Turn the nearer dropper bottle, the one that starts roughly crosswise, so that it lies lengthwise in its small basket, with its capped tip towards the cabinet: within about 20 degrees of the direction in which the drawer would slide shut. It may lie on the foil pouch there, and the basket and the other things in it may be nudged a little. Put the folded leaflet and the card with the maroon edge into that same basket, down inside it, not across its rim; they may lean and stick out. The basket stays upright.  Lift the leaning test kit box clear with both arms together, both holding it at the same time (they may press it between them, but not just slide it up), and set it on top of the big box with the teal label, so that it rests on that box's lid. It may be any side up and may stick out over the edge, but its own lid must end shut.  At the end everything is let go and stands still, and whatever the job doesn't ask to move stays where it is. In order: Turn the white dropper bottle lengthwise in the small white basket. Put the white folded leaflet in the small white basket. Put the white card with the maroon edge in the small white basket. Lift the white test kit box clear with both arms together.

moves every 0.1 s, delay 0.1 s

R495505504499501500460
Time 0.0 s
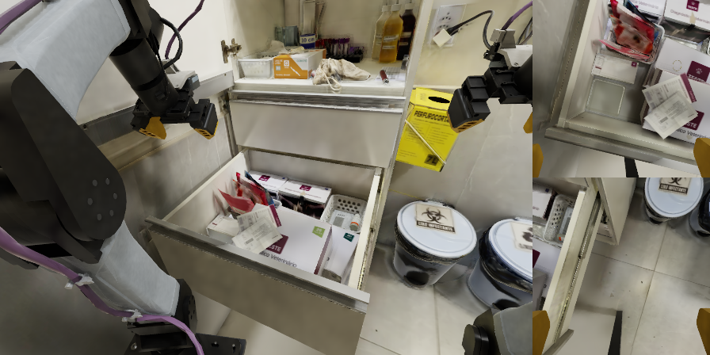C532 R588545347507588548599501484093 L454548369509589545598499482093

R489510508498502501460
R476522519496505501460
R467530529495508502460
R460539538493511502460
R460543544493515502476
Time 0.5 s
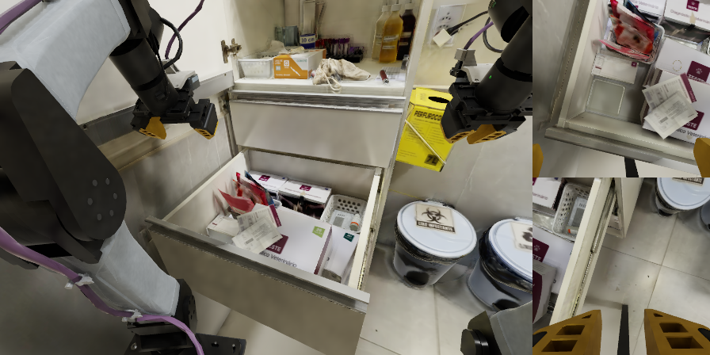C532 R577553352504591541599502486014 L454548369509589545598499482093

R460544546493518501494
R459543546494519501500
R458543546495519501500
R456541546495518502500
R454536548497518502500
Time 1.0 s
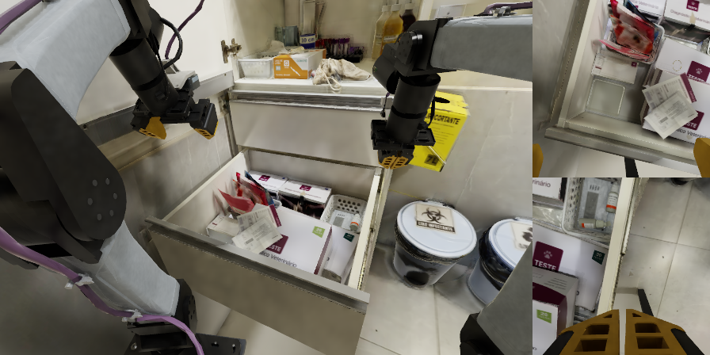C532 R557574367506597524597501475000 L454548369509589545598499482093

R453533549497517502500
R459536544497516502500
R465541539497514501500
R481547527498511500500
R492550522499509500500
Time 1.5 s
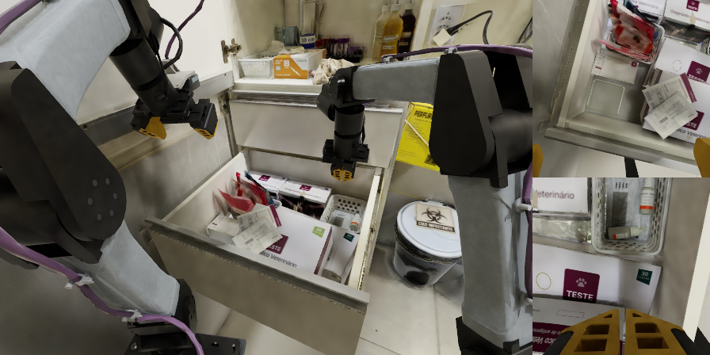C532 R540593384506599515592500461000 L454548369509589545598499482093

R502553517501506500500
R508560514501504499500
R510565512
R513565514
R512556515
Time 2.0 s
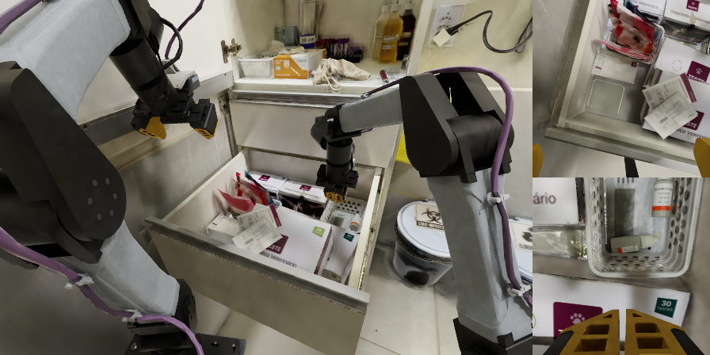C532 R540614388507599514590500456000 L454548369509589545598499482093

R510547513
R507534511
R506526508
R505518504
R505514500
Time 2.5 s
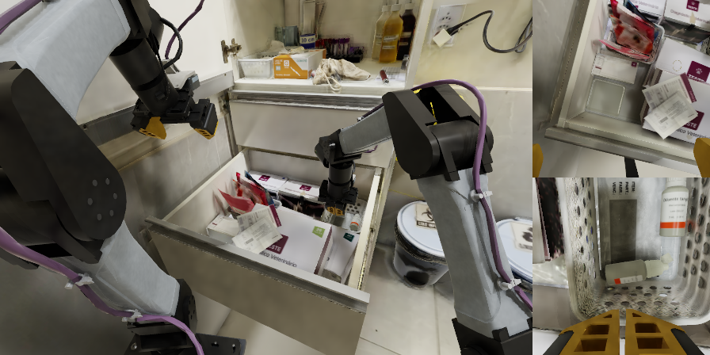C532 R542627392506598517589502455000 L454548369509589545598499482093

R506512497
R506511495
R506511495497500498500
R506511494497500498500
R505510495497500498500
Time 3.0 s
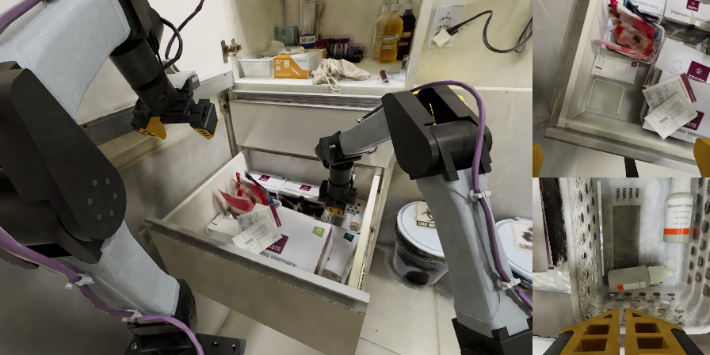C532 R542628393506598518589503455000 L454548369509589545598499482093

R504507497
R503503499
hold
R501498500
R501498500
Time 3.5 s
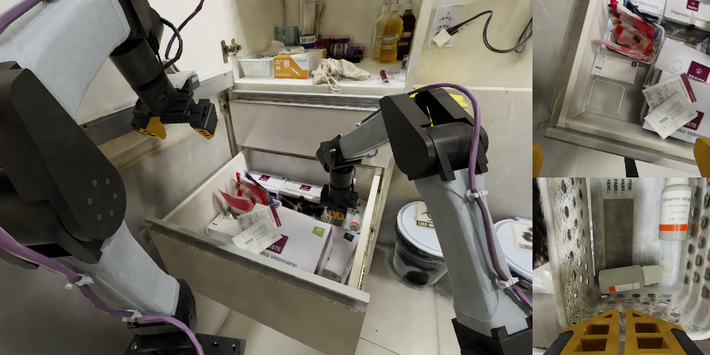C532 R543631392507599515589501455000 L454548369509589545598499482093

R501498500
hold
hold
R499498501
R499498501
R499498501
R499498501
R499498501
R499498501
R499498501
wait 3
R500505501497500502500
R500512501494500503500
R499520501491500505500
R499527497488499506500
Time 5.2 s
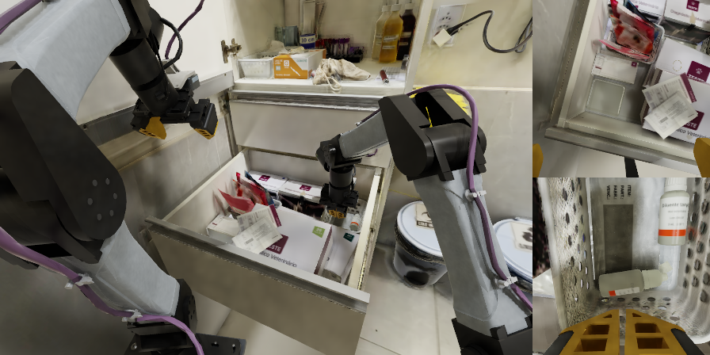C532 R543631393508599515589500455000 L454548369509589545598499482093

R498527490488499506500
R495522488489499506500
R494515490493499505500
R494512494495499505500
R495513496496499504500
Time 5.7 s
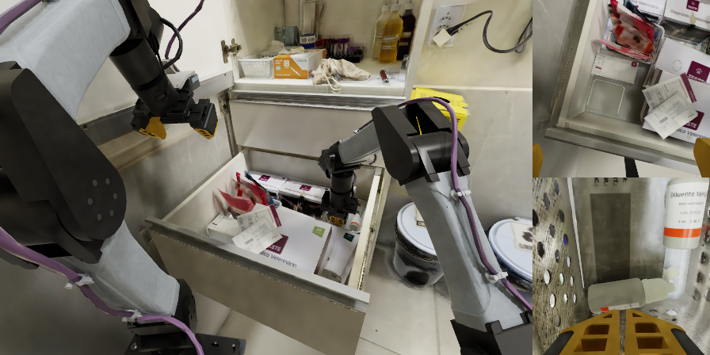C532 R544639392505600507589499454000 L454548369509589545598499482093

R496516497496499504500
R497515497497499503500
R497512499498499503500
R496508502500499503500
R496507502502499503500
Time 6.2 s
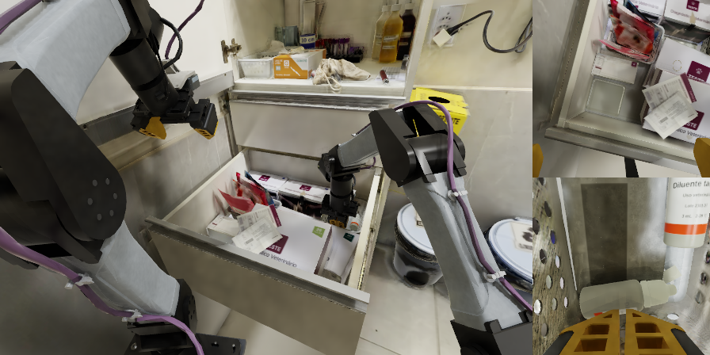C532 R544641391505600505589498455000 L454548369509589545598499482093

R497507503505499501500
R498507502507499499500
R499504501508499497500
R501500503510500496500
R500500502507500497500
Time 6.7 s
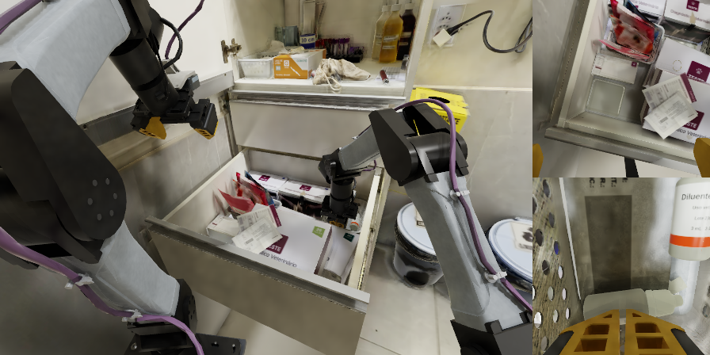C532 R544643393506599511589500455000 L454548369509589545598499482093

R500500501505500498500
hold
hold
hold
hold
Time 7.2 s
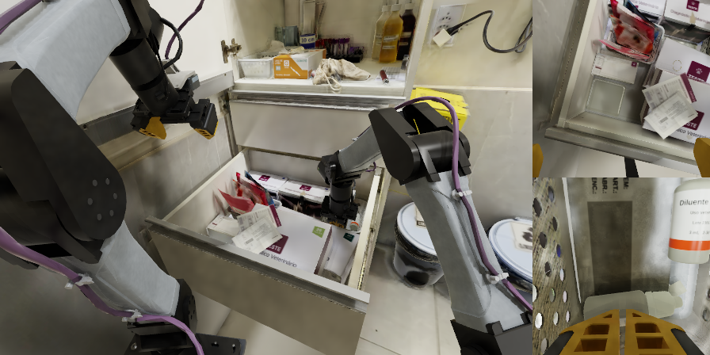C532 R545643393507599515589500455000 L454548369509589545598499482093

R501500500503500498500
R502500502505500497500
R502493502503500498500
R502486502501500499500
R501483500498501501500
R499480500495500503500
R495486496491500506500
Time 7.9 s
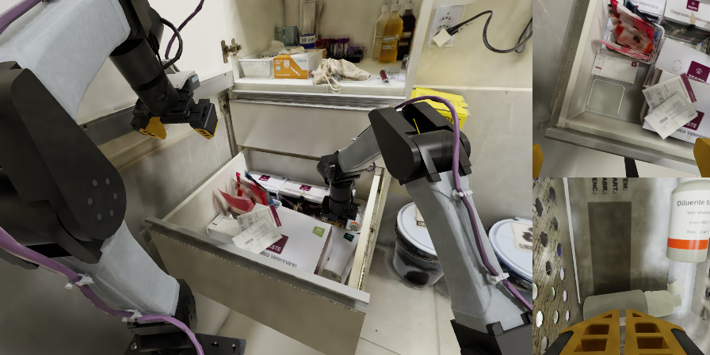C532 R545642393509598515590499456000 L454548369509589545598499482093

R493494492487500508500
R494503488488500508500
R496511484488500506500
R497518483490499504500
R497519488492499504500
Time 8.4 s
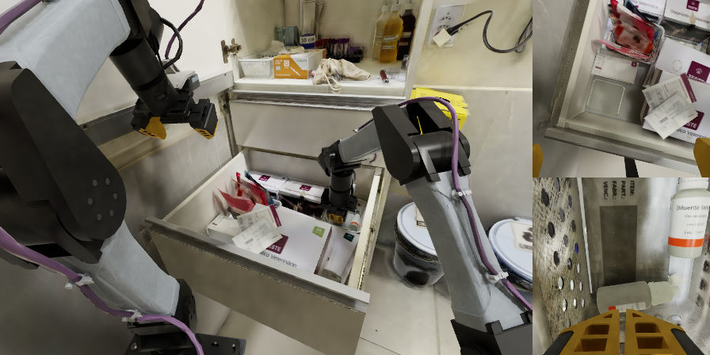C532 R544638394505599509589500455000 L454548369509589545598499482093

R497516493494499504500
R497514494495499503500
R497510497498499503500
R497507499500499502500
R498505501504500500500
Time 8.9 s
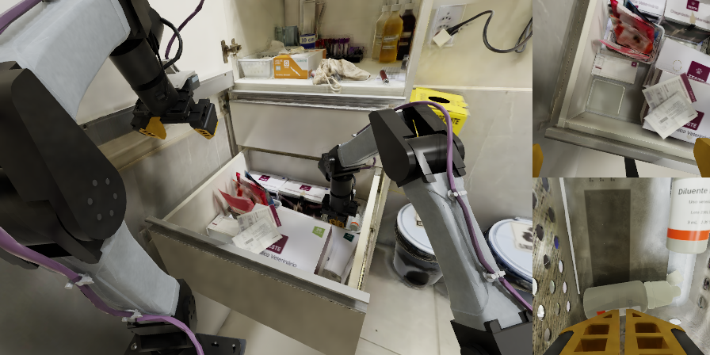C532 R544642392505600506589498455000 L454548369509589545598499482093

R498505501508499499500
R500504501510500496500
R502500505513500494500
R503499507514500493500
R504500507514501493500
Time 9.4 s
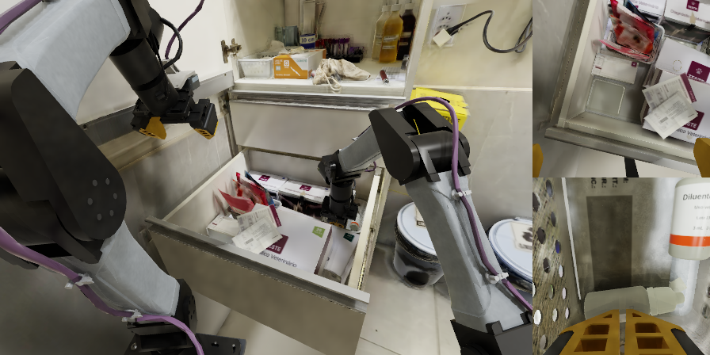C532 R544643393507599515590500456000 L454548369509589545598499482093

R503500505510501495500
R502500504507501497500
R501492502503501499500
R501485502500501501500
R500483499496501503500
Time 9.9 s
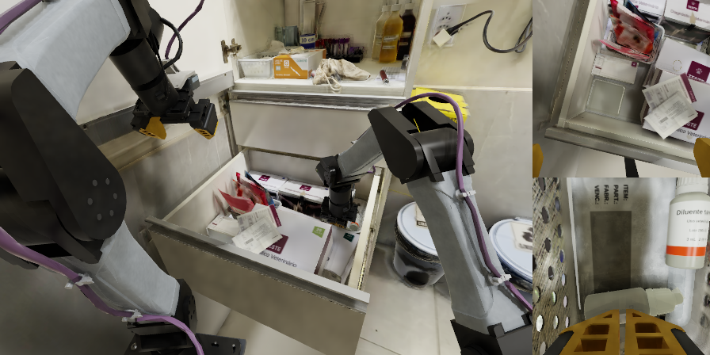C532 R545643394512597523590499456000 L454548369509589545598499482093

R497481498492501505500
R494487494487501509500
R492496489482501512500
R494507484482500510500
R495516479484500507500
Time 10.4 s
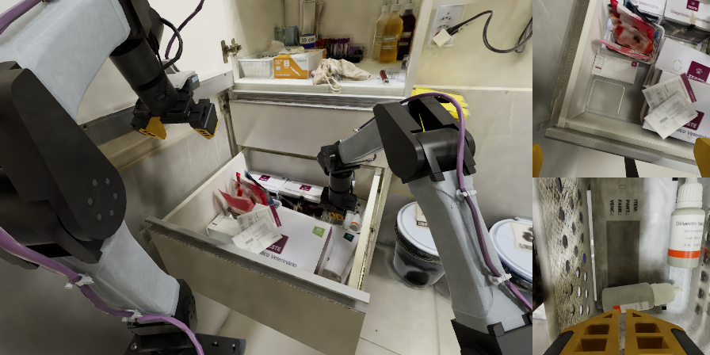C532 R544636396507598516589501455000 L454548369509589545598499482093

R495520478487499505500
R495518485491499504500
R495516491494499504500
R496517493495499503500
R496513495496499503500
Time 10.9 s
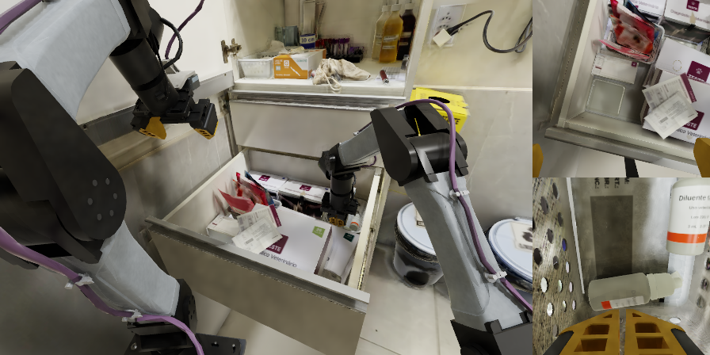C532 R544641393505600507589499455000 L454548369509589545598499482093

R496510496497499503500
R497507499501499502500
R498506501505499500500
R499506502508499498500
R500503504511499496500
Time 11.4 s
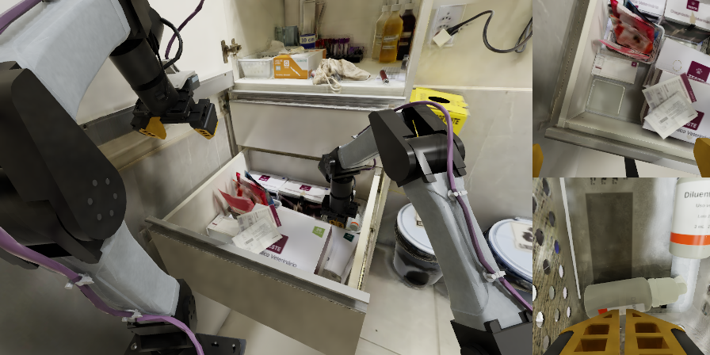C532 R544643393505600508589500455000 L454548369509589545598499482093

R502501505511500495500
R503501505510500495500
R503497505507501496500
R502493504504501498500
R501469501498501501500
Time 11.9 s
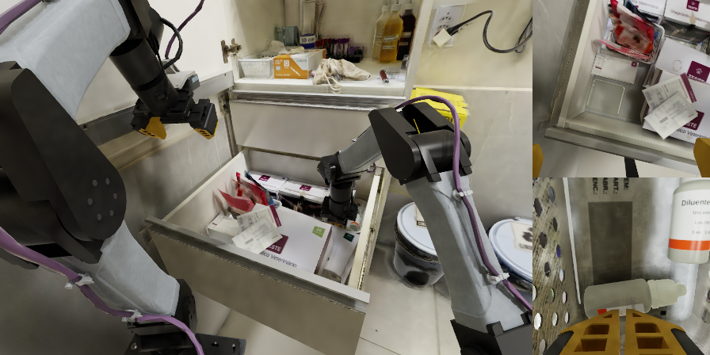C532 R545643393509598517590500456000 L454548369509589545598499482093

R500446498492501504500
R498447500494500504500
R497457499497500505500
R498475492497500504500
R497486491496500504500
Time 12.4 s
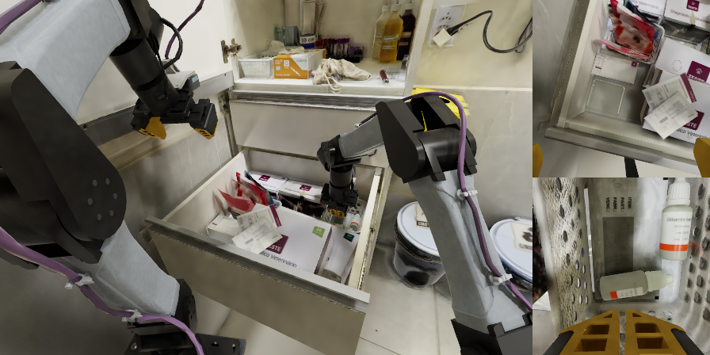C532 R545633395508599514589499455000 L454548369509589545598499482093

R497488494498500504500
R496487497499500504500
R497487500500500503500
R497488502
R498490504
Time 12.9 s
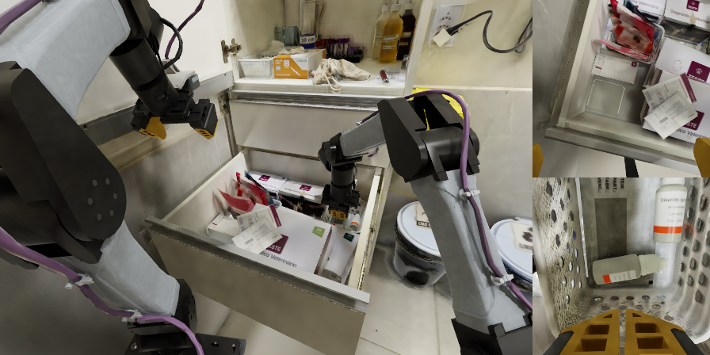C532 R544632392506599509589498455000 L454548369509589545598499482093

R499494504
R500498503
hold
hold
hold
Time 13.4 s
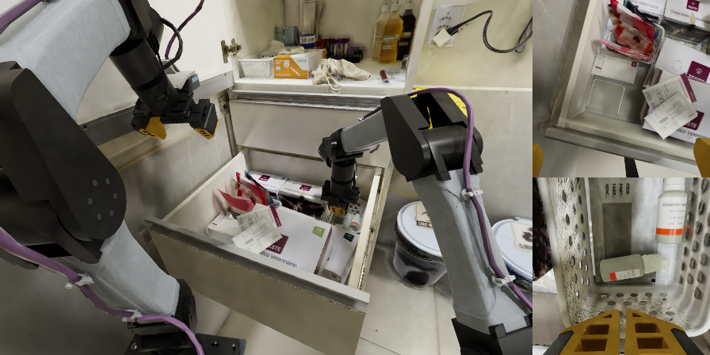C532 R544629393505599510589500455000 L454548369509589545598499482093

R500502500
R500502500
R500510498499500501500
R500518496498500501500
R500527494496500502500
R499535492494500503500
R499539490493500503500
R498543488491499502500
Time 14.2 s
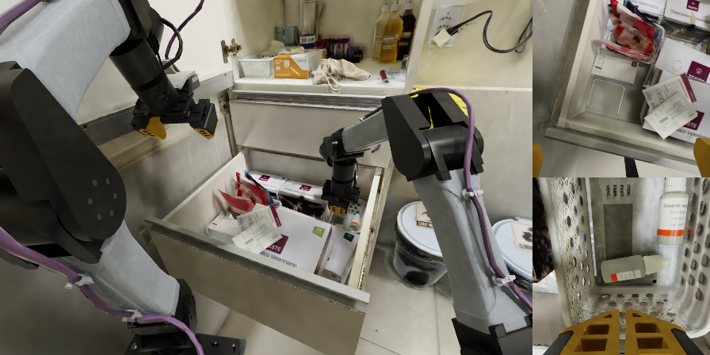C532 R544630393504599510589501455000 L454548369509589545598499482093

R499542488492499501500
R499537491494499501500
R499534494496499500500
R500534495497499500500
R501535494496500500500
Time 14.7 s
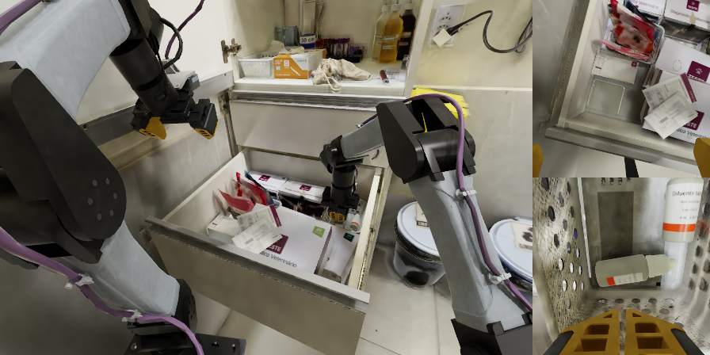C532 R544635393502600507589502455000 L454548369509589545598499482093

R501534493496500500500
R502531493497500499500
R502528493499500498500
R503528494502500496500
R504527494505500494500
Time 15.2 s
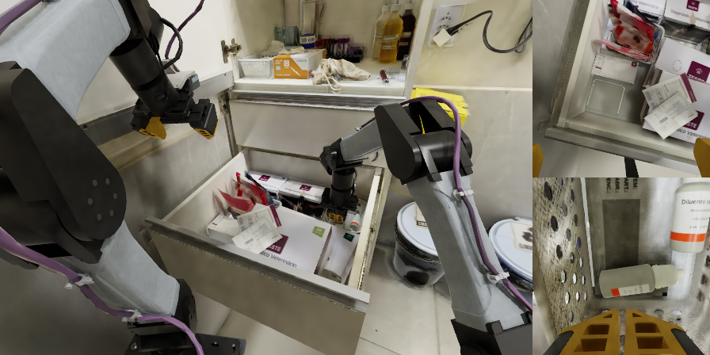C532 R543637394501600509589503455000 L454548369509589545598499482093

R505522497508500492500
R506515503512501491500
R503506507512500493500
R500501508510500494500
R500493506505500497500
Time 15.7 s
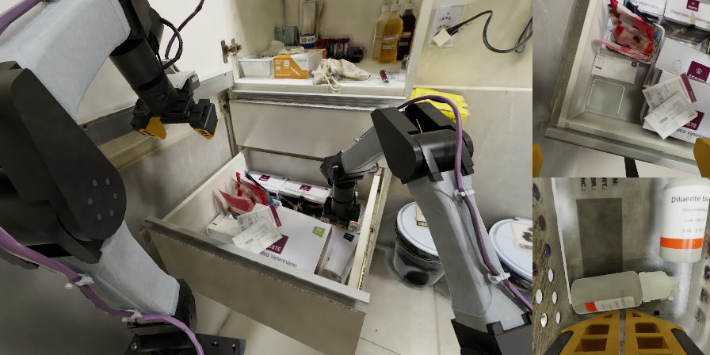C532 R546643392507599515589500455000 L454548369509589545598499482093

R500486504502501498500
R500476501499501499500
R500467502498500500500
R499463500497495501534
R497463495494490501534
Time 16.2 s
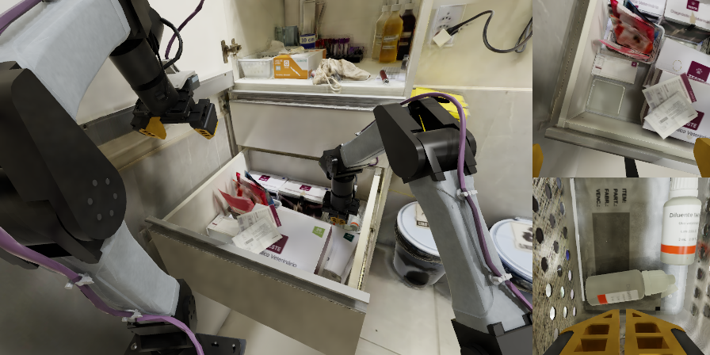C532 R545637394507598516590501456006 L454548369509589545598499482093

R499476493495471497521
R501488493496454493500
R502498493498441490500
R503502494499434489500
R506505494501431489500
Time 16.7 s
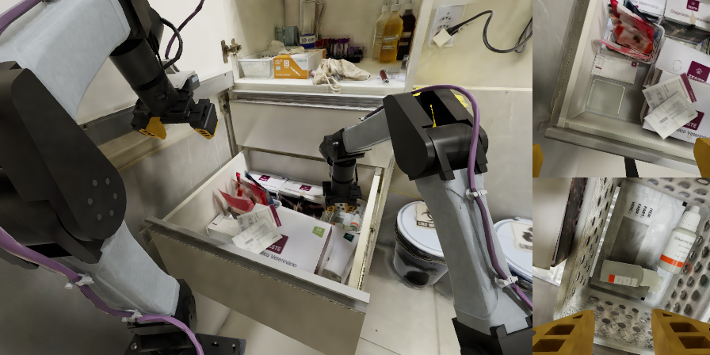C532 R545628395505599516600495497033 L454548369509589545598499482093

R507505498503429490500
R508504502505431492500
R506503504506433493500
R503502504506441495500
R501503503505448496500
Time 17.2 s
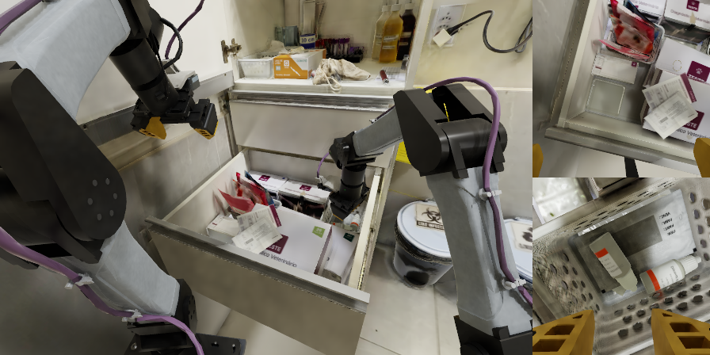C532 R549630393502598518571486569033 L454548369509589545598499482093

R499503502505460498500
R498503501504469499500
R497503500503480500500
R496502500503488501500
R496502500502494501500
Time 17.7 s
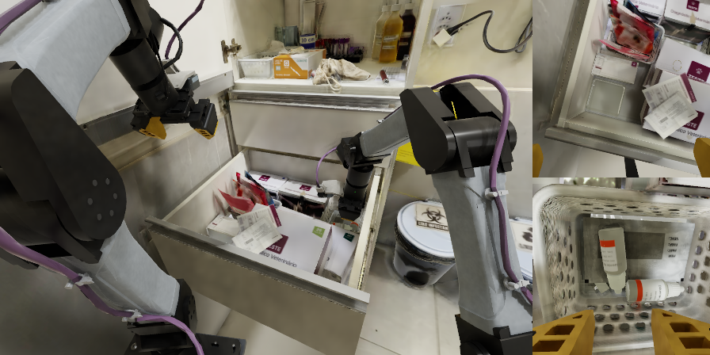C532 R550630393497598520537482591033 L454548369509589545598499482093

R496502499502496502500
R496502499502498502500
R496502499502498502500
R497502499
R497501500
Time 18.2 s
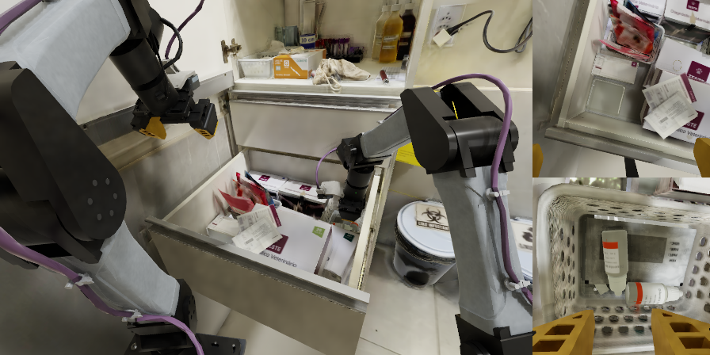C532 R550630393496598521533481593033 L454548369509589545598499482093

R498500501
hold
hold
hold
hold
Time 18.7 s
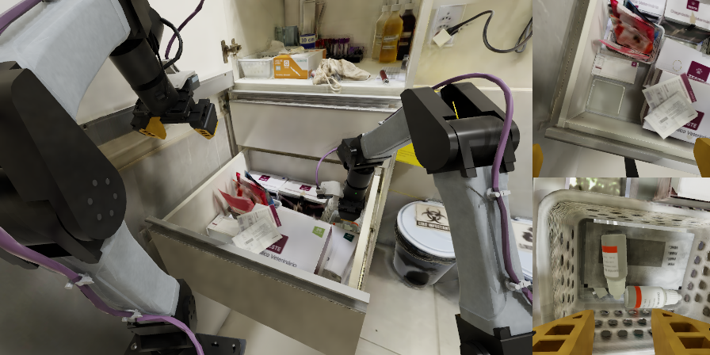C532 R549630394495597522533481592033 L454548369509589545598499482093

R498504499499502500500
R496507500498503501500
R495510500497505501500
R494514501496507502500
R494520503496506502500
R493528505496505501500
R493535505496504501500
R494541505496503500500
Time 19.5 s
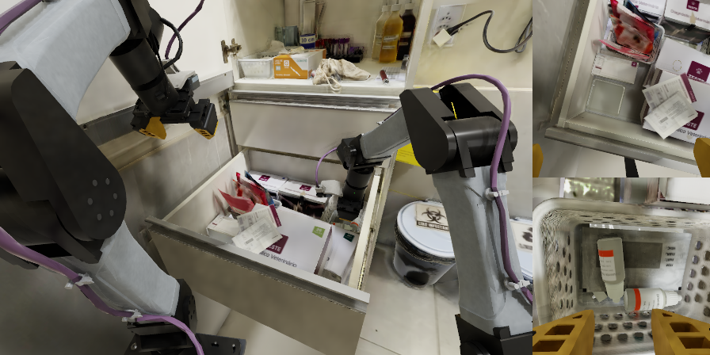C532 R549631395494597523537481591033 L454548369509589545598499482093

R494540504496502500500
R495537506497502500500
R495532506
R495530506
R495526503
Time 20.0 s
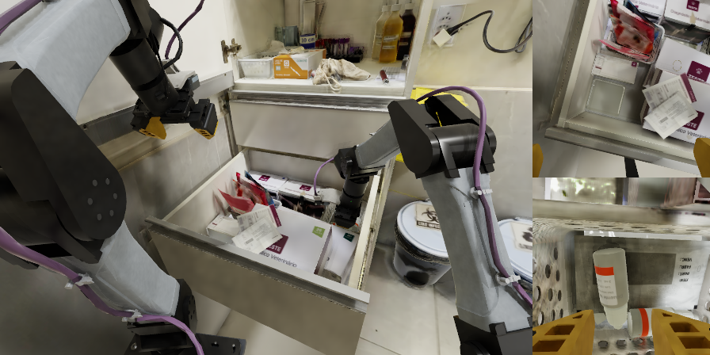C532 R548639396494598521538482591033 L454548369509589545598499482093

R495522502
R495519501
R496518501
R496519501
R496519500
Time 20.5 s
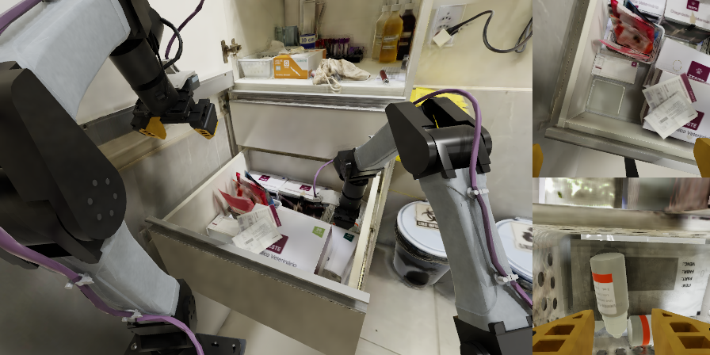C532 R548641396494597522538482591033 L454548369509589545598499482093

R497517498497501500500
R499513496
R500506498
R500503498
R500503497
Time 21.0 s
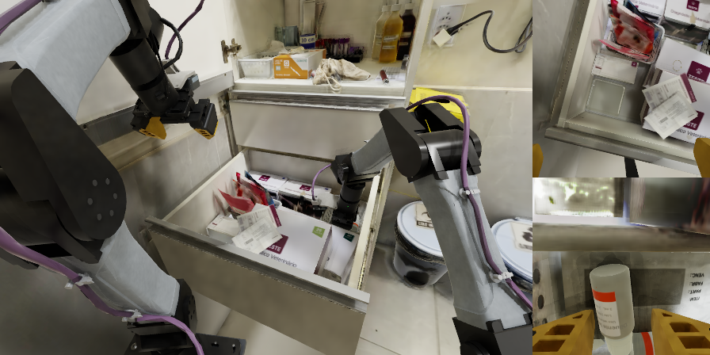C532 R547645397494598520539483590033 L454548369509589545598499482093

R500502497
R500501497
R500501497
R500501498
R500501498
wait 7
R500501499500500500495
R500501499500500500495
R500501499500500500490
R502500499500500500490
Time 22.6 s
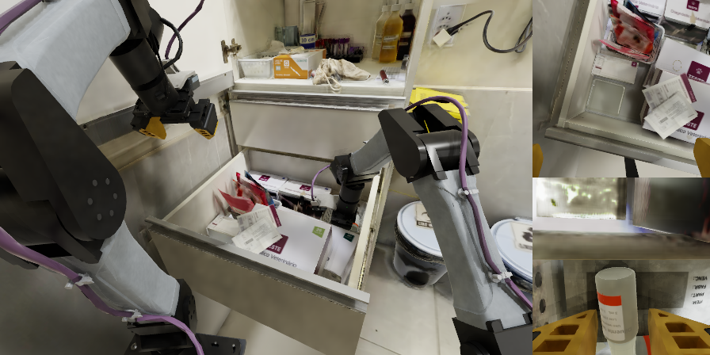C532 R547645397494598520539484591027 L454548369509589545598499482093

R502500500500500500490
R502500499500500500490
R502500499500500500490
R502500499500500500490
R502500499500500500505
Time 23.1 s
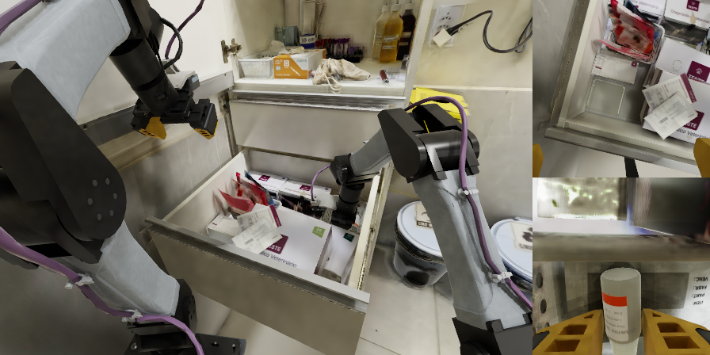C532 R547645397494598520539484591021 L454548369509589545598499482093

hold
R502494498502500499500
R502488498504500498500
R503480499505498496500
R504472500506496493500
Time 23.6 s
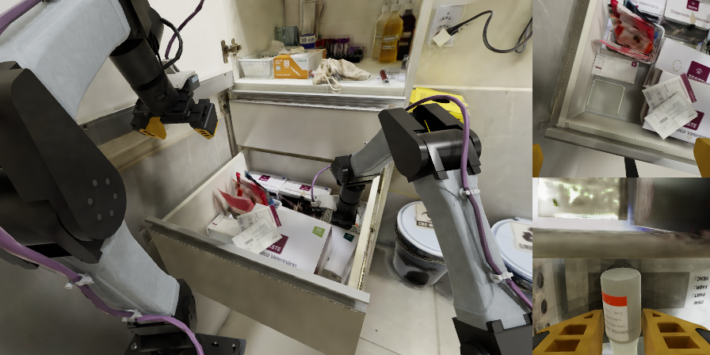C532 R547646396494597521539483590021 L454548369509589545598499482093

R503468503504486489500
R500465505502475485500
R497467506499466483500
R496468505497461482500
R497476503496459483500
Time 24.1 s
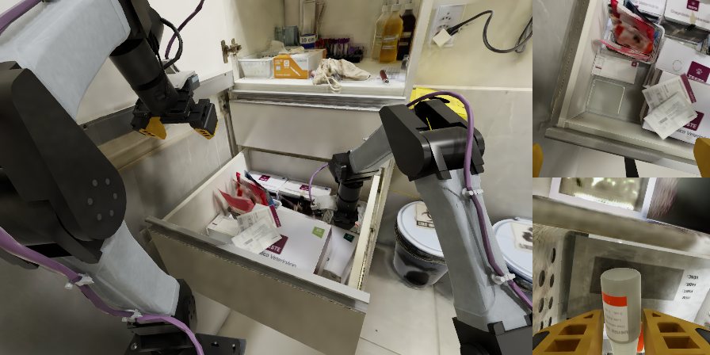C532 R547642396500598520517480596021 L454548369509589545598499482093

R500486502495458484500
R503494501494457485500
R504500501493457486500
R504504500493460487500
R503504499494464488500
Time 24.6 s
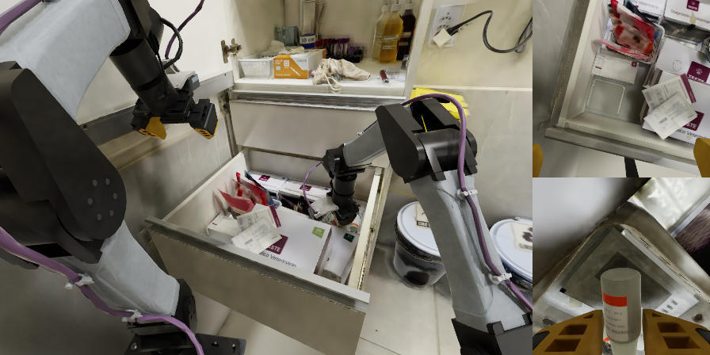C532 R545640395503599515467487593021 L454548369509589545598499482093

R502501501496472490500
R501498503497478492500
R502496503498486493500
R502495504499491494500
R503495503499495495500
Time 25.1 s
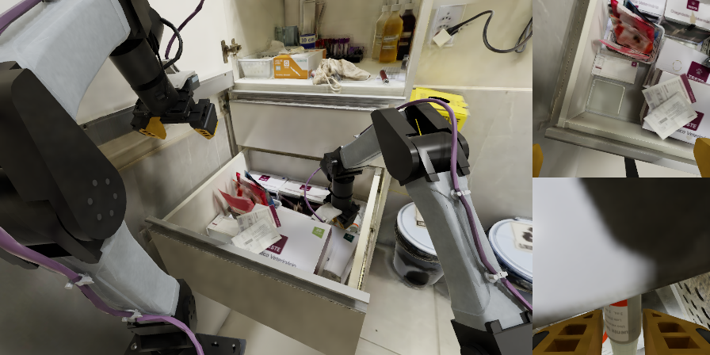C532 R545642394505599512441493581021 L454548369509589545598499482093

R503496503500496495500
R503496504500497495500
R502496504500498496500
R502496503500499496500
R502497501
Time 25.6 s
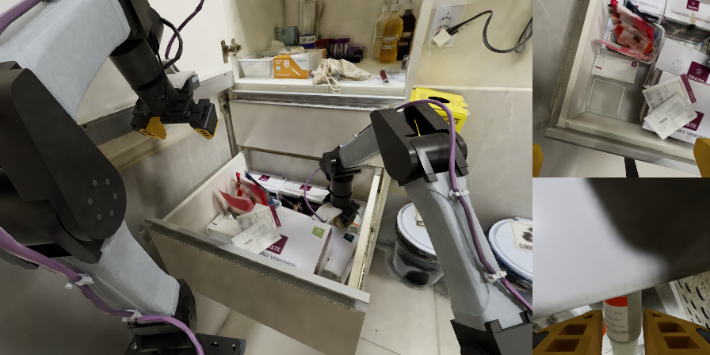C532 R546641395507599511438495579021 L454548369509589545598499482093

R502498500
hold
hold
hold
hold
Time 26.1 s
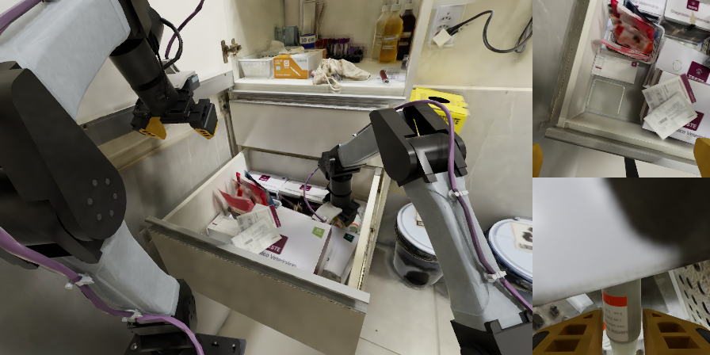C532 R546641395509599511438497578021 L454548369509589545598499482093

hold
R499500500500500501514
R499500501500500501509
hold
hold
hold
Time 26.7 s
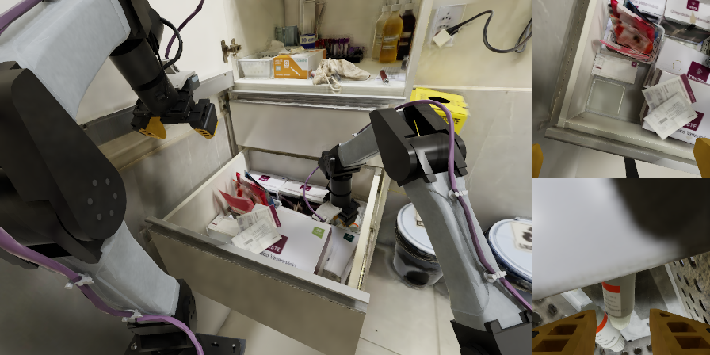C532 R546641395509599512438497578030 L454548369509589545598499482093

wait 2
R501493500502501499500 L505505497499503502500
R501485501503502499500 L510511494497507503500
R502473502505503498500 L522524486494515508500
R502460503508504498500 L532533479492522512500
R502459504508506498500 L539538474492528515500
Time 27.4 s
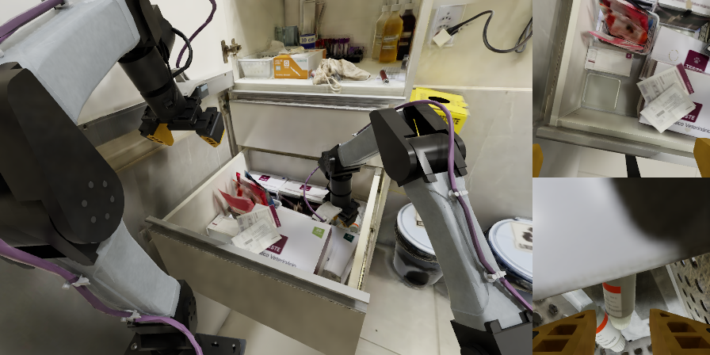C532 R546640395510599511438497578030 L459554366511592538596500474093

R501460504509507499500 L539539474493530516500
R501469503509523503507 L538539476493530517500
R501477500508539506507 L537541478493530517500
R501481499509557510500 L533543484494528516500
R501481500511569513500 L528548490493526516500
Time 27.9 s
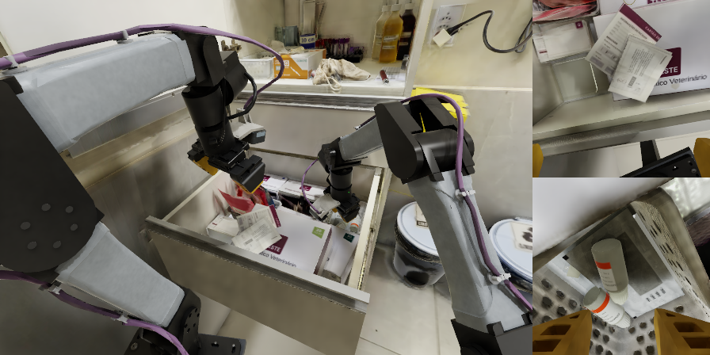C532 R546635396511598515457492590037 L477570354506598520576508436093

R501481503513577514500 L519552501494521514500
R501480504514581515500 L513552508496519512500
R500480504514583516500 L508546513498515509500
R500480505514583516500 L507540513499514507500
R500480505514584517500 L506529512500512505500
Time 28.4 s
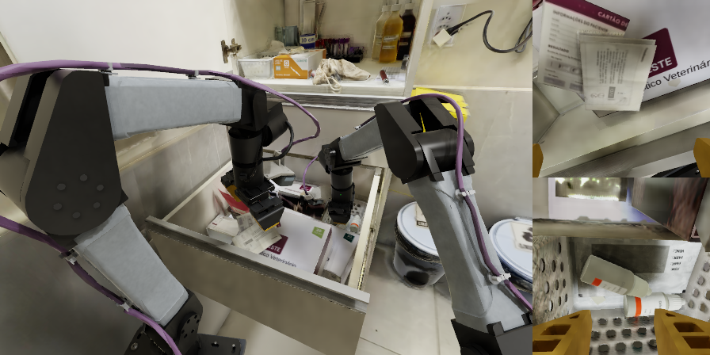C532 R547635395512598513544483588037 L484590353495599509557510419093

R500480506515584517500 L504522508500510504500
R500480507515584517500 L502513505501507503500
R499480507515583517500 L500508501500505503500
R500480507515577516500 L498506499499504503500
R500480507515572515500 L498505497499504504500
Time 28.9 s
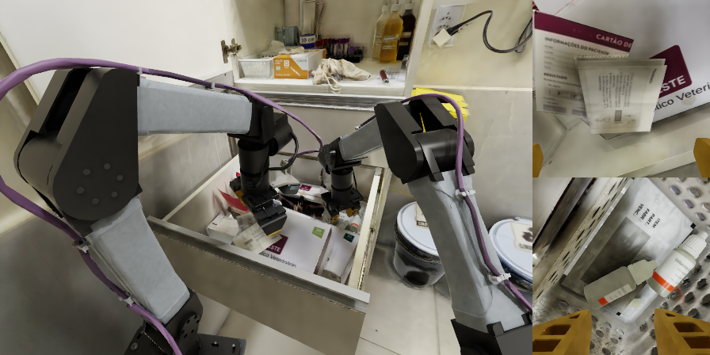C532 R547635395512598513597485521037 L486595356495599510552512415093

R500480507514561514500 L497505497498503504500
R499479508513552512500 L497506496498503504500
R499477510513540510500 L497505497498502503500
R499476511512531508500 L498503497499502502500
R499476511511520506500 L499501498
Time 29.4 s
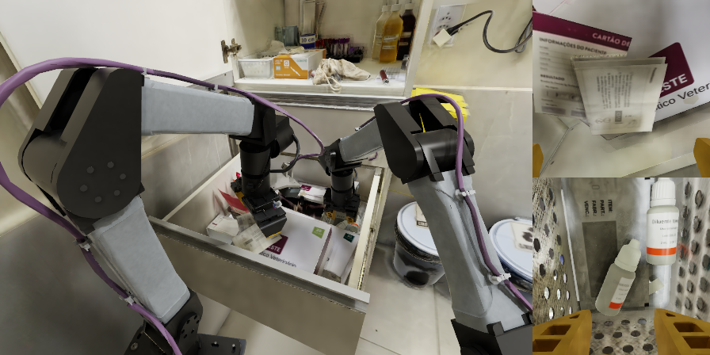C532 R547636393512599511587495450037 L486596356493599510549512414093

R500477511510513505500
R500477511510508504500
R499477511509506504500
R500477510509504503500
R500476510509504503500
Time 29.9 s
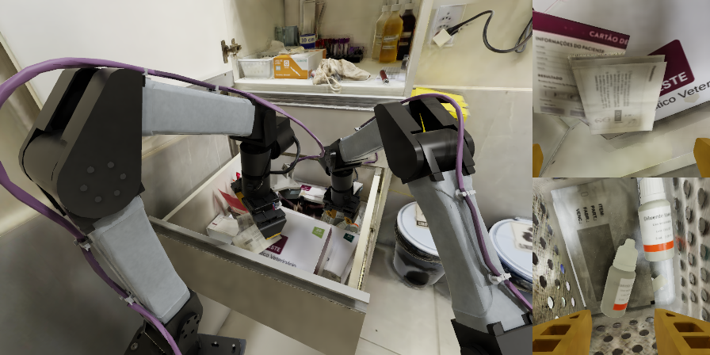C532 R547636394512599512580498440037 L486597356492599510548512413093

R500478510508503503500
R500484509506502502500
R500493505503501501500
hold
R500503498
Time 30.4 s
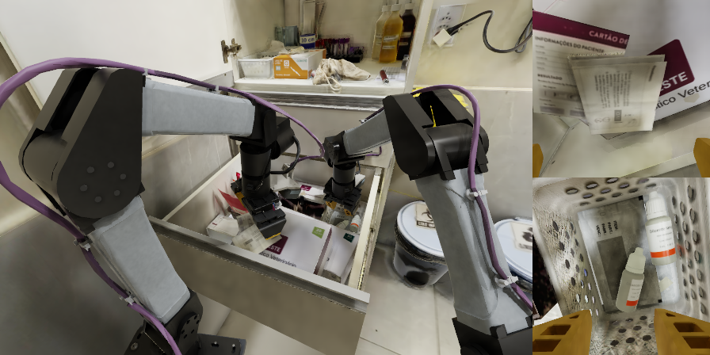C532 R547629397510598519578505438037 L486597356492599510548512413093

R500503498
R500503498
R500503499
R500502499
R500502499
R500502499
R500502499
R500502499
R500502499
R500502499
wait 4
R501504498500499500500 L501505501
R501507497500498501500 L502511502
R502509494500497501500 L505520504500499500500
R503509494501497501500 L507527506500498500500
R503506497502497501500 L508530508
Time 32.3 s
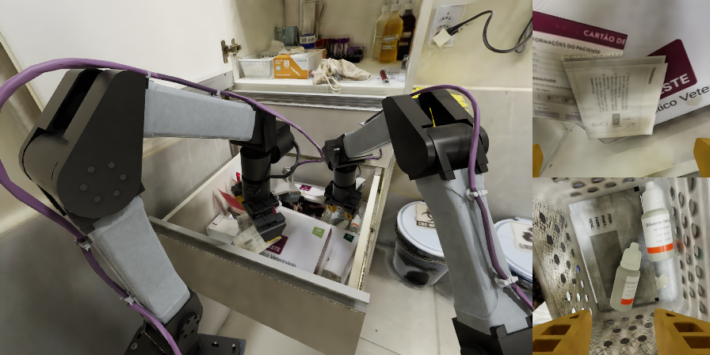C532 R547632394509598517579504438037 L486600355492599510548512413093

R502503500504497502500 L507530509
R501498504505497502500 L506524509
R501495505505497502500 L505519508
R500491507505498501500 L504515506
R500489507505498501500 L503513504
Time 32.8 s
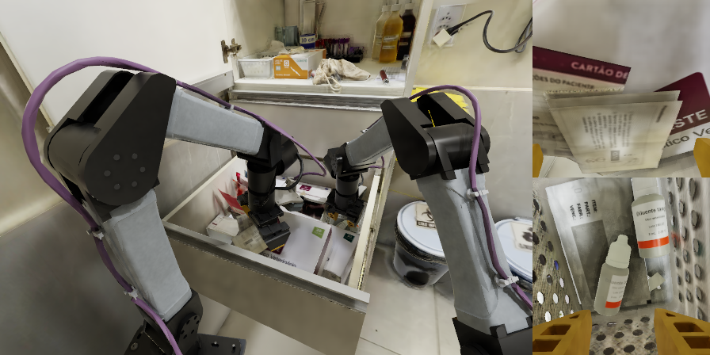C532 R548637392508598517580504440037 L488608358492599510549513413093

R500496508504499501500 L502511502
R501504508503499501500 L501509501
R502510509503499500500 L500508500
R502517509 L500508500
R502523507 L499508499
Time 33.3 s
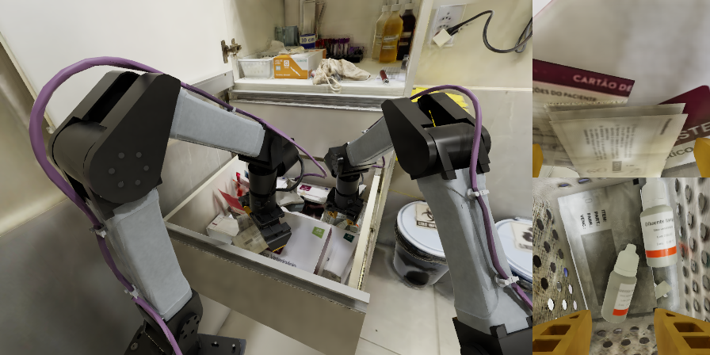C532 R548636394507598521580507441037 L488609358493599511549513414093

R503529504 L499508499498499501500
R504530503 L499506499
R504526503 L500503500
R502519503
R501514503
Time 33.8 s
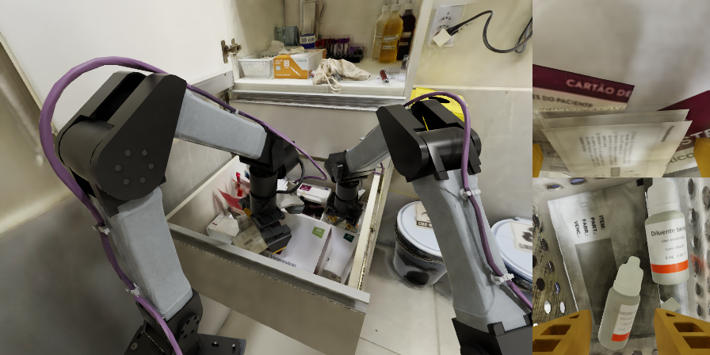C532 R548642395507598521581507441037 L488611358492599510549513414093

R501511502
R501511502
R501512501
R501510501
R501505502
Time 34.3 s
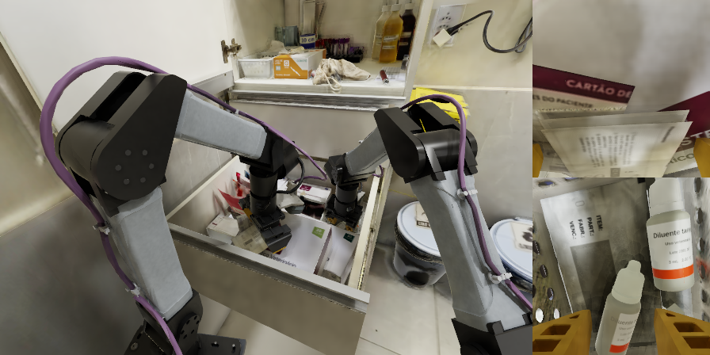C532 R548645395507598520581506441037 L488611358492599510549513414093

R500499504
R500496505
R500497504
hold
hold
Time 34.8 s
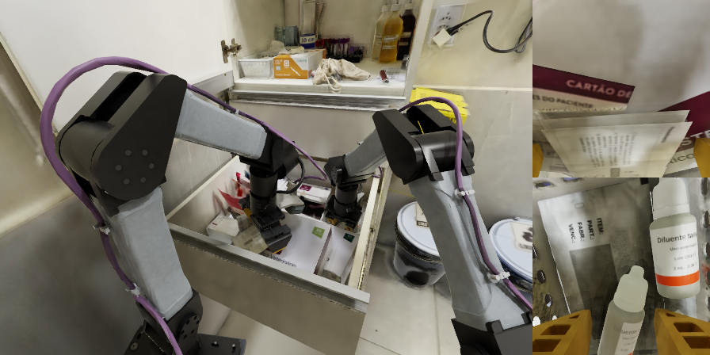C532 R548645396507598521581507442037 L488611358492599510549513414093

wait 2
R501500499500500500495 L500501500499500500495
R501500499500500500495 L500501500499500500495
R501500499500500500490 L500501500499500500490
R500500499500500500490 L500500500499500500490
R500500499500500500490 L500500500499500500490
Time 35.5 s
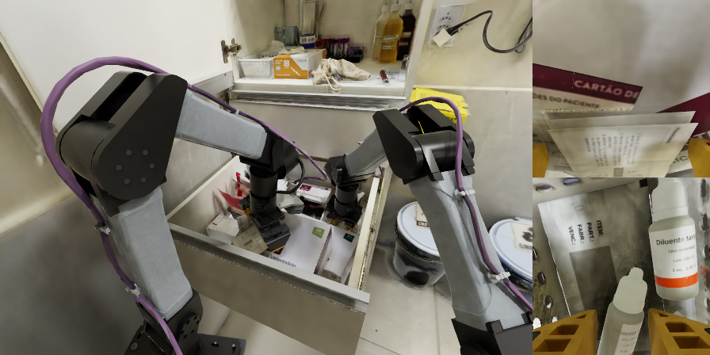C532 R549645396507598521581507441027 L488611358491599510549513414084

R500500499500500500490 L501500500499500500490
R500500499500500500490 L501500500499500499490
R500500498499500500490 L501500500499500499490
R500500498499500500490 L502500500499500499495
R500500498500500500495 L502500500499500499495
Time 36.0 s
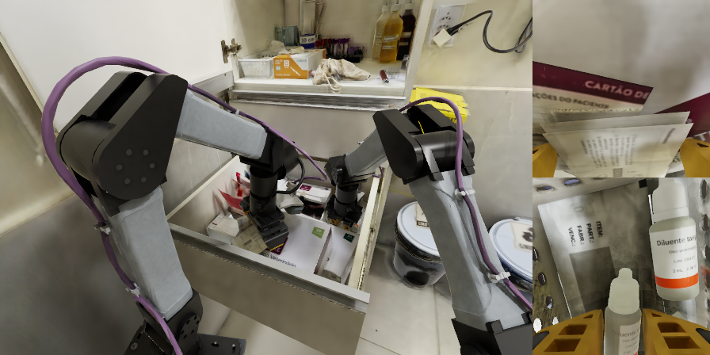C532 R549645396507597521581507441021 L488611358491599510549514414075

R500500498500500500495 L502500500499500499495
R499499498499496499495 L503494502499500499505
R499498498499492498505 L503487504
R499499499498486496500 L507476506
R498499499498482495500 L509465508
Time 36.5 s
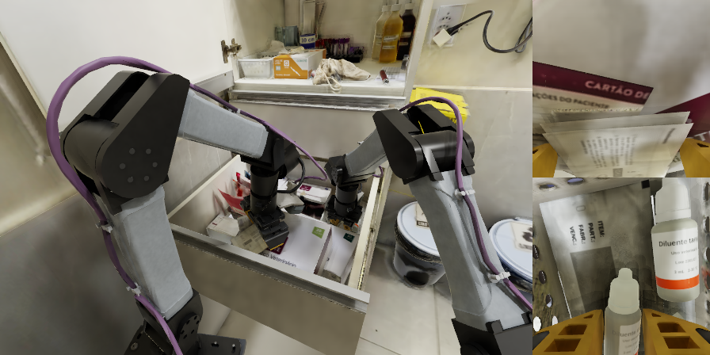C532 R549645396507597521583506445021 L488610359490599510549513414075

R498500499498483495500 L511458506
R498500499498486496500 L509457501
R498500499498491497500 L505466495497500501500
R499500499499495498500 L502474491496500502500
R499500500499497498500 L498484489496500502500
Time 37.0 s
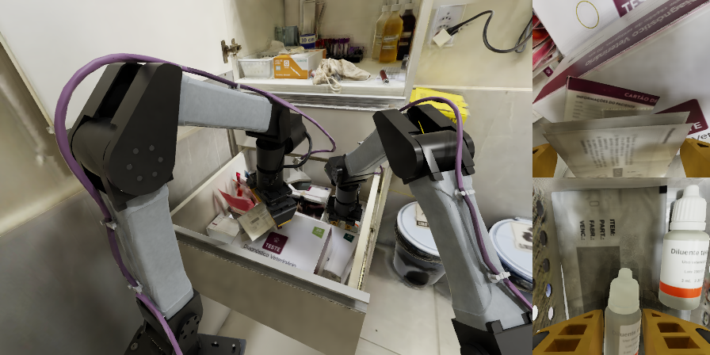C532 R549645397507597521591503458021 L493598365493599514550515415075

L497488490496500502500
L498490491497500501500
L499490493
L500489495
L500489495
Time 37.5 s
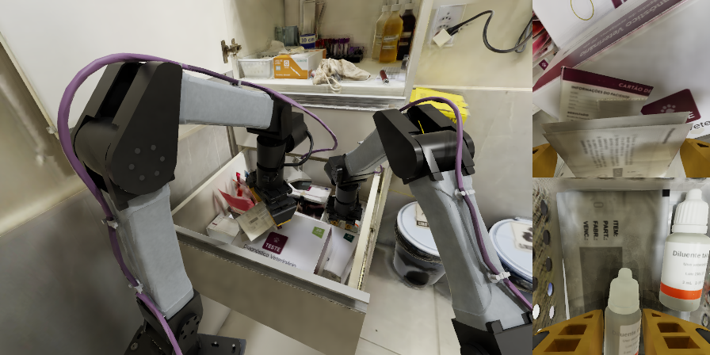C532 R549645397507597521592502460021 L493597363491599511550514414075

R500502499 L500491496
R500503498 L500494496
R500502498 L500495497
L501495498
L501496500
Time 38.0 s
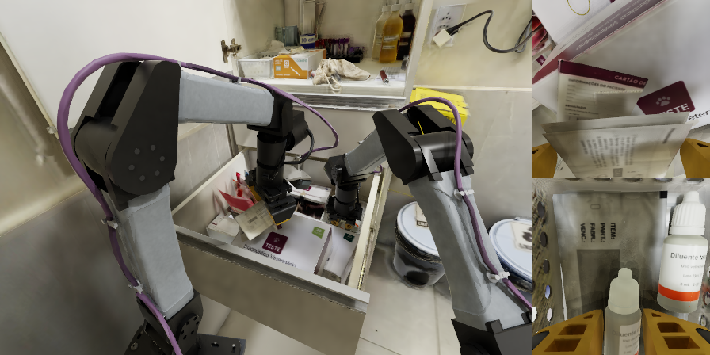C532 R549645397508597521592501460021 L492596362490599509550513414075

L501496501
L501497501
L501497501
L501497501
hold
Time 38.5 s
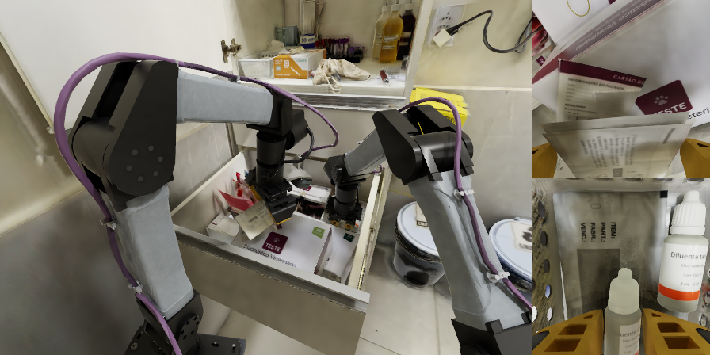C532 R549645397508597521592501460021 L493595362491599509550512414075

hold
hold
hold
R499500500500500501514
R499500500500500501509
hold
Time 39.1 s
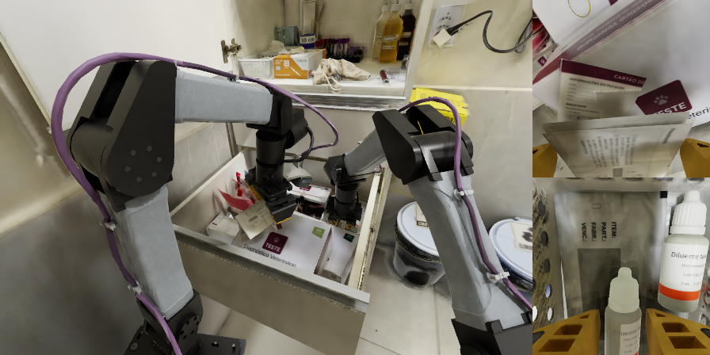C532 R549645397508597521592501460029 L493595362491599510550513414075

hold
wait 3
R499493498
R498485496
R497473493
R496461492
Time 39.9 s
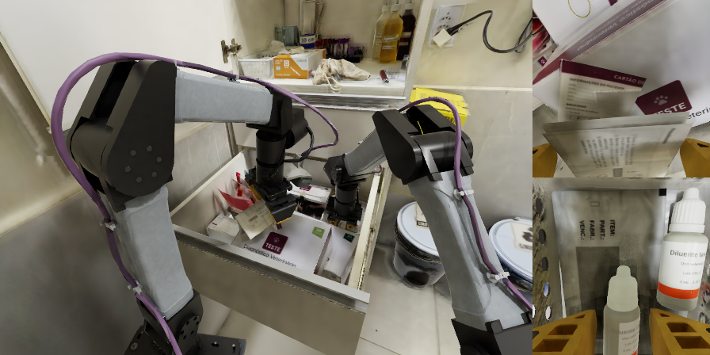C532 R549645396508598520592500460030 L493594362491599510550513414075

R493446489
R490436487503500501500
R489432482503501501500
R489435477
R498432470 L501500501501501499500
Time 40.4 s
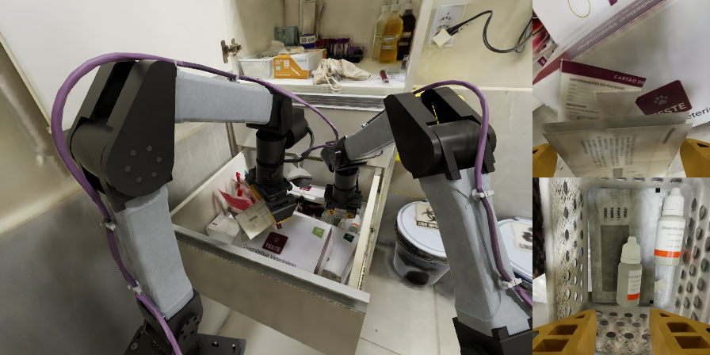C532 R545629393507597521592501462030 L493594362491599510550513414075

R507426465 L502500502501503499500
R515420460 L505499505502506497500
R519417457 L509498508503509495500
R524430447500503504540 L519495517505519490500
R528444438500503507540 L527493525508528486500
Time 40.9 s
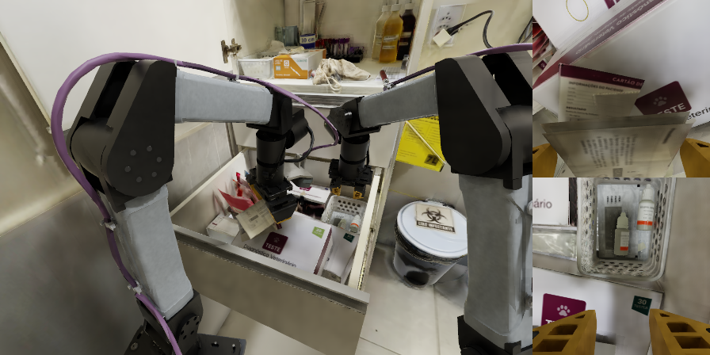C532 R546602383506597523593503462040 L494594362493599510546512412075

R534463426501503512540 L534490532510536482500
R535476421502503516523 L538489536512540480500
R529483426504501517512 L539488539513542479500
R522485435506500518500 L541490540513543478500
R514487449507498516500 L544496538512542479500
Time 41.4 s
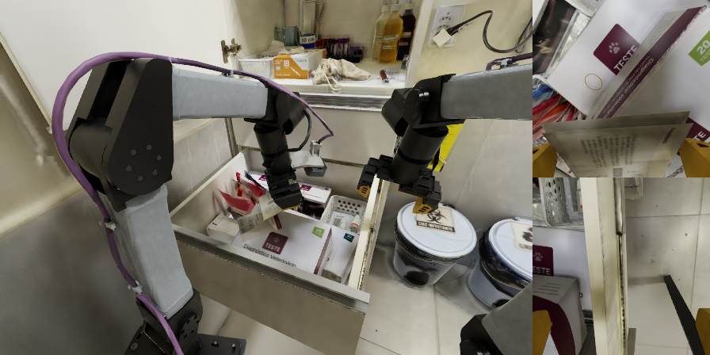C532 R561589355496597525588516454092 L505590371520596518510516402075

R509490457506497514500 L545504537511540481500
R503493468504495511500 L547513533510535483500
R499495475503495509500 L549518532510530484500
R496497484503495506500 L551525531509523486500
R495498489502496505500 L554530529509518488500
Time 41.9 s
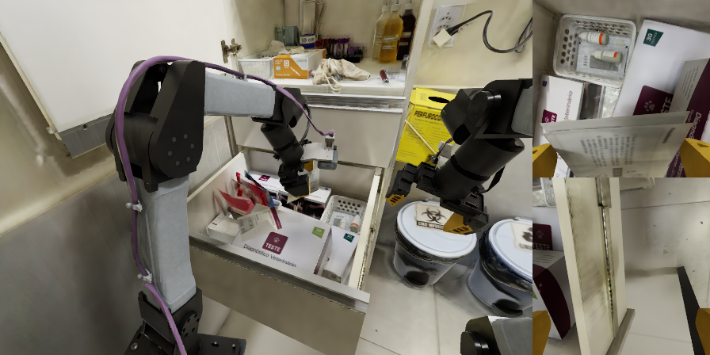C532 R566587341484594529584528454092 L521592383545588514475527407075

R495497493503497503500 L556534528508514489500
R496497495503498503500 L559536525508513489500
R497497496503498502500 L559536526508512489500
R497497496503499502500 L556537527508511489500
R497498496502499502500 L548537526507509489500
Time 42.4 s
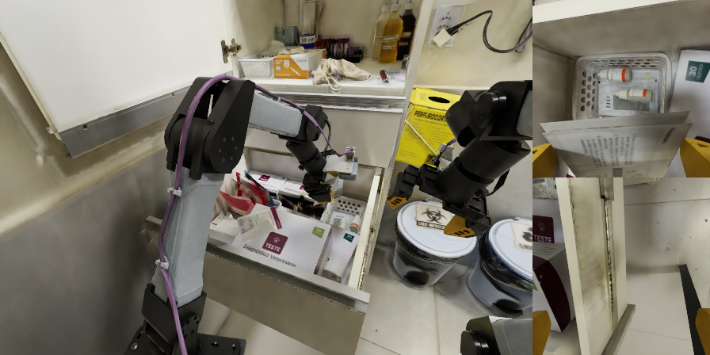C532 R566586340481594529585530456092 L540604392556582512464536414075

R498499498 L541537522505507489500
L529536518503505490500
L521536515501504490500
L514534512501503493500
L510533512501503495500
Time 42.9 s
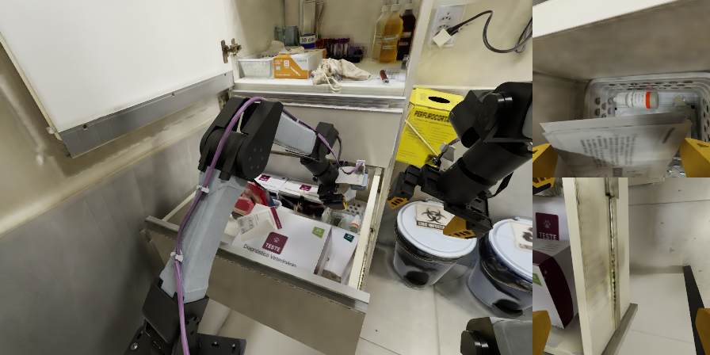C532 R565586339479593530585533458092 L552616398563577511463542417075

L506532512502502498500
L503532511503502499500
L501531510503501500500
L500530509503501501500
L499525509503501501500
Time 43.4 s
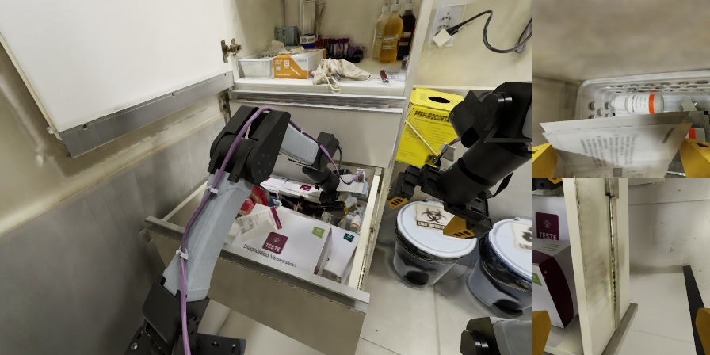C532 R565586339479593530585533458092 L553624400564576511462543418075

L499521508503501501500
L498518508503501501500
L498517508
L498518508
L498518507
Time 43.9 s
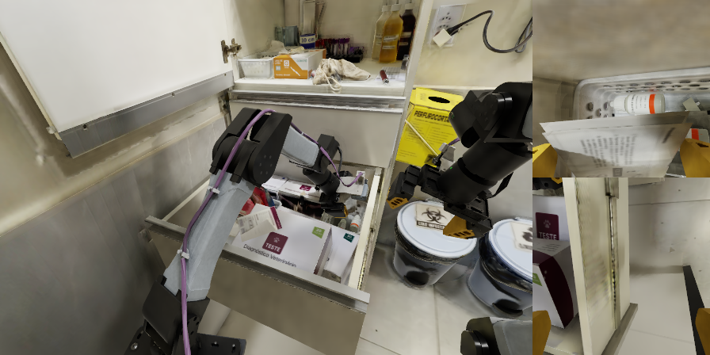C532 R565586339479593530585533458092 L554625400564576511461544419075

L497517505
L497511503
L499503503
L499499502
hold
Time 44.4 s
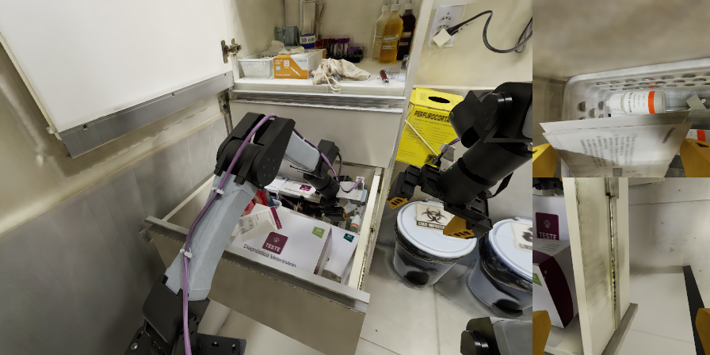C532 R565586339479593530585533458092 L554629401563577511460545420075

hold
hold
L498501500
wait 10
L500501498499500500514
L500501498499499500510
L500501499499500500505
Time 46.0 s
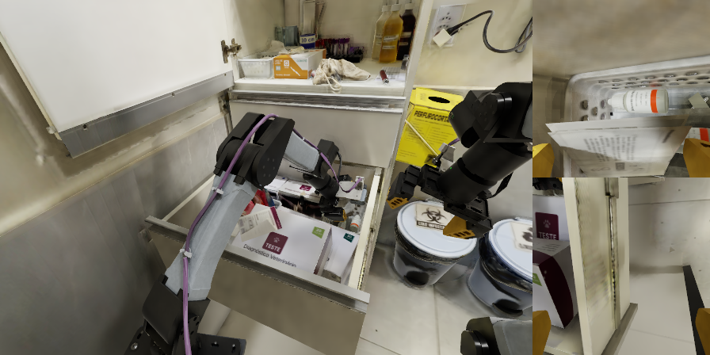C532 R565586339479593530585533458092 L554629401563577512460545420083

L500500499
hold
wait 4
L497493498
L495485497
L491471496
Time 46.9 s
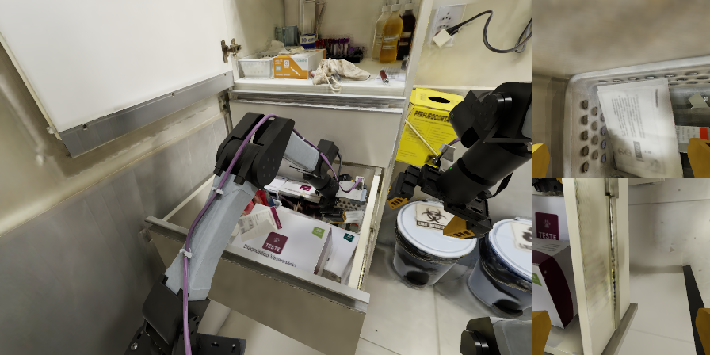C532 R565586339479593530585532458092 L554629401563577512460545420085

L488457494
L484443493501499500509
L483433493502499499509
L469436486501494502505
L454447479498489506500
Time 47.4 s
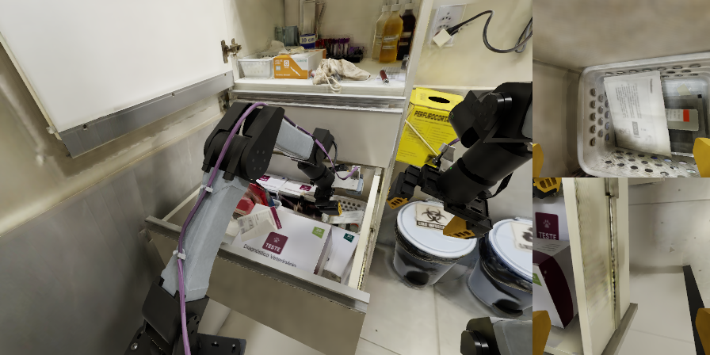C532 R565586339479593530585532458092 L549618400562578512462543418092

L440457473495484510500
L435461474494481511500
L434461475495479512500
L433462474495479513500
L433466471494478513500
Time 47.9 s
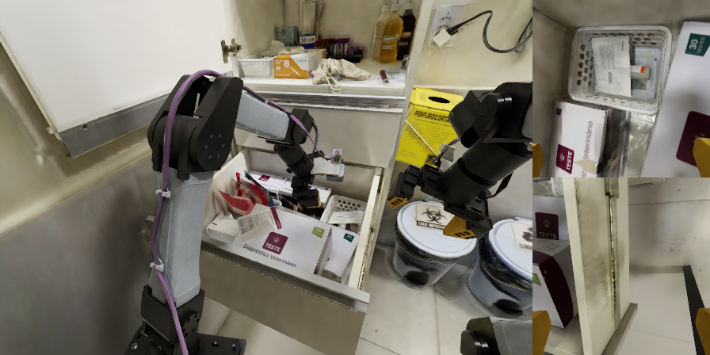C532 R565586339479593530585532458092 L527603391551584518474535410093

L433471468494477514500
L433481463493476515500
L435489460492476516500
L438496457492475516500
L440501456492474516500
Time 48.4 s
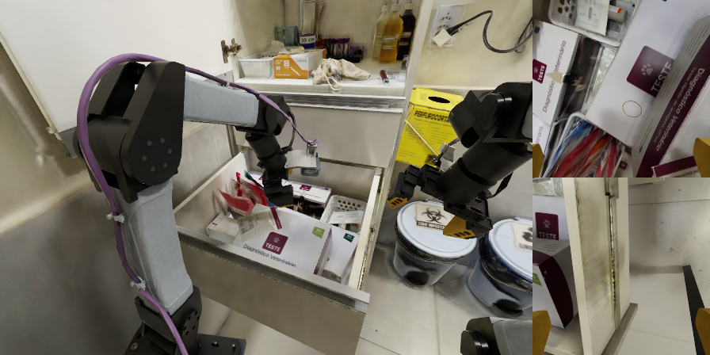C532 R565586339479593530585532458092 L505594380532592523494526404093

L447502460493477515500
L453501466495479513500
L463499475497483510500
L470498480498487508500
L479496486499492506500
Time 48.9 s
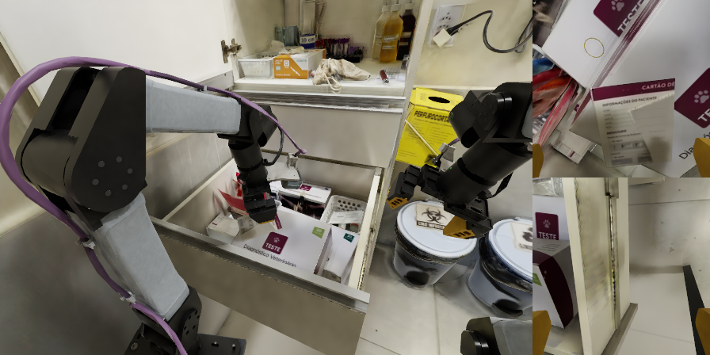C532 R565586339479593530585532458092 L490596369514597521514519403093

L486496490500495505500
L489496492500497504500
L491495492500497503500
L492495492501498503500
L492495493501498503500
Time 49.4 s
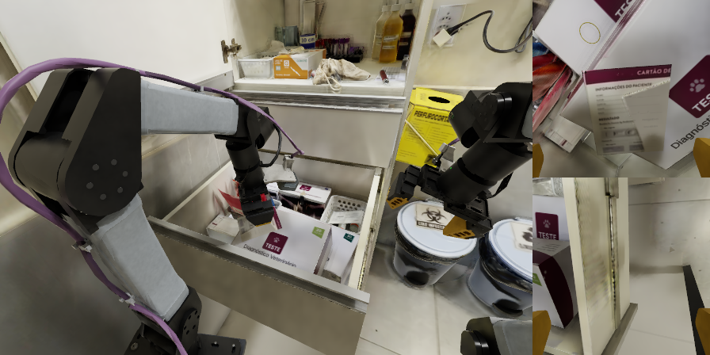C532 R565586339479593530585532458092 L487596367510597520518518403093

L493496494
L496498496
L498500497
hold
hold
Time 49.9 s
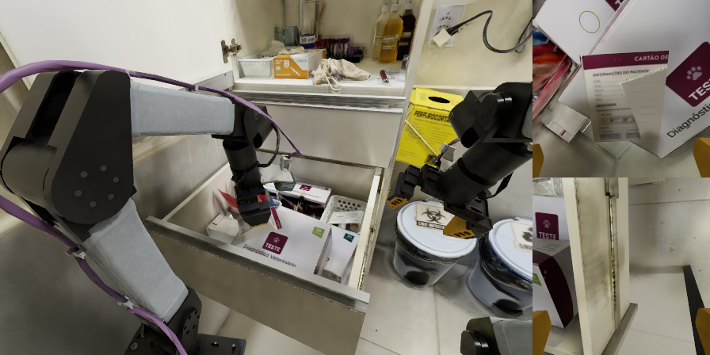C532 R565586339479593530585532458092 L485595366508597521520519404093

hold
hold
L502506501
L503512501
L505522503
L508527507
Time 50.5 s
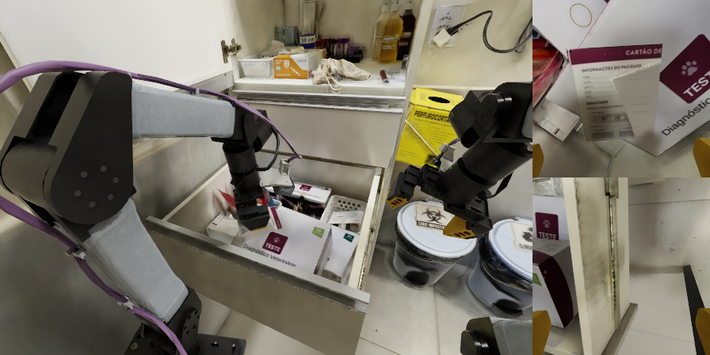C532 R565586339479593530585532458092 L484598364506598518520517403093

L511528512503501498500
L513527515504502498500
L513523516504502498500
L512519515504501498500
L511515515503501498500
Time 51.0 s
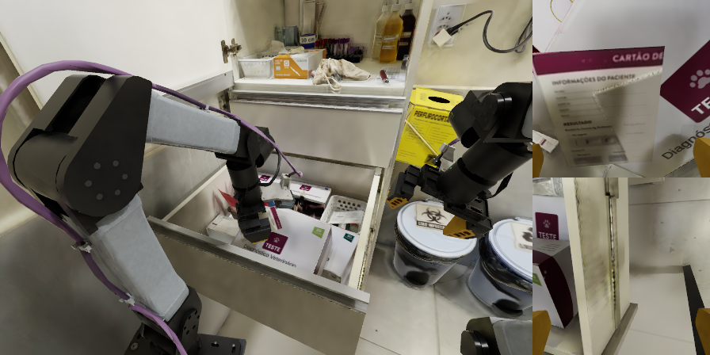C532 R565586339479593530585532458092 L484606364506598518520516403093

L510513513503501498500
L509511510502501498500
L508509509
L508507508
L507507507
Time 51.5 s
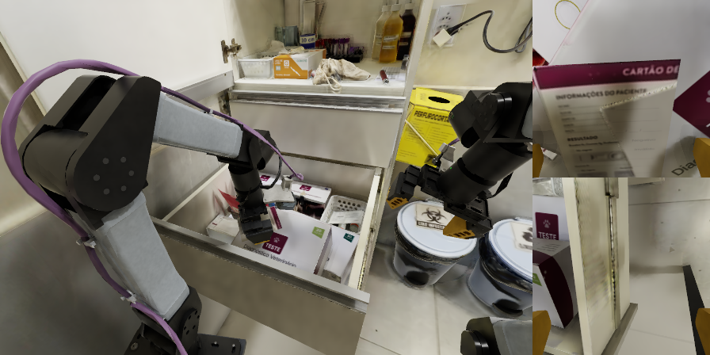C532 R565586339479593530585532458092 L485608366507598520520518404093

L507507507
L507507507
L506506506
L505503504
L504501504
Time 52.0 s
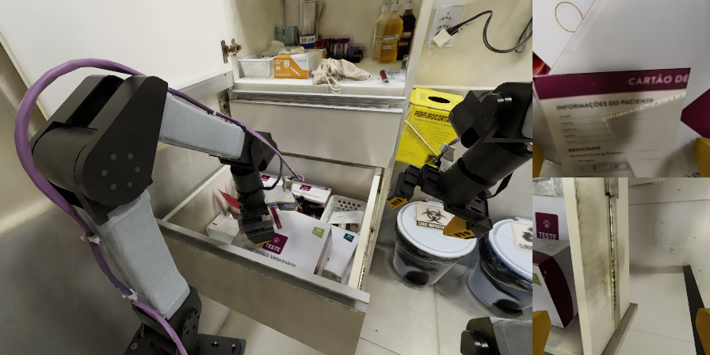C532 R565586339479593530585532458092 L486610366507598520520518404093

L504501504
L504501504501501499494
L504501504501501499494
L504501504502501499495
L503501505
L503501505
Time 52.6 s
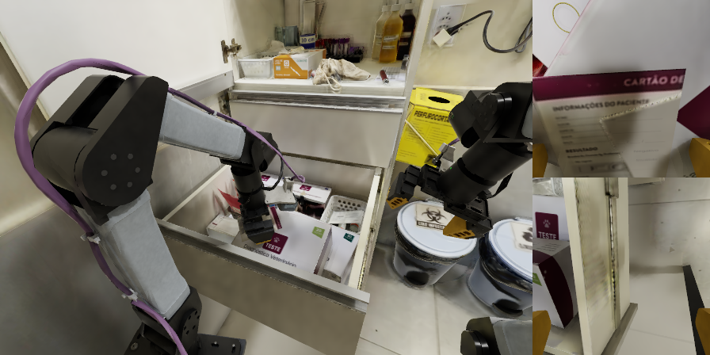C532 R565586339479593530585532458092 L486610366507598519520518404087

L503501505
L503501505502500499494
L503501505502500499494
L503501505502500499488
L502501506502500499488
L502501506502500499488
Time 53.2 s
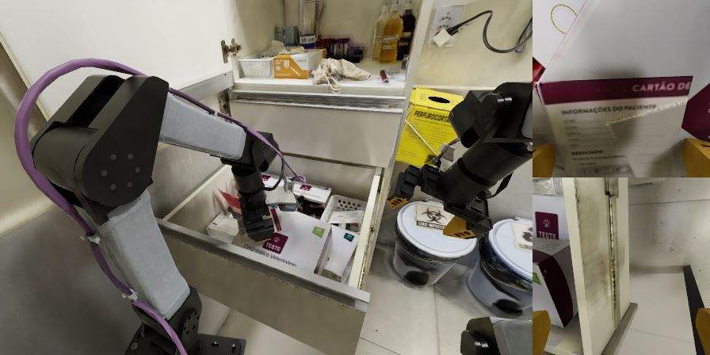C532 R565586339479593530585532458092 L486610366507598519519518403075

L501501506502500499488
L501501505502500500488
L500501505502500500488
L500501505501500500488
L500501505501500500488
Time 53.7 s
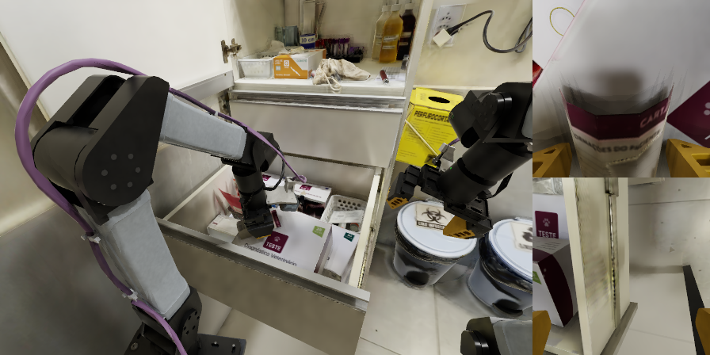C532 R565586339479593530585532458092 L487610366508598519519518403054

L500501505501499500488
L499501505501499500488
L499500504501499500491
L498500504501499501495
L498500504
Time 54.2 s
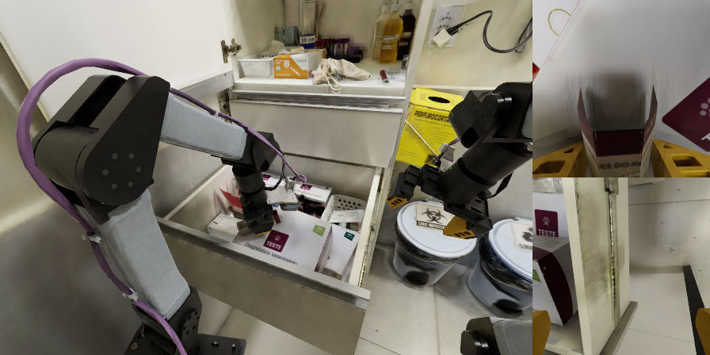C532 R565586339479593530585532458092 L488610366509598519519517403036

L498500504
L498500504
L498495504
L498489504
L500479505
L502469506
L506462505
L506462500
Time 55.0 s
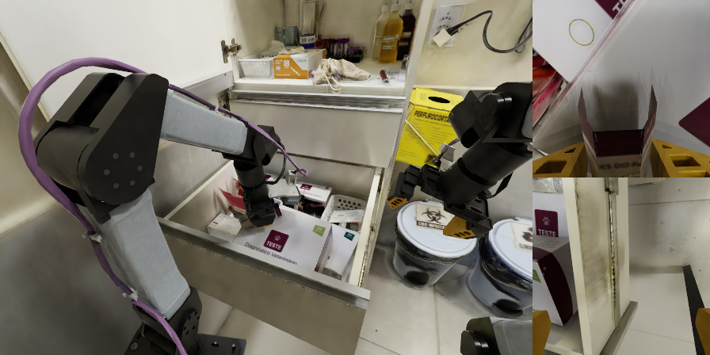C532 R565586339479593530585532458092 L489606370510597524520522404035

L503472493495500503500
L498481489494499503500
L494489486493499504500
L493492486494499504500
L494491488495500503500
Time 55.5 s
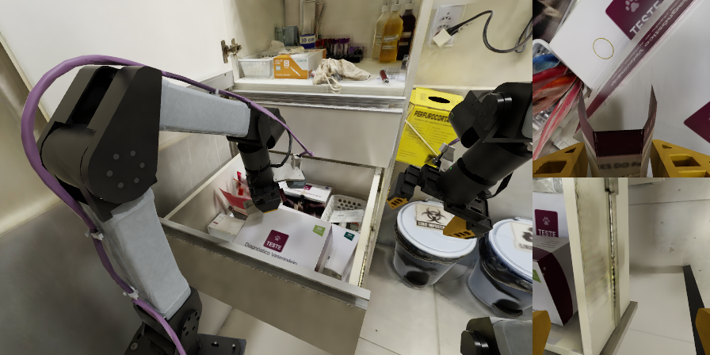C532 R565586339479593530585532458092 L492598373511596525520523405035

L494491489496500503500
L494491490496500502500
L495491490496500502500
L495492491497500502500
L495494491497500502500
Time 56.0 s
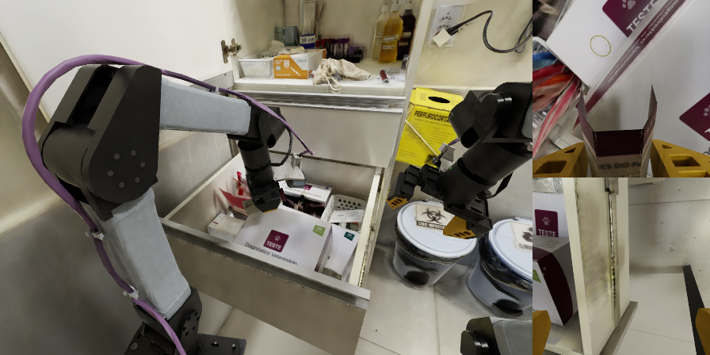C532 R565586339479593530585532458092 L492597372510597524519521404035

L495497491497500502500
L497497494
L499496497
L500496500
L501496501
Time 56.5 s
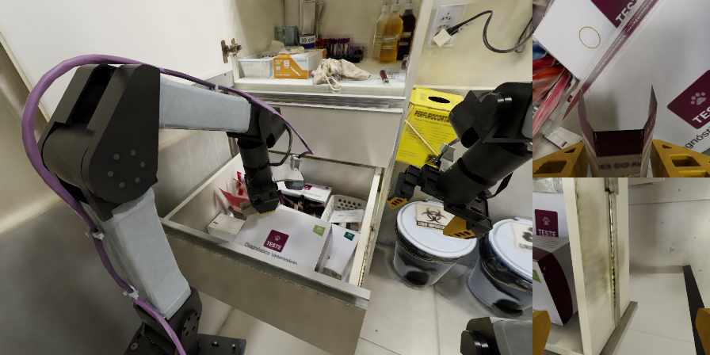C532 R565586339479593530585532458092 L491597370507598520519518403035

L501497501
L501498501
hold
hold
hold
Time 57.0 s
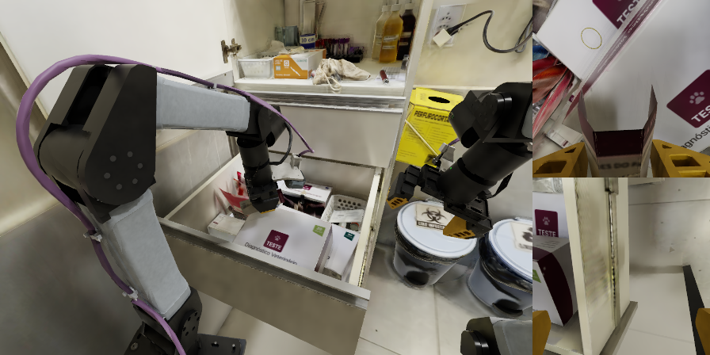C532 R565586339479593530585532458092 L491596370508598520519519404035

L507498505501504497500
L514496509502508495500
L530491518504518489500
L545490523504528485500
L559491529504535480500
L566495532504539478500
L568502530504539478500
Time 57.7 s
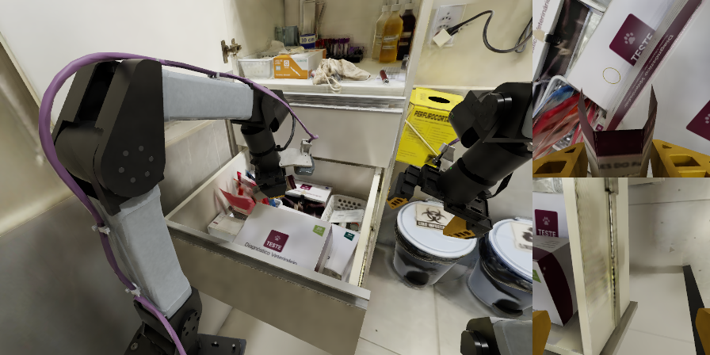C532 R565586339479593530585532458092 L502590377523595523500523403035

L567506528505537479500
L566516525506531480500
L566523522506527482500
L565531519506522483500
L564533521507518483500
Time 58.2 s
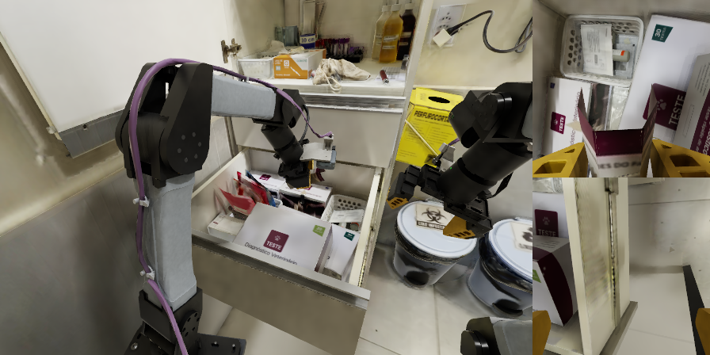C532 R565586339479593530585532458092 L523593387547587515471531409035

L563535522507516483500
L563534524508515483500
L563533524508514483500
L561534523508514484500
L550534519506512485500
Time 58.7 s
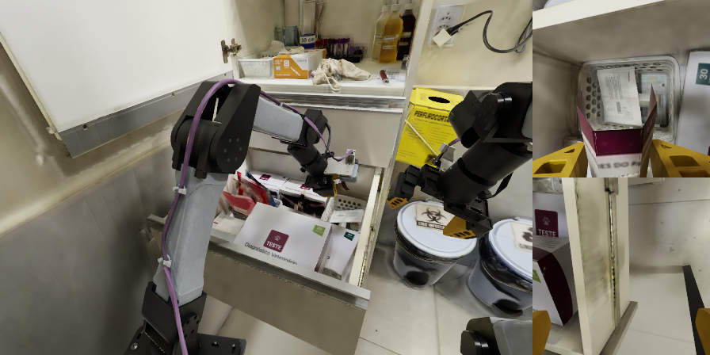C532 R565586339479593530585532458092 L543606394560579512463541417035

L539535516505510487500
L525536512503508489500
L518536511503507490500
L514535508502506492500
L512533508502505493500
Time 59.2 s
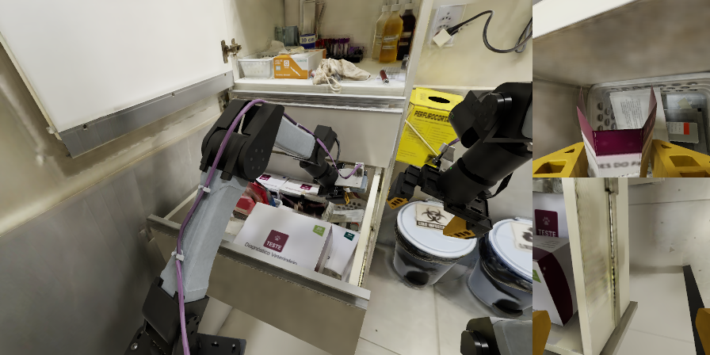C532 R565586339479593530585532458092 L553618399566574512461547421035

L510533507501505495500
L509532507501504496500
L507530505501504496500
L506528504500504496500
L505523503500504496500
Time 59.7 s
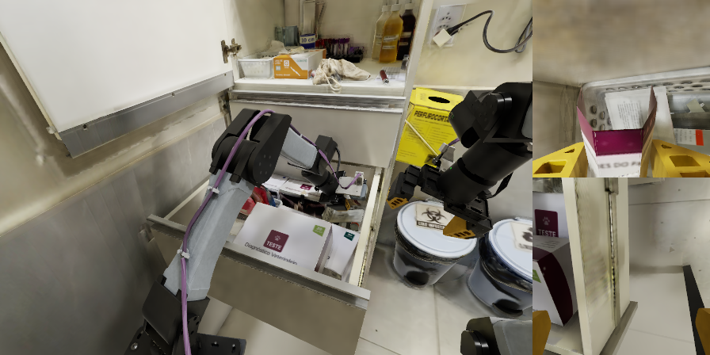C532 R565586339479593530585532458092 L555625401567573512461548421035

L505519502500504496500
L504517501500504496500
L504516501500504496500
L502515499500504497500
L501509498500503498500
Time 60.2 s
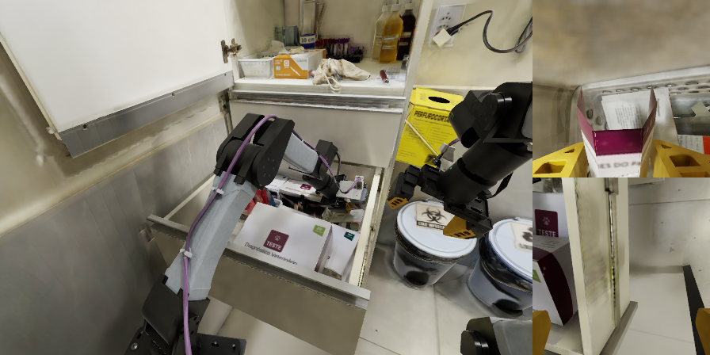C532 R565586339479593530585532458092 L556629402568572511460549422035

hold
hold
hold
L498501499
L497502499
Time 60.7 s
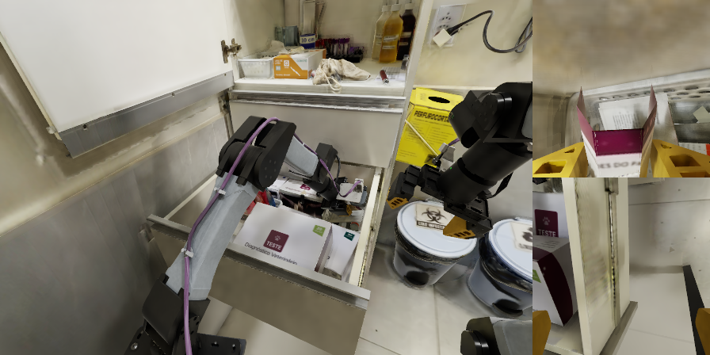C532 R565586339479593530585532458092 L557630401570570509459551424035

L497502499
L497502499
L497502499
L497502499
L497502499
L497502499
L497502499
L498502500
L498501500
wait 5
L499500499499499501540
L499500499499499501540
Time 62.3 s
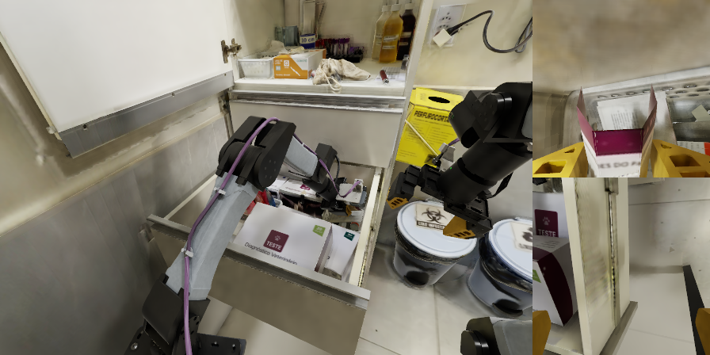C532 R565586339479593530585532457092 L557630401570571509459550424045

L499500499499500501527
L500500500500500500507
hold
hold
hold
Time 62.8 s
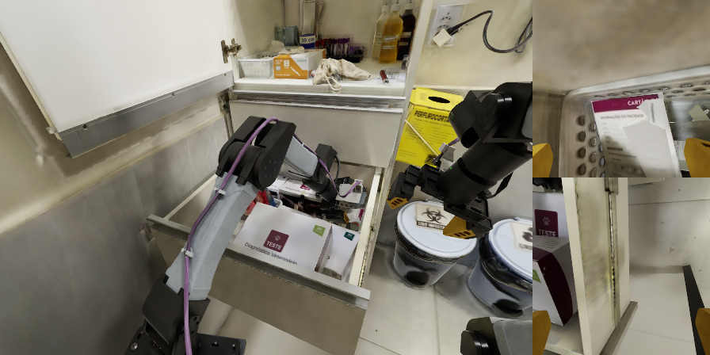C532 R565586339479593530585532457092 L556631401570571509459549423081

hold
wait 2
R492500500502500500500 L498492500
R484501499503499500500 L496485499
R464502498507499500500 L492471498
R448500497511498500500 L490456499
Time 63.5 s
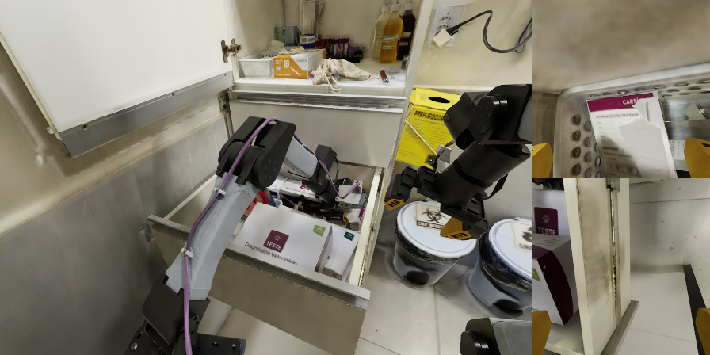C532 R562587339479593530585532459092 L555632400569572508459548423081

R437498499515500500500 L489441499502499499500
R436497503517503501500 L488435498501499498500
R438499508518507502500 L474441491493492499494
R441500511518509502500 L460451483485486500494
R449505518516511503500 L447458477476479501488
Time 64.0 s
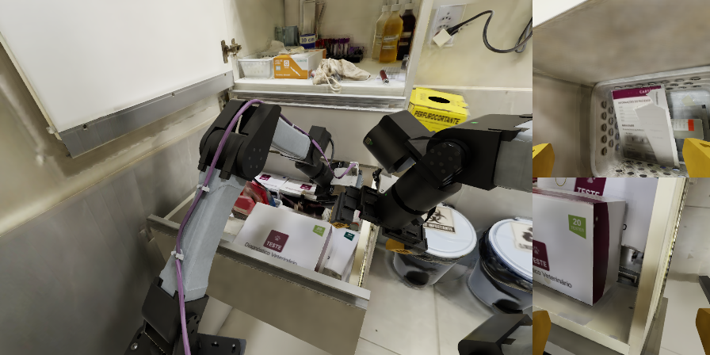C532 R535590333476589538590535475092 L549615399569572510463547420077

R455512523513511503500 L443459476472475500490
R466519526510510503500 L444458475470473499494
R473519525509508504500 L445457472469472498500
R479512521508506504500 L446459469468472498500
R483507517507504504500 L446462466468472498500
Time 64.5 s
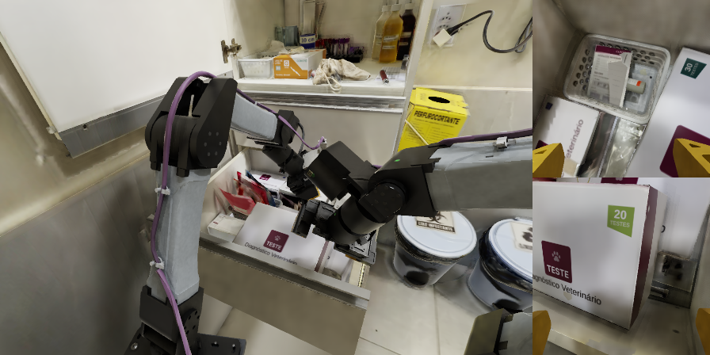C532 R520598338479586546589536473092 L526602394564576511493519402066

R488501512506503504500 L447470464468473498500
R493499508505502503500 L448478462468474497500
R496498505504502502500 L450491460470475496500
R497499503503501501500 L451499459471476496500
R498500502503501500500 L454505459474477495500
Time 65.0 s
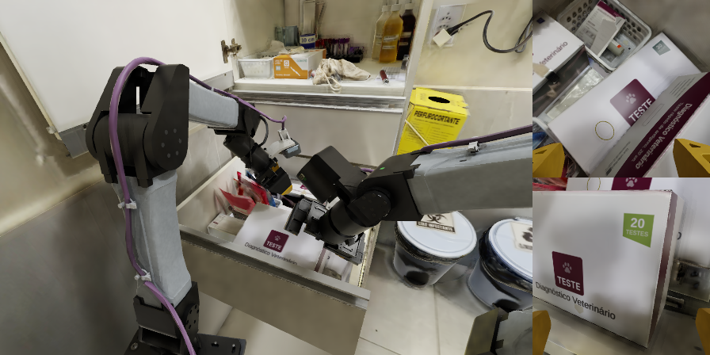C532 R517599341478584550587540472092 L502595385561579508530486406066

R498500502 L456506462476478494500
R498500502 L459506464478479494500
R499500502 L461505466480479494500
L468502470483483494500
L474500473485485494500
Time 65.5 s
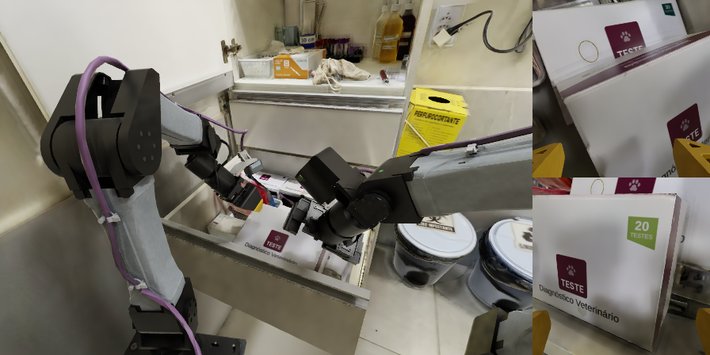C532 R516599342478583552587541472092 L481602373560580505557461427066

L484497479489490494500
L491495481491493495500
L500492485494497495500
L504490488496499495500
L506490490497499495500
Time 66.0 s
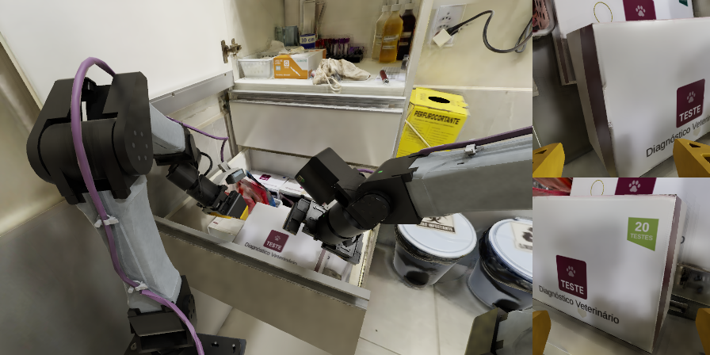C532 R516599342478583552587540472092 L473605368561579504565453440066

L506490491498499496500
L505490491498499496500
L505490492498500496500
L505491494498500496500
L503495495498500497500
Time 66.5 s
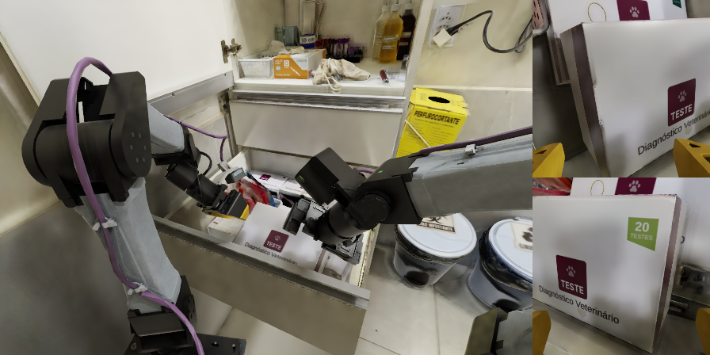C532 R516599342478583552587540472092 L474603367562578503564452440066

L502497498
L500498500
hold
hold
hold
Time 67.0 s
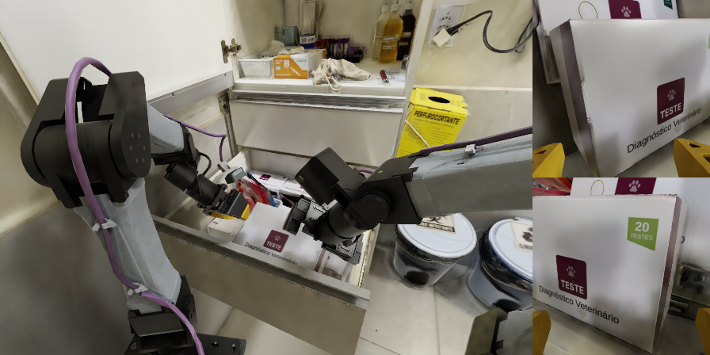C532 R516599342478583552587540472092 L475602366564577502563449442066

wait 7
R498507503 L500504504500501498500
R495513507 L500508506499502496500
R494520510 L502516508497503494500
R492521514 L505524508495505492500
R492518515502500503500 L508527505495505492500
R491516516503499504500 L510525505496504492500
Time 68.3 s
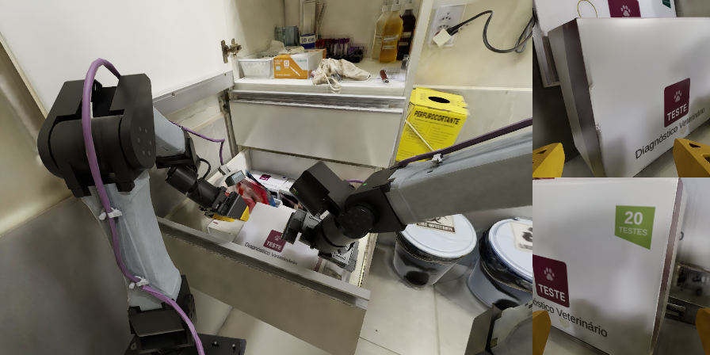C532 R515607343481585550588537471092 L475606367568573497559444442066

R493512515503499504500 L510520505499502494500
R492508513503499504500 L511518506501501496500
R492502511503498504500 L510515505502501498500
R493500509503498503500 L509515502
R494498508502498503500 L512515496
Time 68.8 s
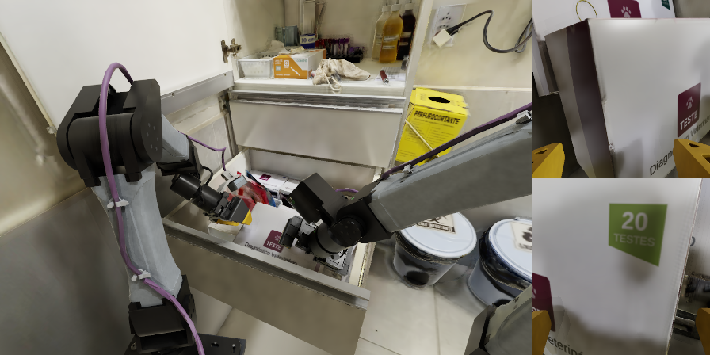C532 R514613346480584551588538471092 L476610369571570497555441440066

R494498507 L515514492497501499500
R486492510503498505500 L518511487494501497500
R479484514505497509500 L520508484493501495500
R468473519508496514500 L520503481491501493500
R461462523511494518500 L521501478489501492500
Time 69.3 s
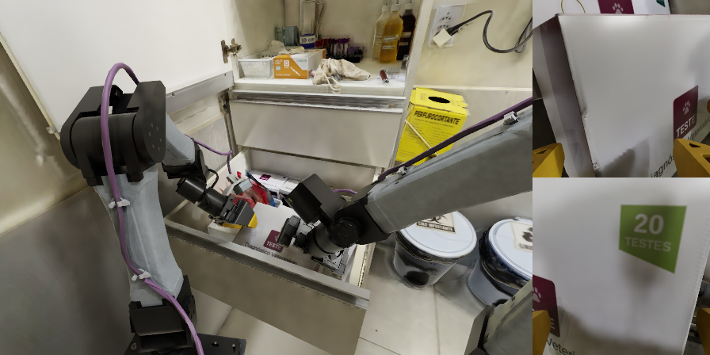C532 R512613347478583552587540472092 L480612366573569494553439441066

R465464522510495516500 L517501482490501494500
R466464522511496516500 L516501482491501494500
R466459524512496516500 L517497483491501493500
R465453525512496517500 L517492484492501492500
R466447526511496518500 L518485485490501494500
R467442526509495519500 L518479485488501495500
R469436528506495521500 L520472487484501498500
R470432529504494523500 L521467488481501500500
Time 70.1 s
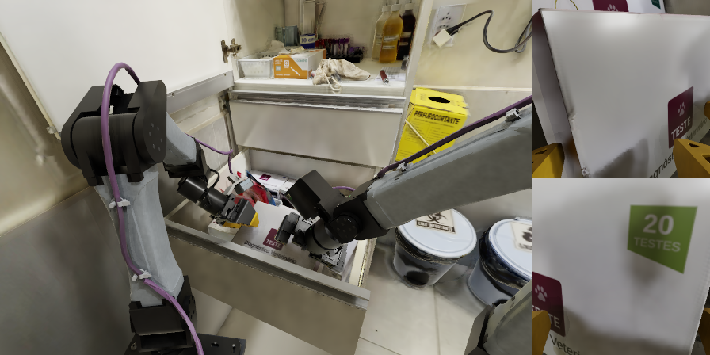C532 R511612348477583550586541471092 L481610367573568493553438442066

R472431530502493524500 L521468487478502503500
R474431530501492525500 L521471485474502505500
R475436529502491523500 L520479483473501505500
R476440527503490522500 L520487482472501505500
R474448523506490519500 L517498477473501503500
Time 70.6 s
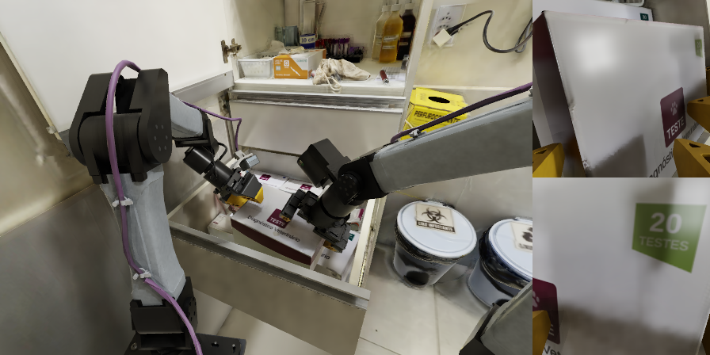C532 R514604354470586540580546462092 L484597373568572489556438445066

R471453520509490517500 L514502474476501501500
R470456519511491516500 L513504473480501500500
R469456521512492516500 L513503475482501499500
R470455523513493515500 L514503478484501498500
R470455524514493515500 L514502479485501498500
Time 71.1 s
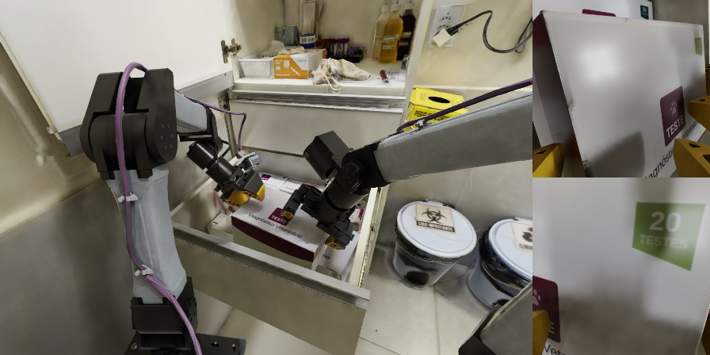C532 R514603353467588534580545461092 L485597373566573482559435452066

R470456525514494515500 L513501480486501498500
R470457525515494516500 L513500480487501498500
R470457525515494516500 L513500480487502497500
R472457530515494516500 L516499485487502497500
R474457535515494516500 L518499490488502497500
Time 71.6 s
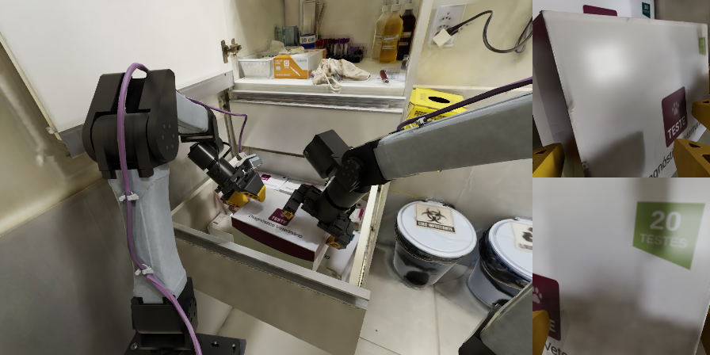C532 R515603352467588533581545461092 L485598372565573481560435453066

R477460543515494515500 L521501498488502497500
R479464548515493514500 L523503502488502497500
R479471548515493514500 L524509503488501497500
R478476547515492514500 L524513501488501497500
R476478543515492514500 L522516498489501497500
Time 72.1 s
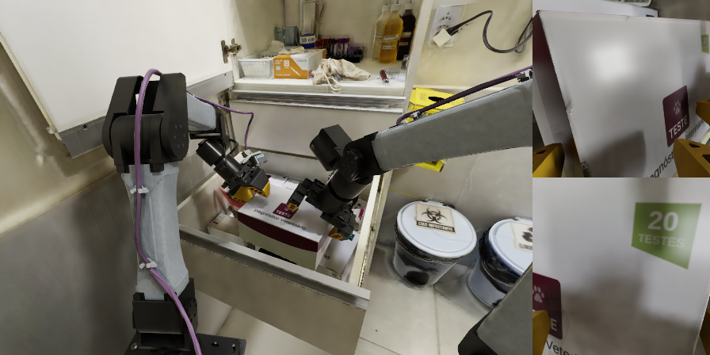C532 R518604359467588533580545460092 L488600379565573480560435453066

R473478543517492515500 L521517498491501496500
R471476538517493515500 L518517496492501496500
R469475535518493516500 L517517494493501496500
R469475532517494516500 L517515492493501496500
R469477530517494516500 L516515490493501496500
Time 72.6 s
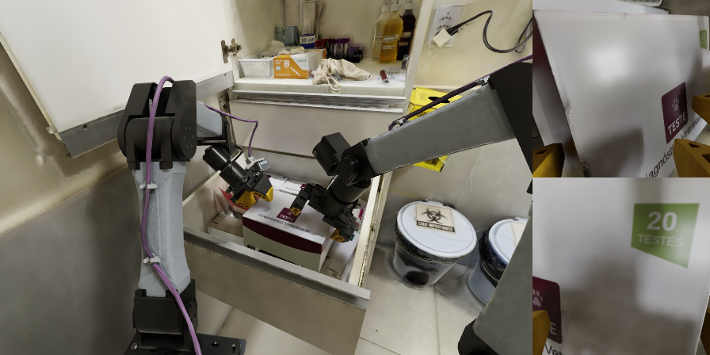C532 R520609363468589531581543461092 L489606381564573478560434456066

R469479528516494516500 L516514487492502496500
R470480526515494515500 L516515485491502496500
R478485521511495512500 L511515488493501498500
R485490516508497508500 L507514493496501500500
R496497509505498505500 L500516499498500502500
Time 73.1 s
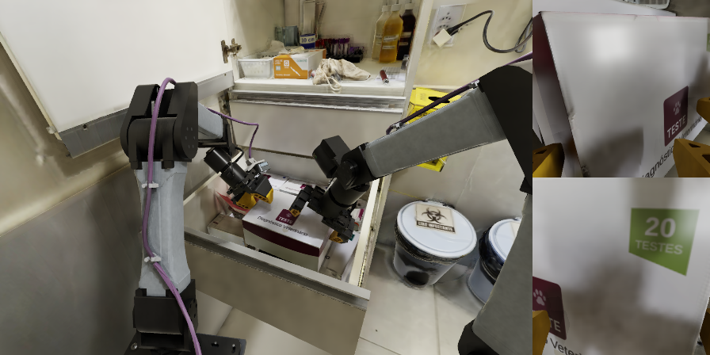C532 R519611363467589532581544461092 L489608382564574478561435455066

R506505501501500501500 L493518505501500504500
R507504500 L491517506500500504500
R507502499 L488516508500500504500
R508496497 L487510509500500504500
R509491495 L486504509501500503500
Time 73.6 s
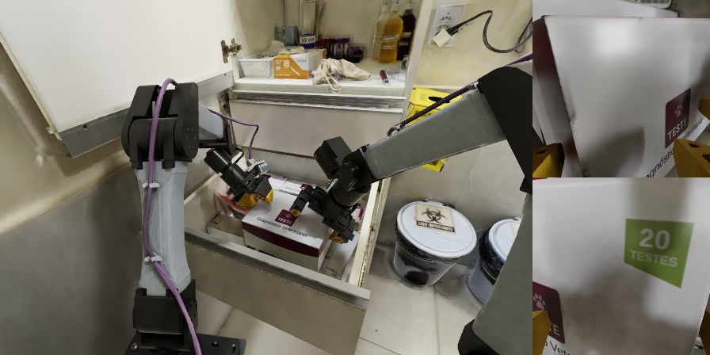C532 R520611364467588534581545462092 L489608383563574478561435455066

R511482492 L484494509503500506500
R513472490 L483487507503499509500
R515462487 L485479505505499514500
R516456487 L486470503508498517500
R515455488 L488464502510497519528
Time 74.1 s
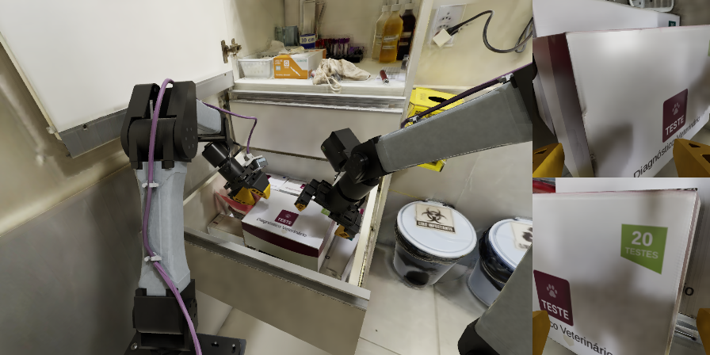C532 R523605363466588535581546462092 L486605385560577480564438455066

R516458487 L491462503510497519528
R514468485497499500500 L494471503508497517515
R513475485496499500500 L493480502506497515500
R509484486496499500500 L490491502504497512500
R507488490497499500500 L490495503503497510500
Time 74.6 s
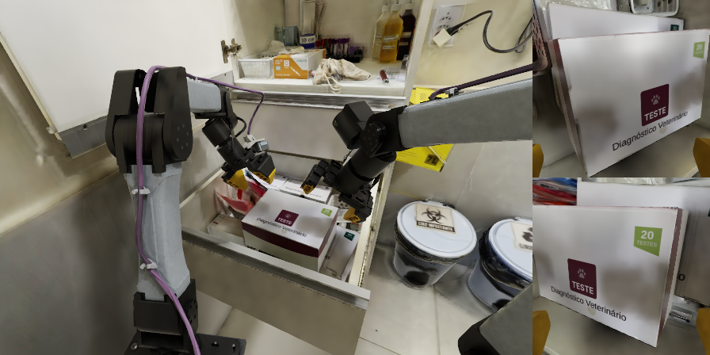C532 R526593362466587535580546463092 L486593385549586488572451451093

R505490492 L491496505504498508500
R504490494 L492495506505499507500
R504489495 L493495506505499506500
R504489496 L494495506505499505500
R503490497 L495495506505500504500
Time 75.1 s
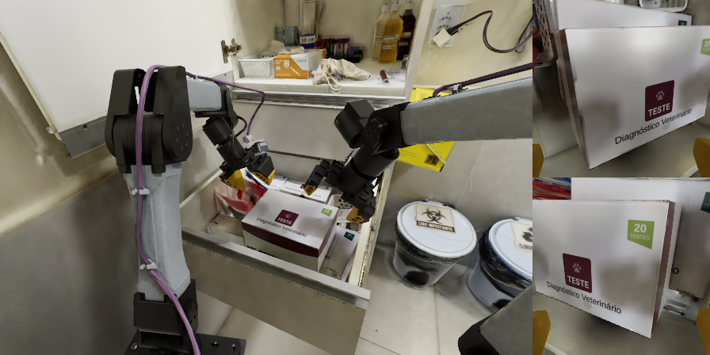C532 R527592360466588533581545462092 L485593384546588488575454453093

R502493498 L497496505504500503500
R500498498 L498498504503500502500
R500501498 L499501502
L500501502
L500501502
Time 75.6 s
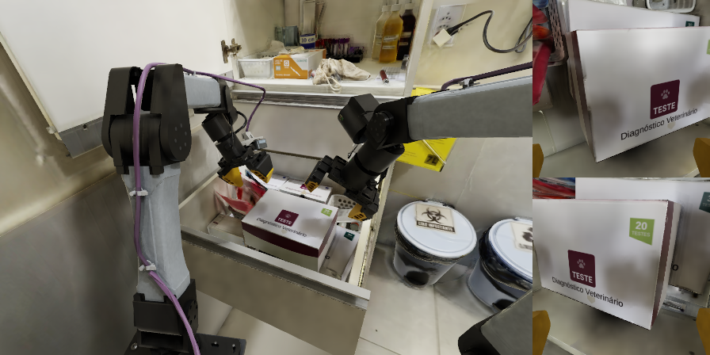C532 R528590359466588533581546462092 L484591385543590491577459451093

L501501502
L501501502
L501501502
L501501502
hold
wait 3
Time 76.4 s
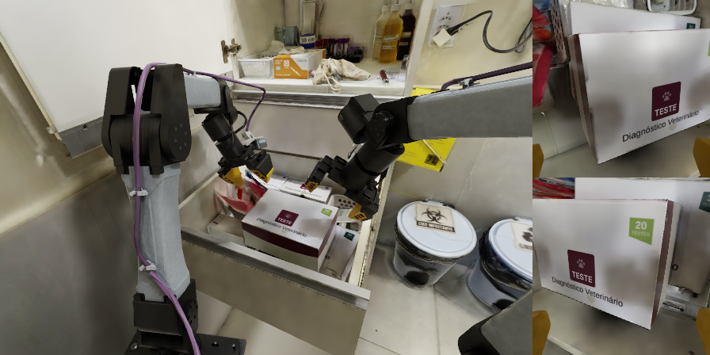C532 R528590359466588533581546462092 L484591386543590492577459451093

hold
hold
hold
hold
hold
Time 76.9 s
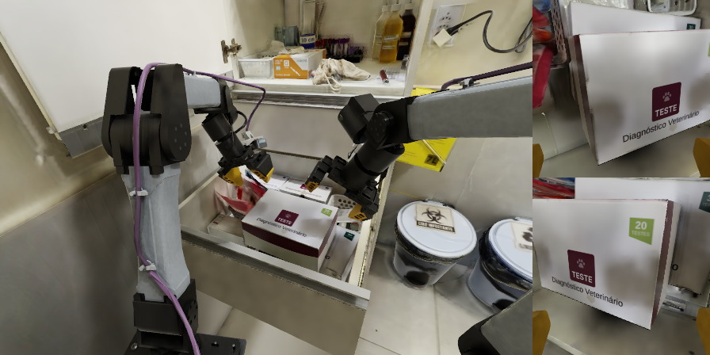C532 R528590359466588533581546462092 L484591386543590492577459451093

hold
hold
hold
hold
hold
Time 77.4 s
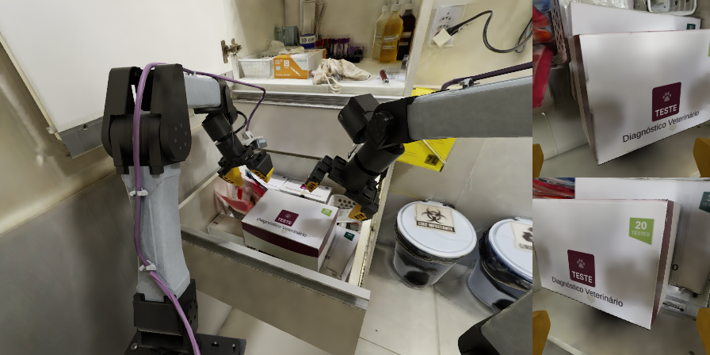C532 R528590359466588533581546462092 L484591386543590492577459451093

hold
hold
hold
hold
hold
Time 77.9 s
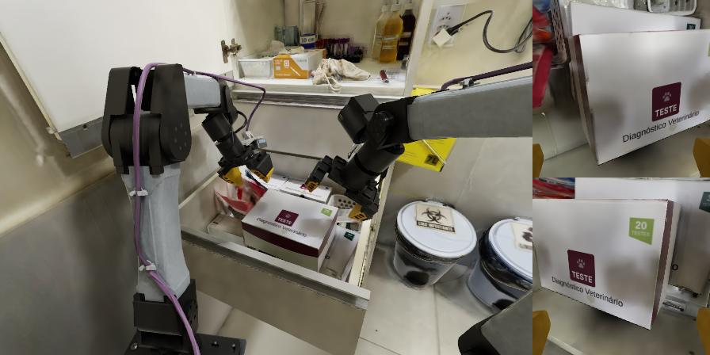C532 R528590359466588533581546462092 L484591386543590492577459451093

done
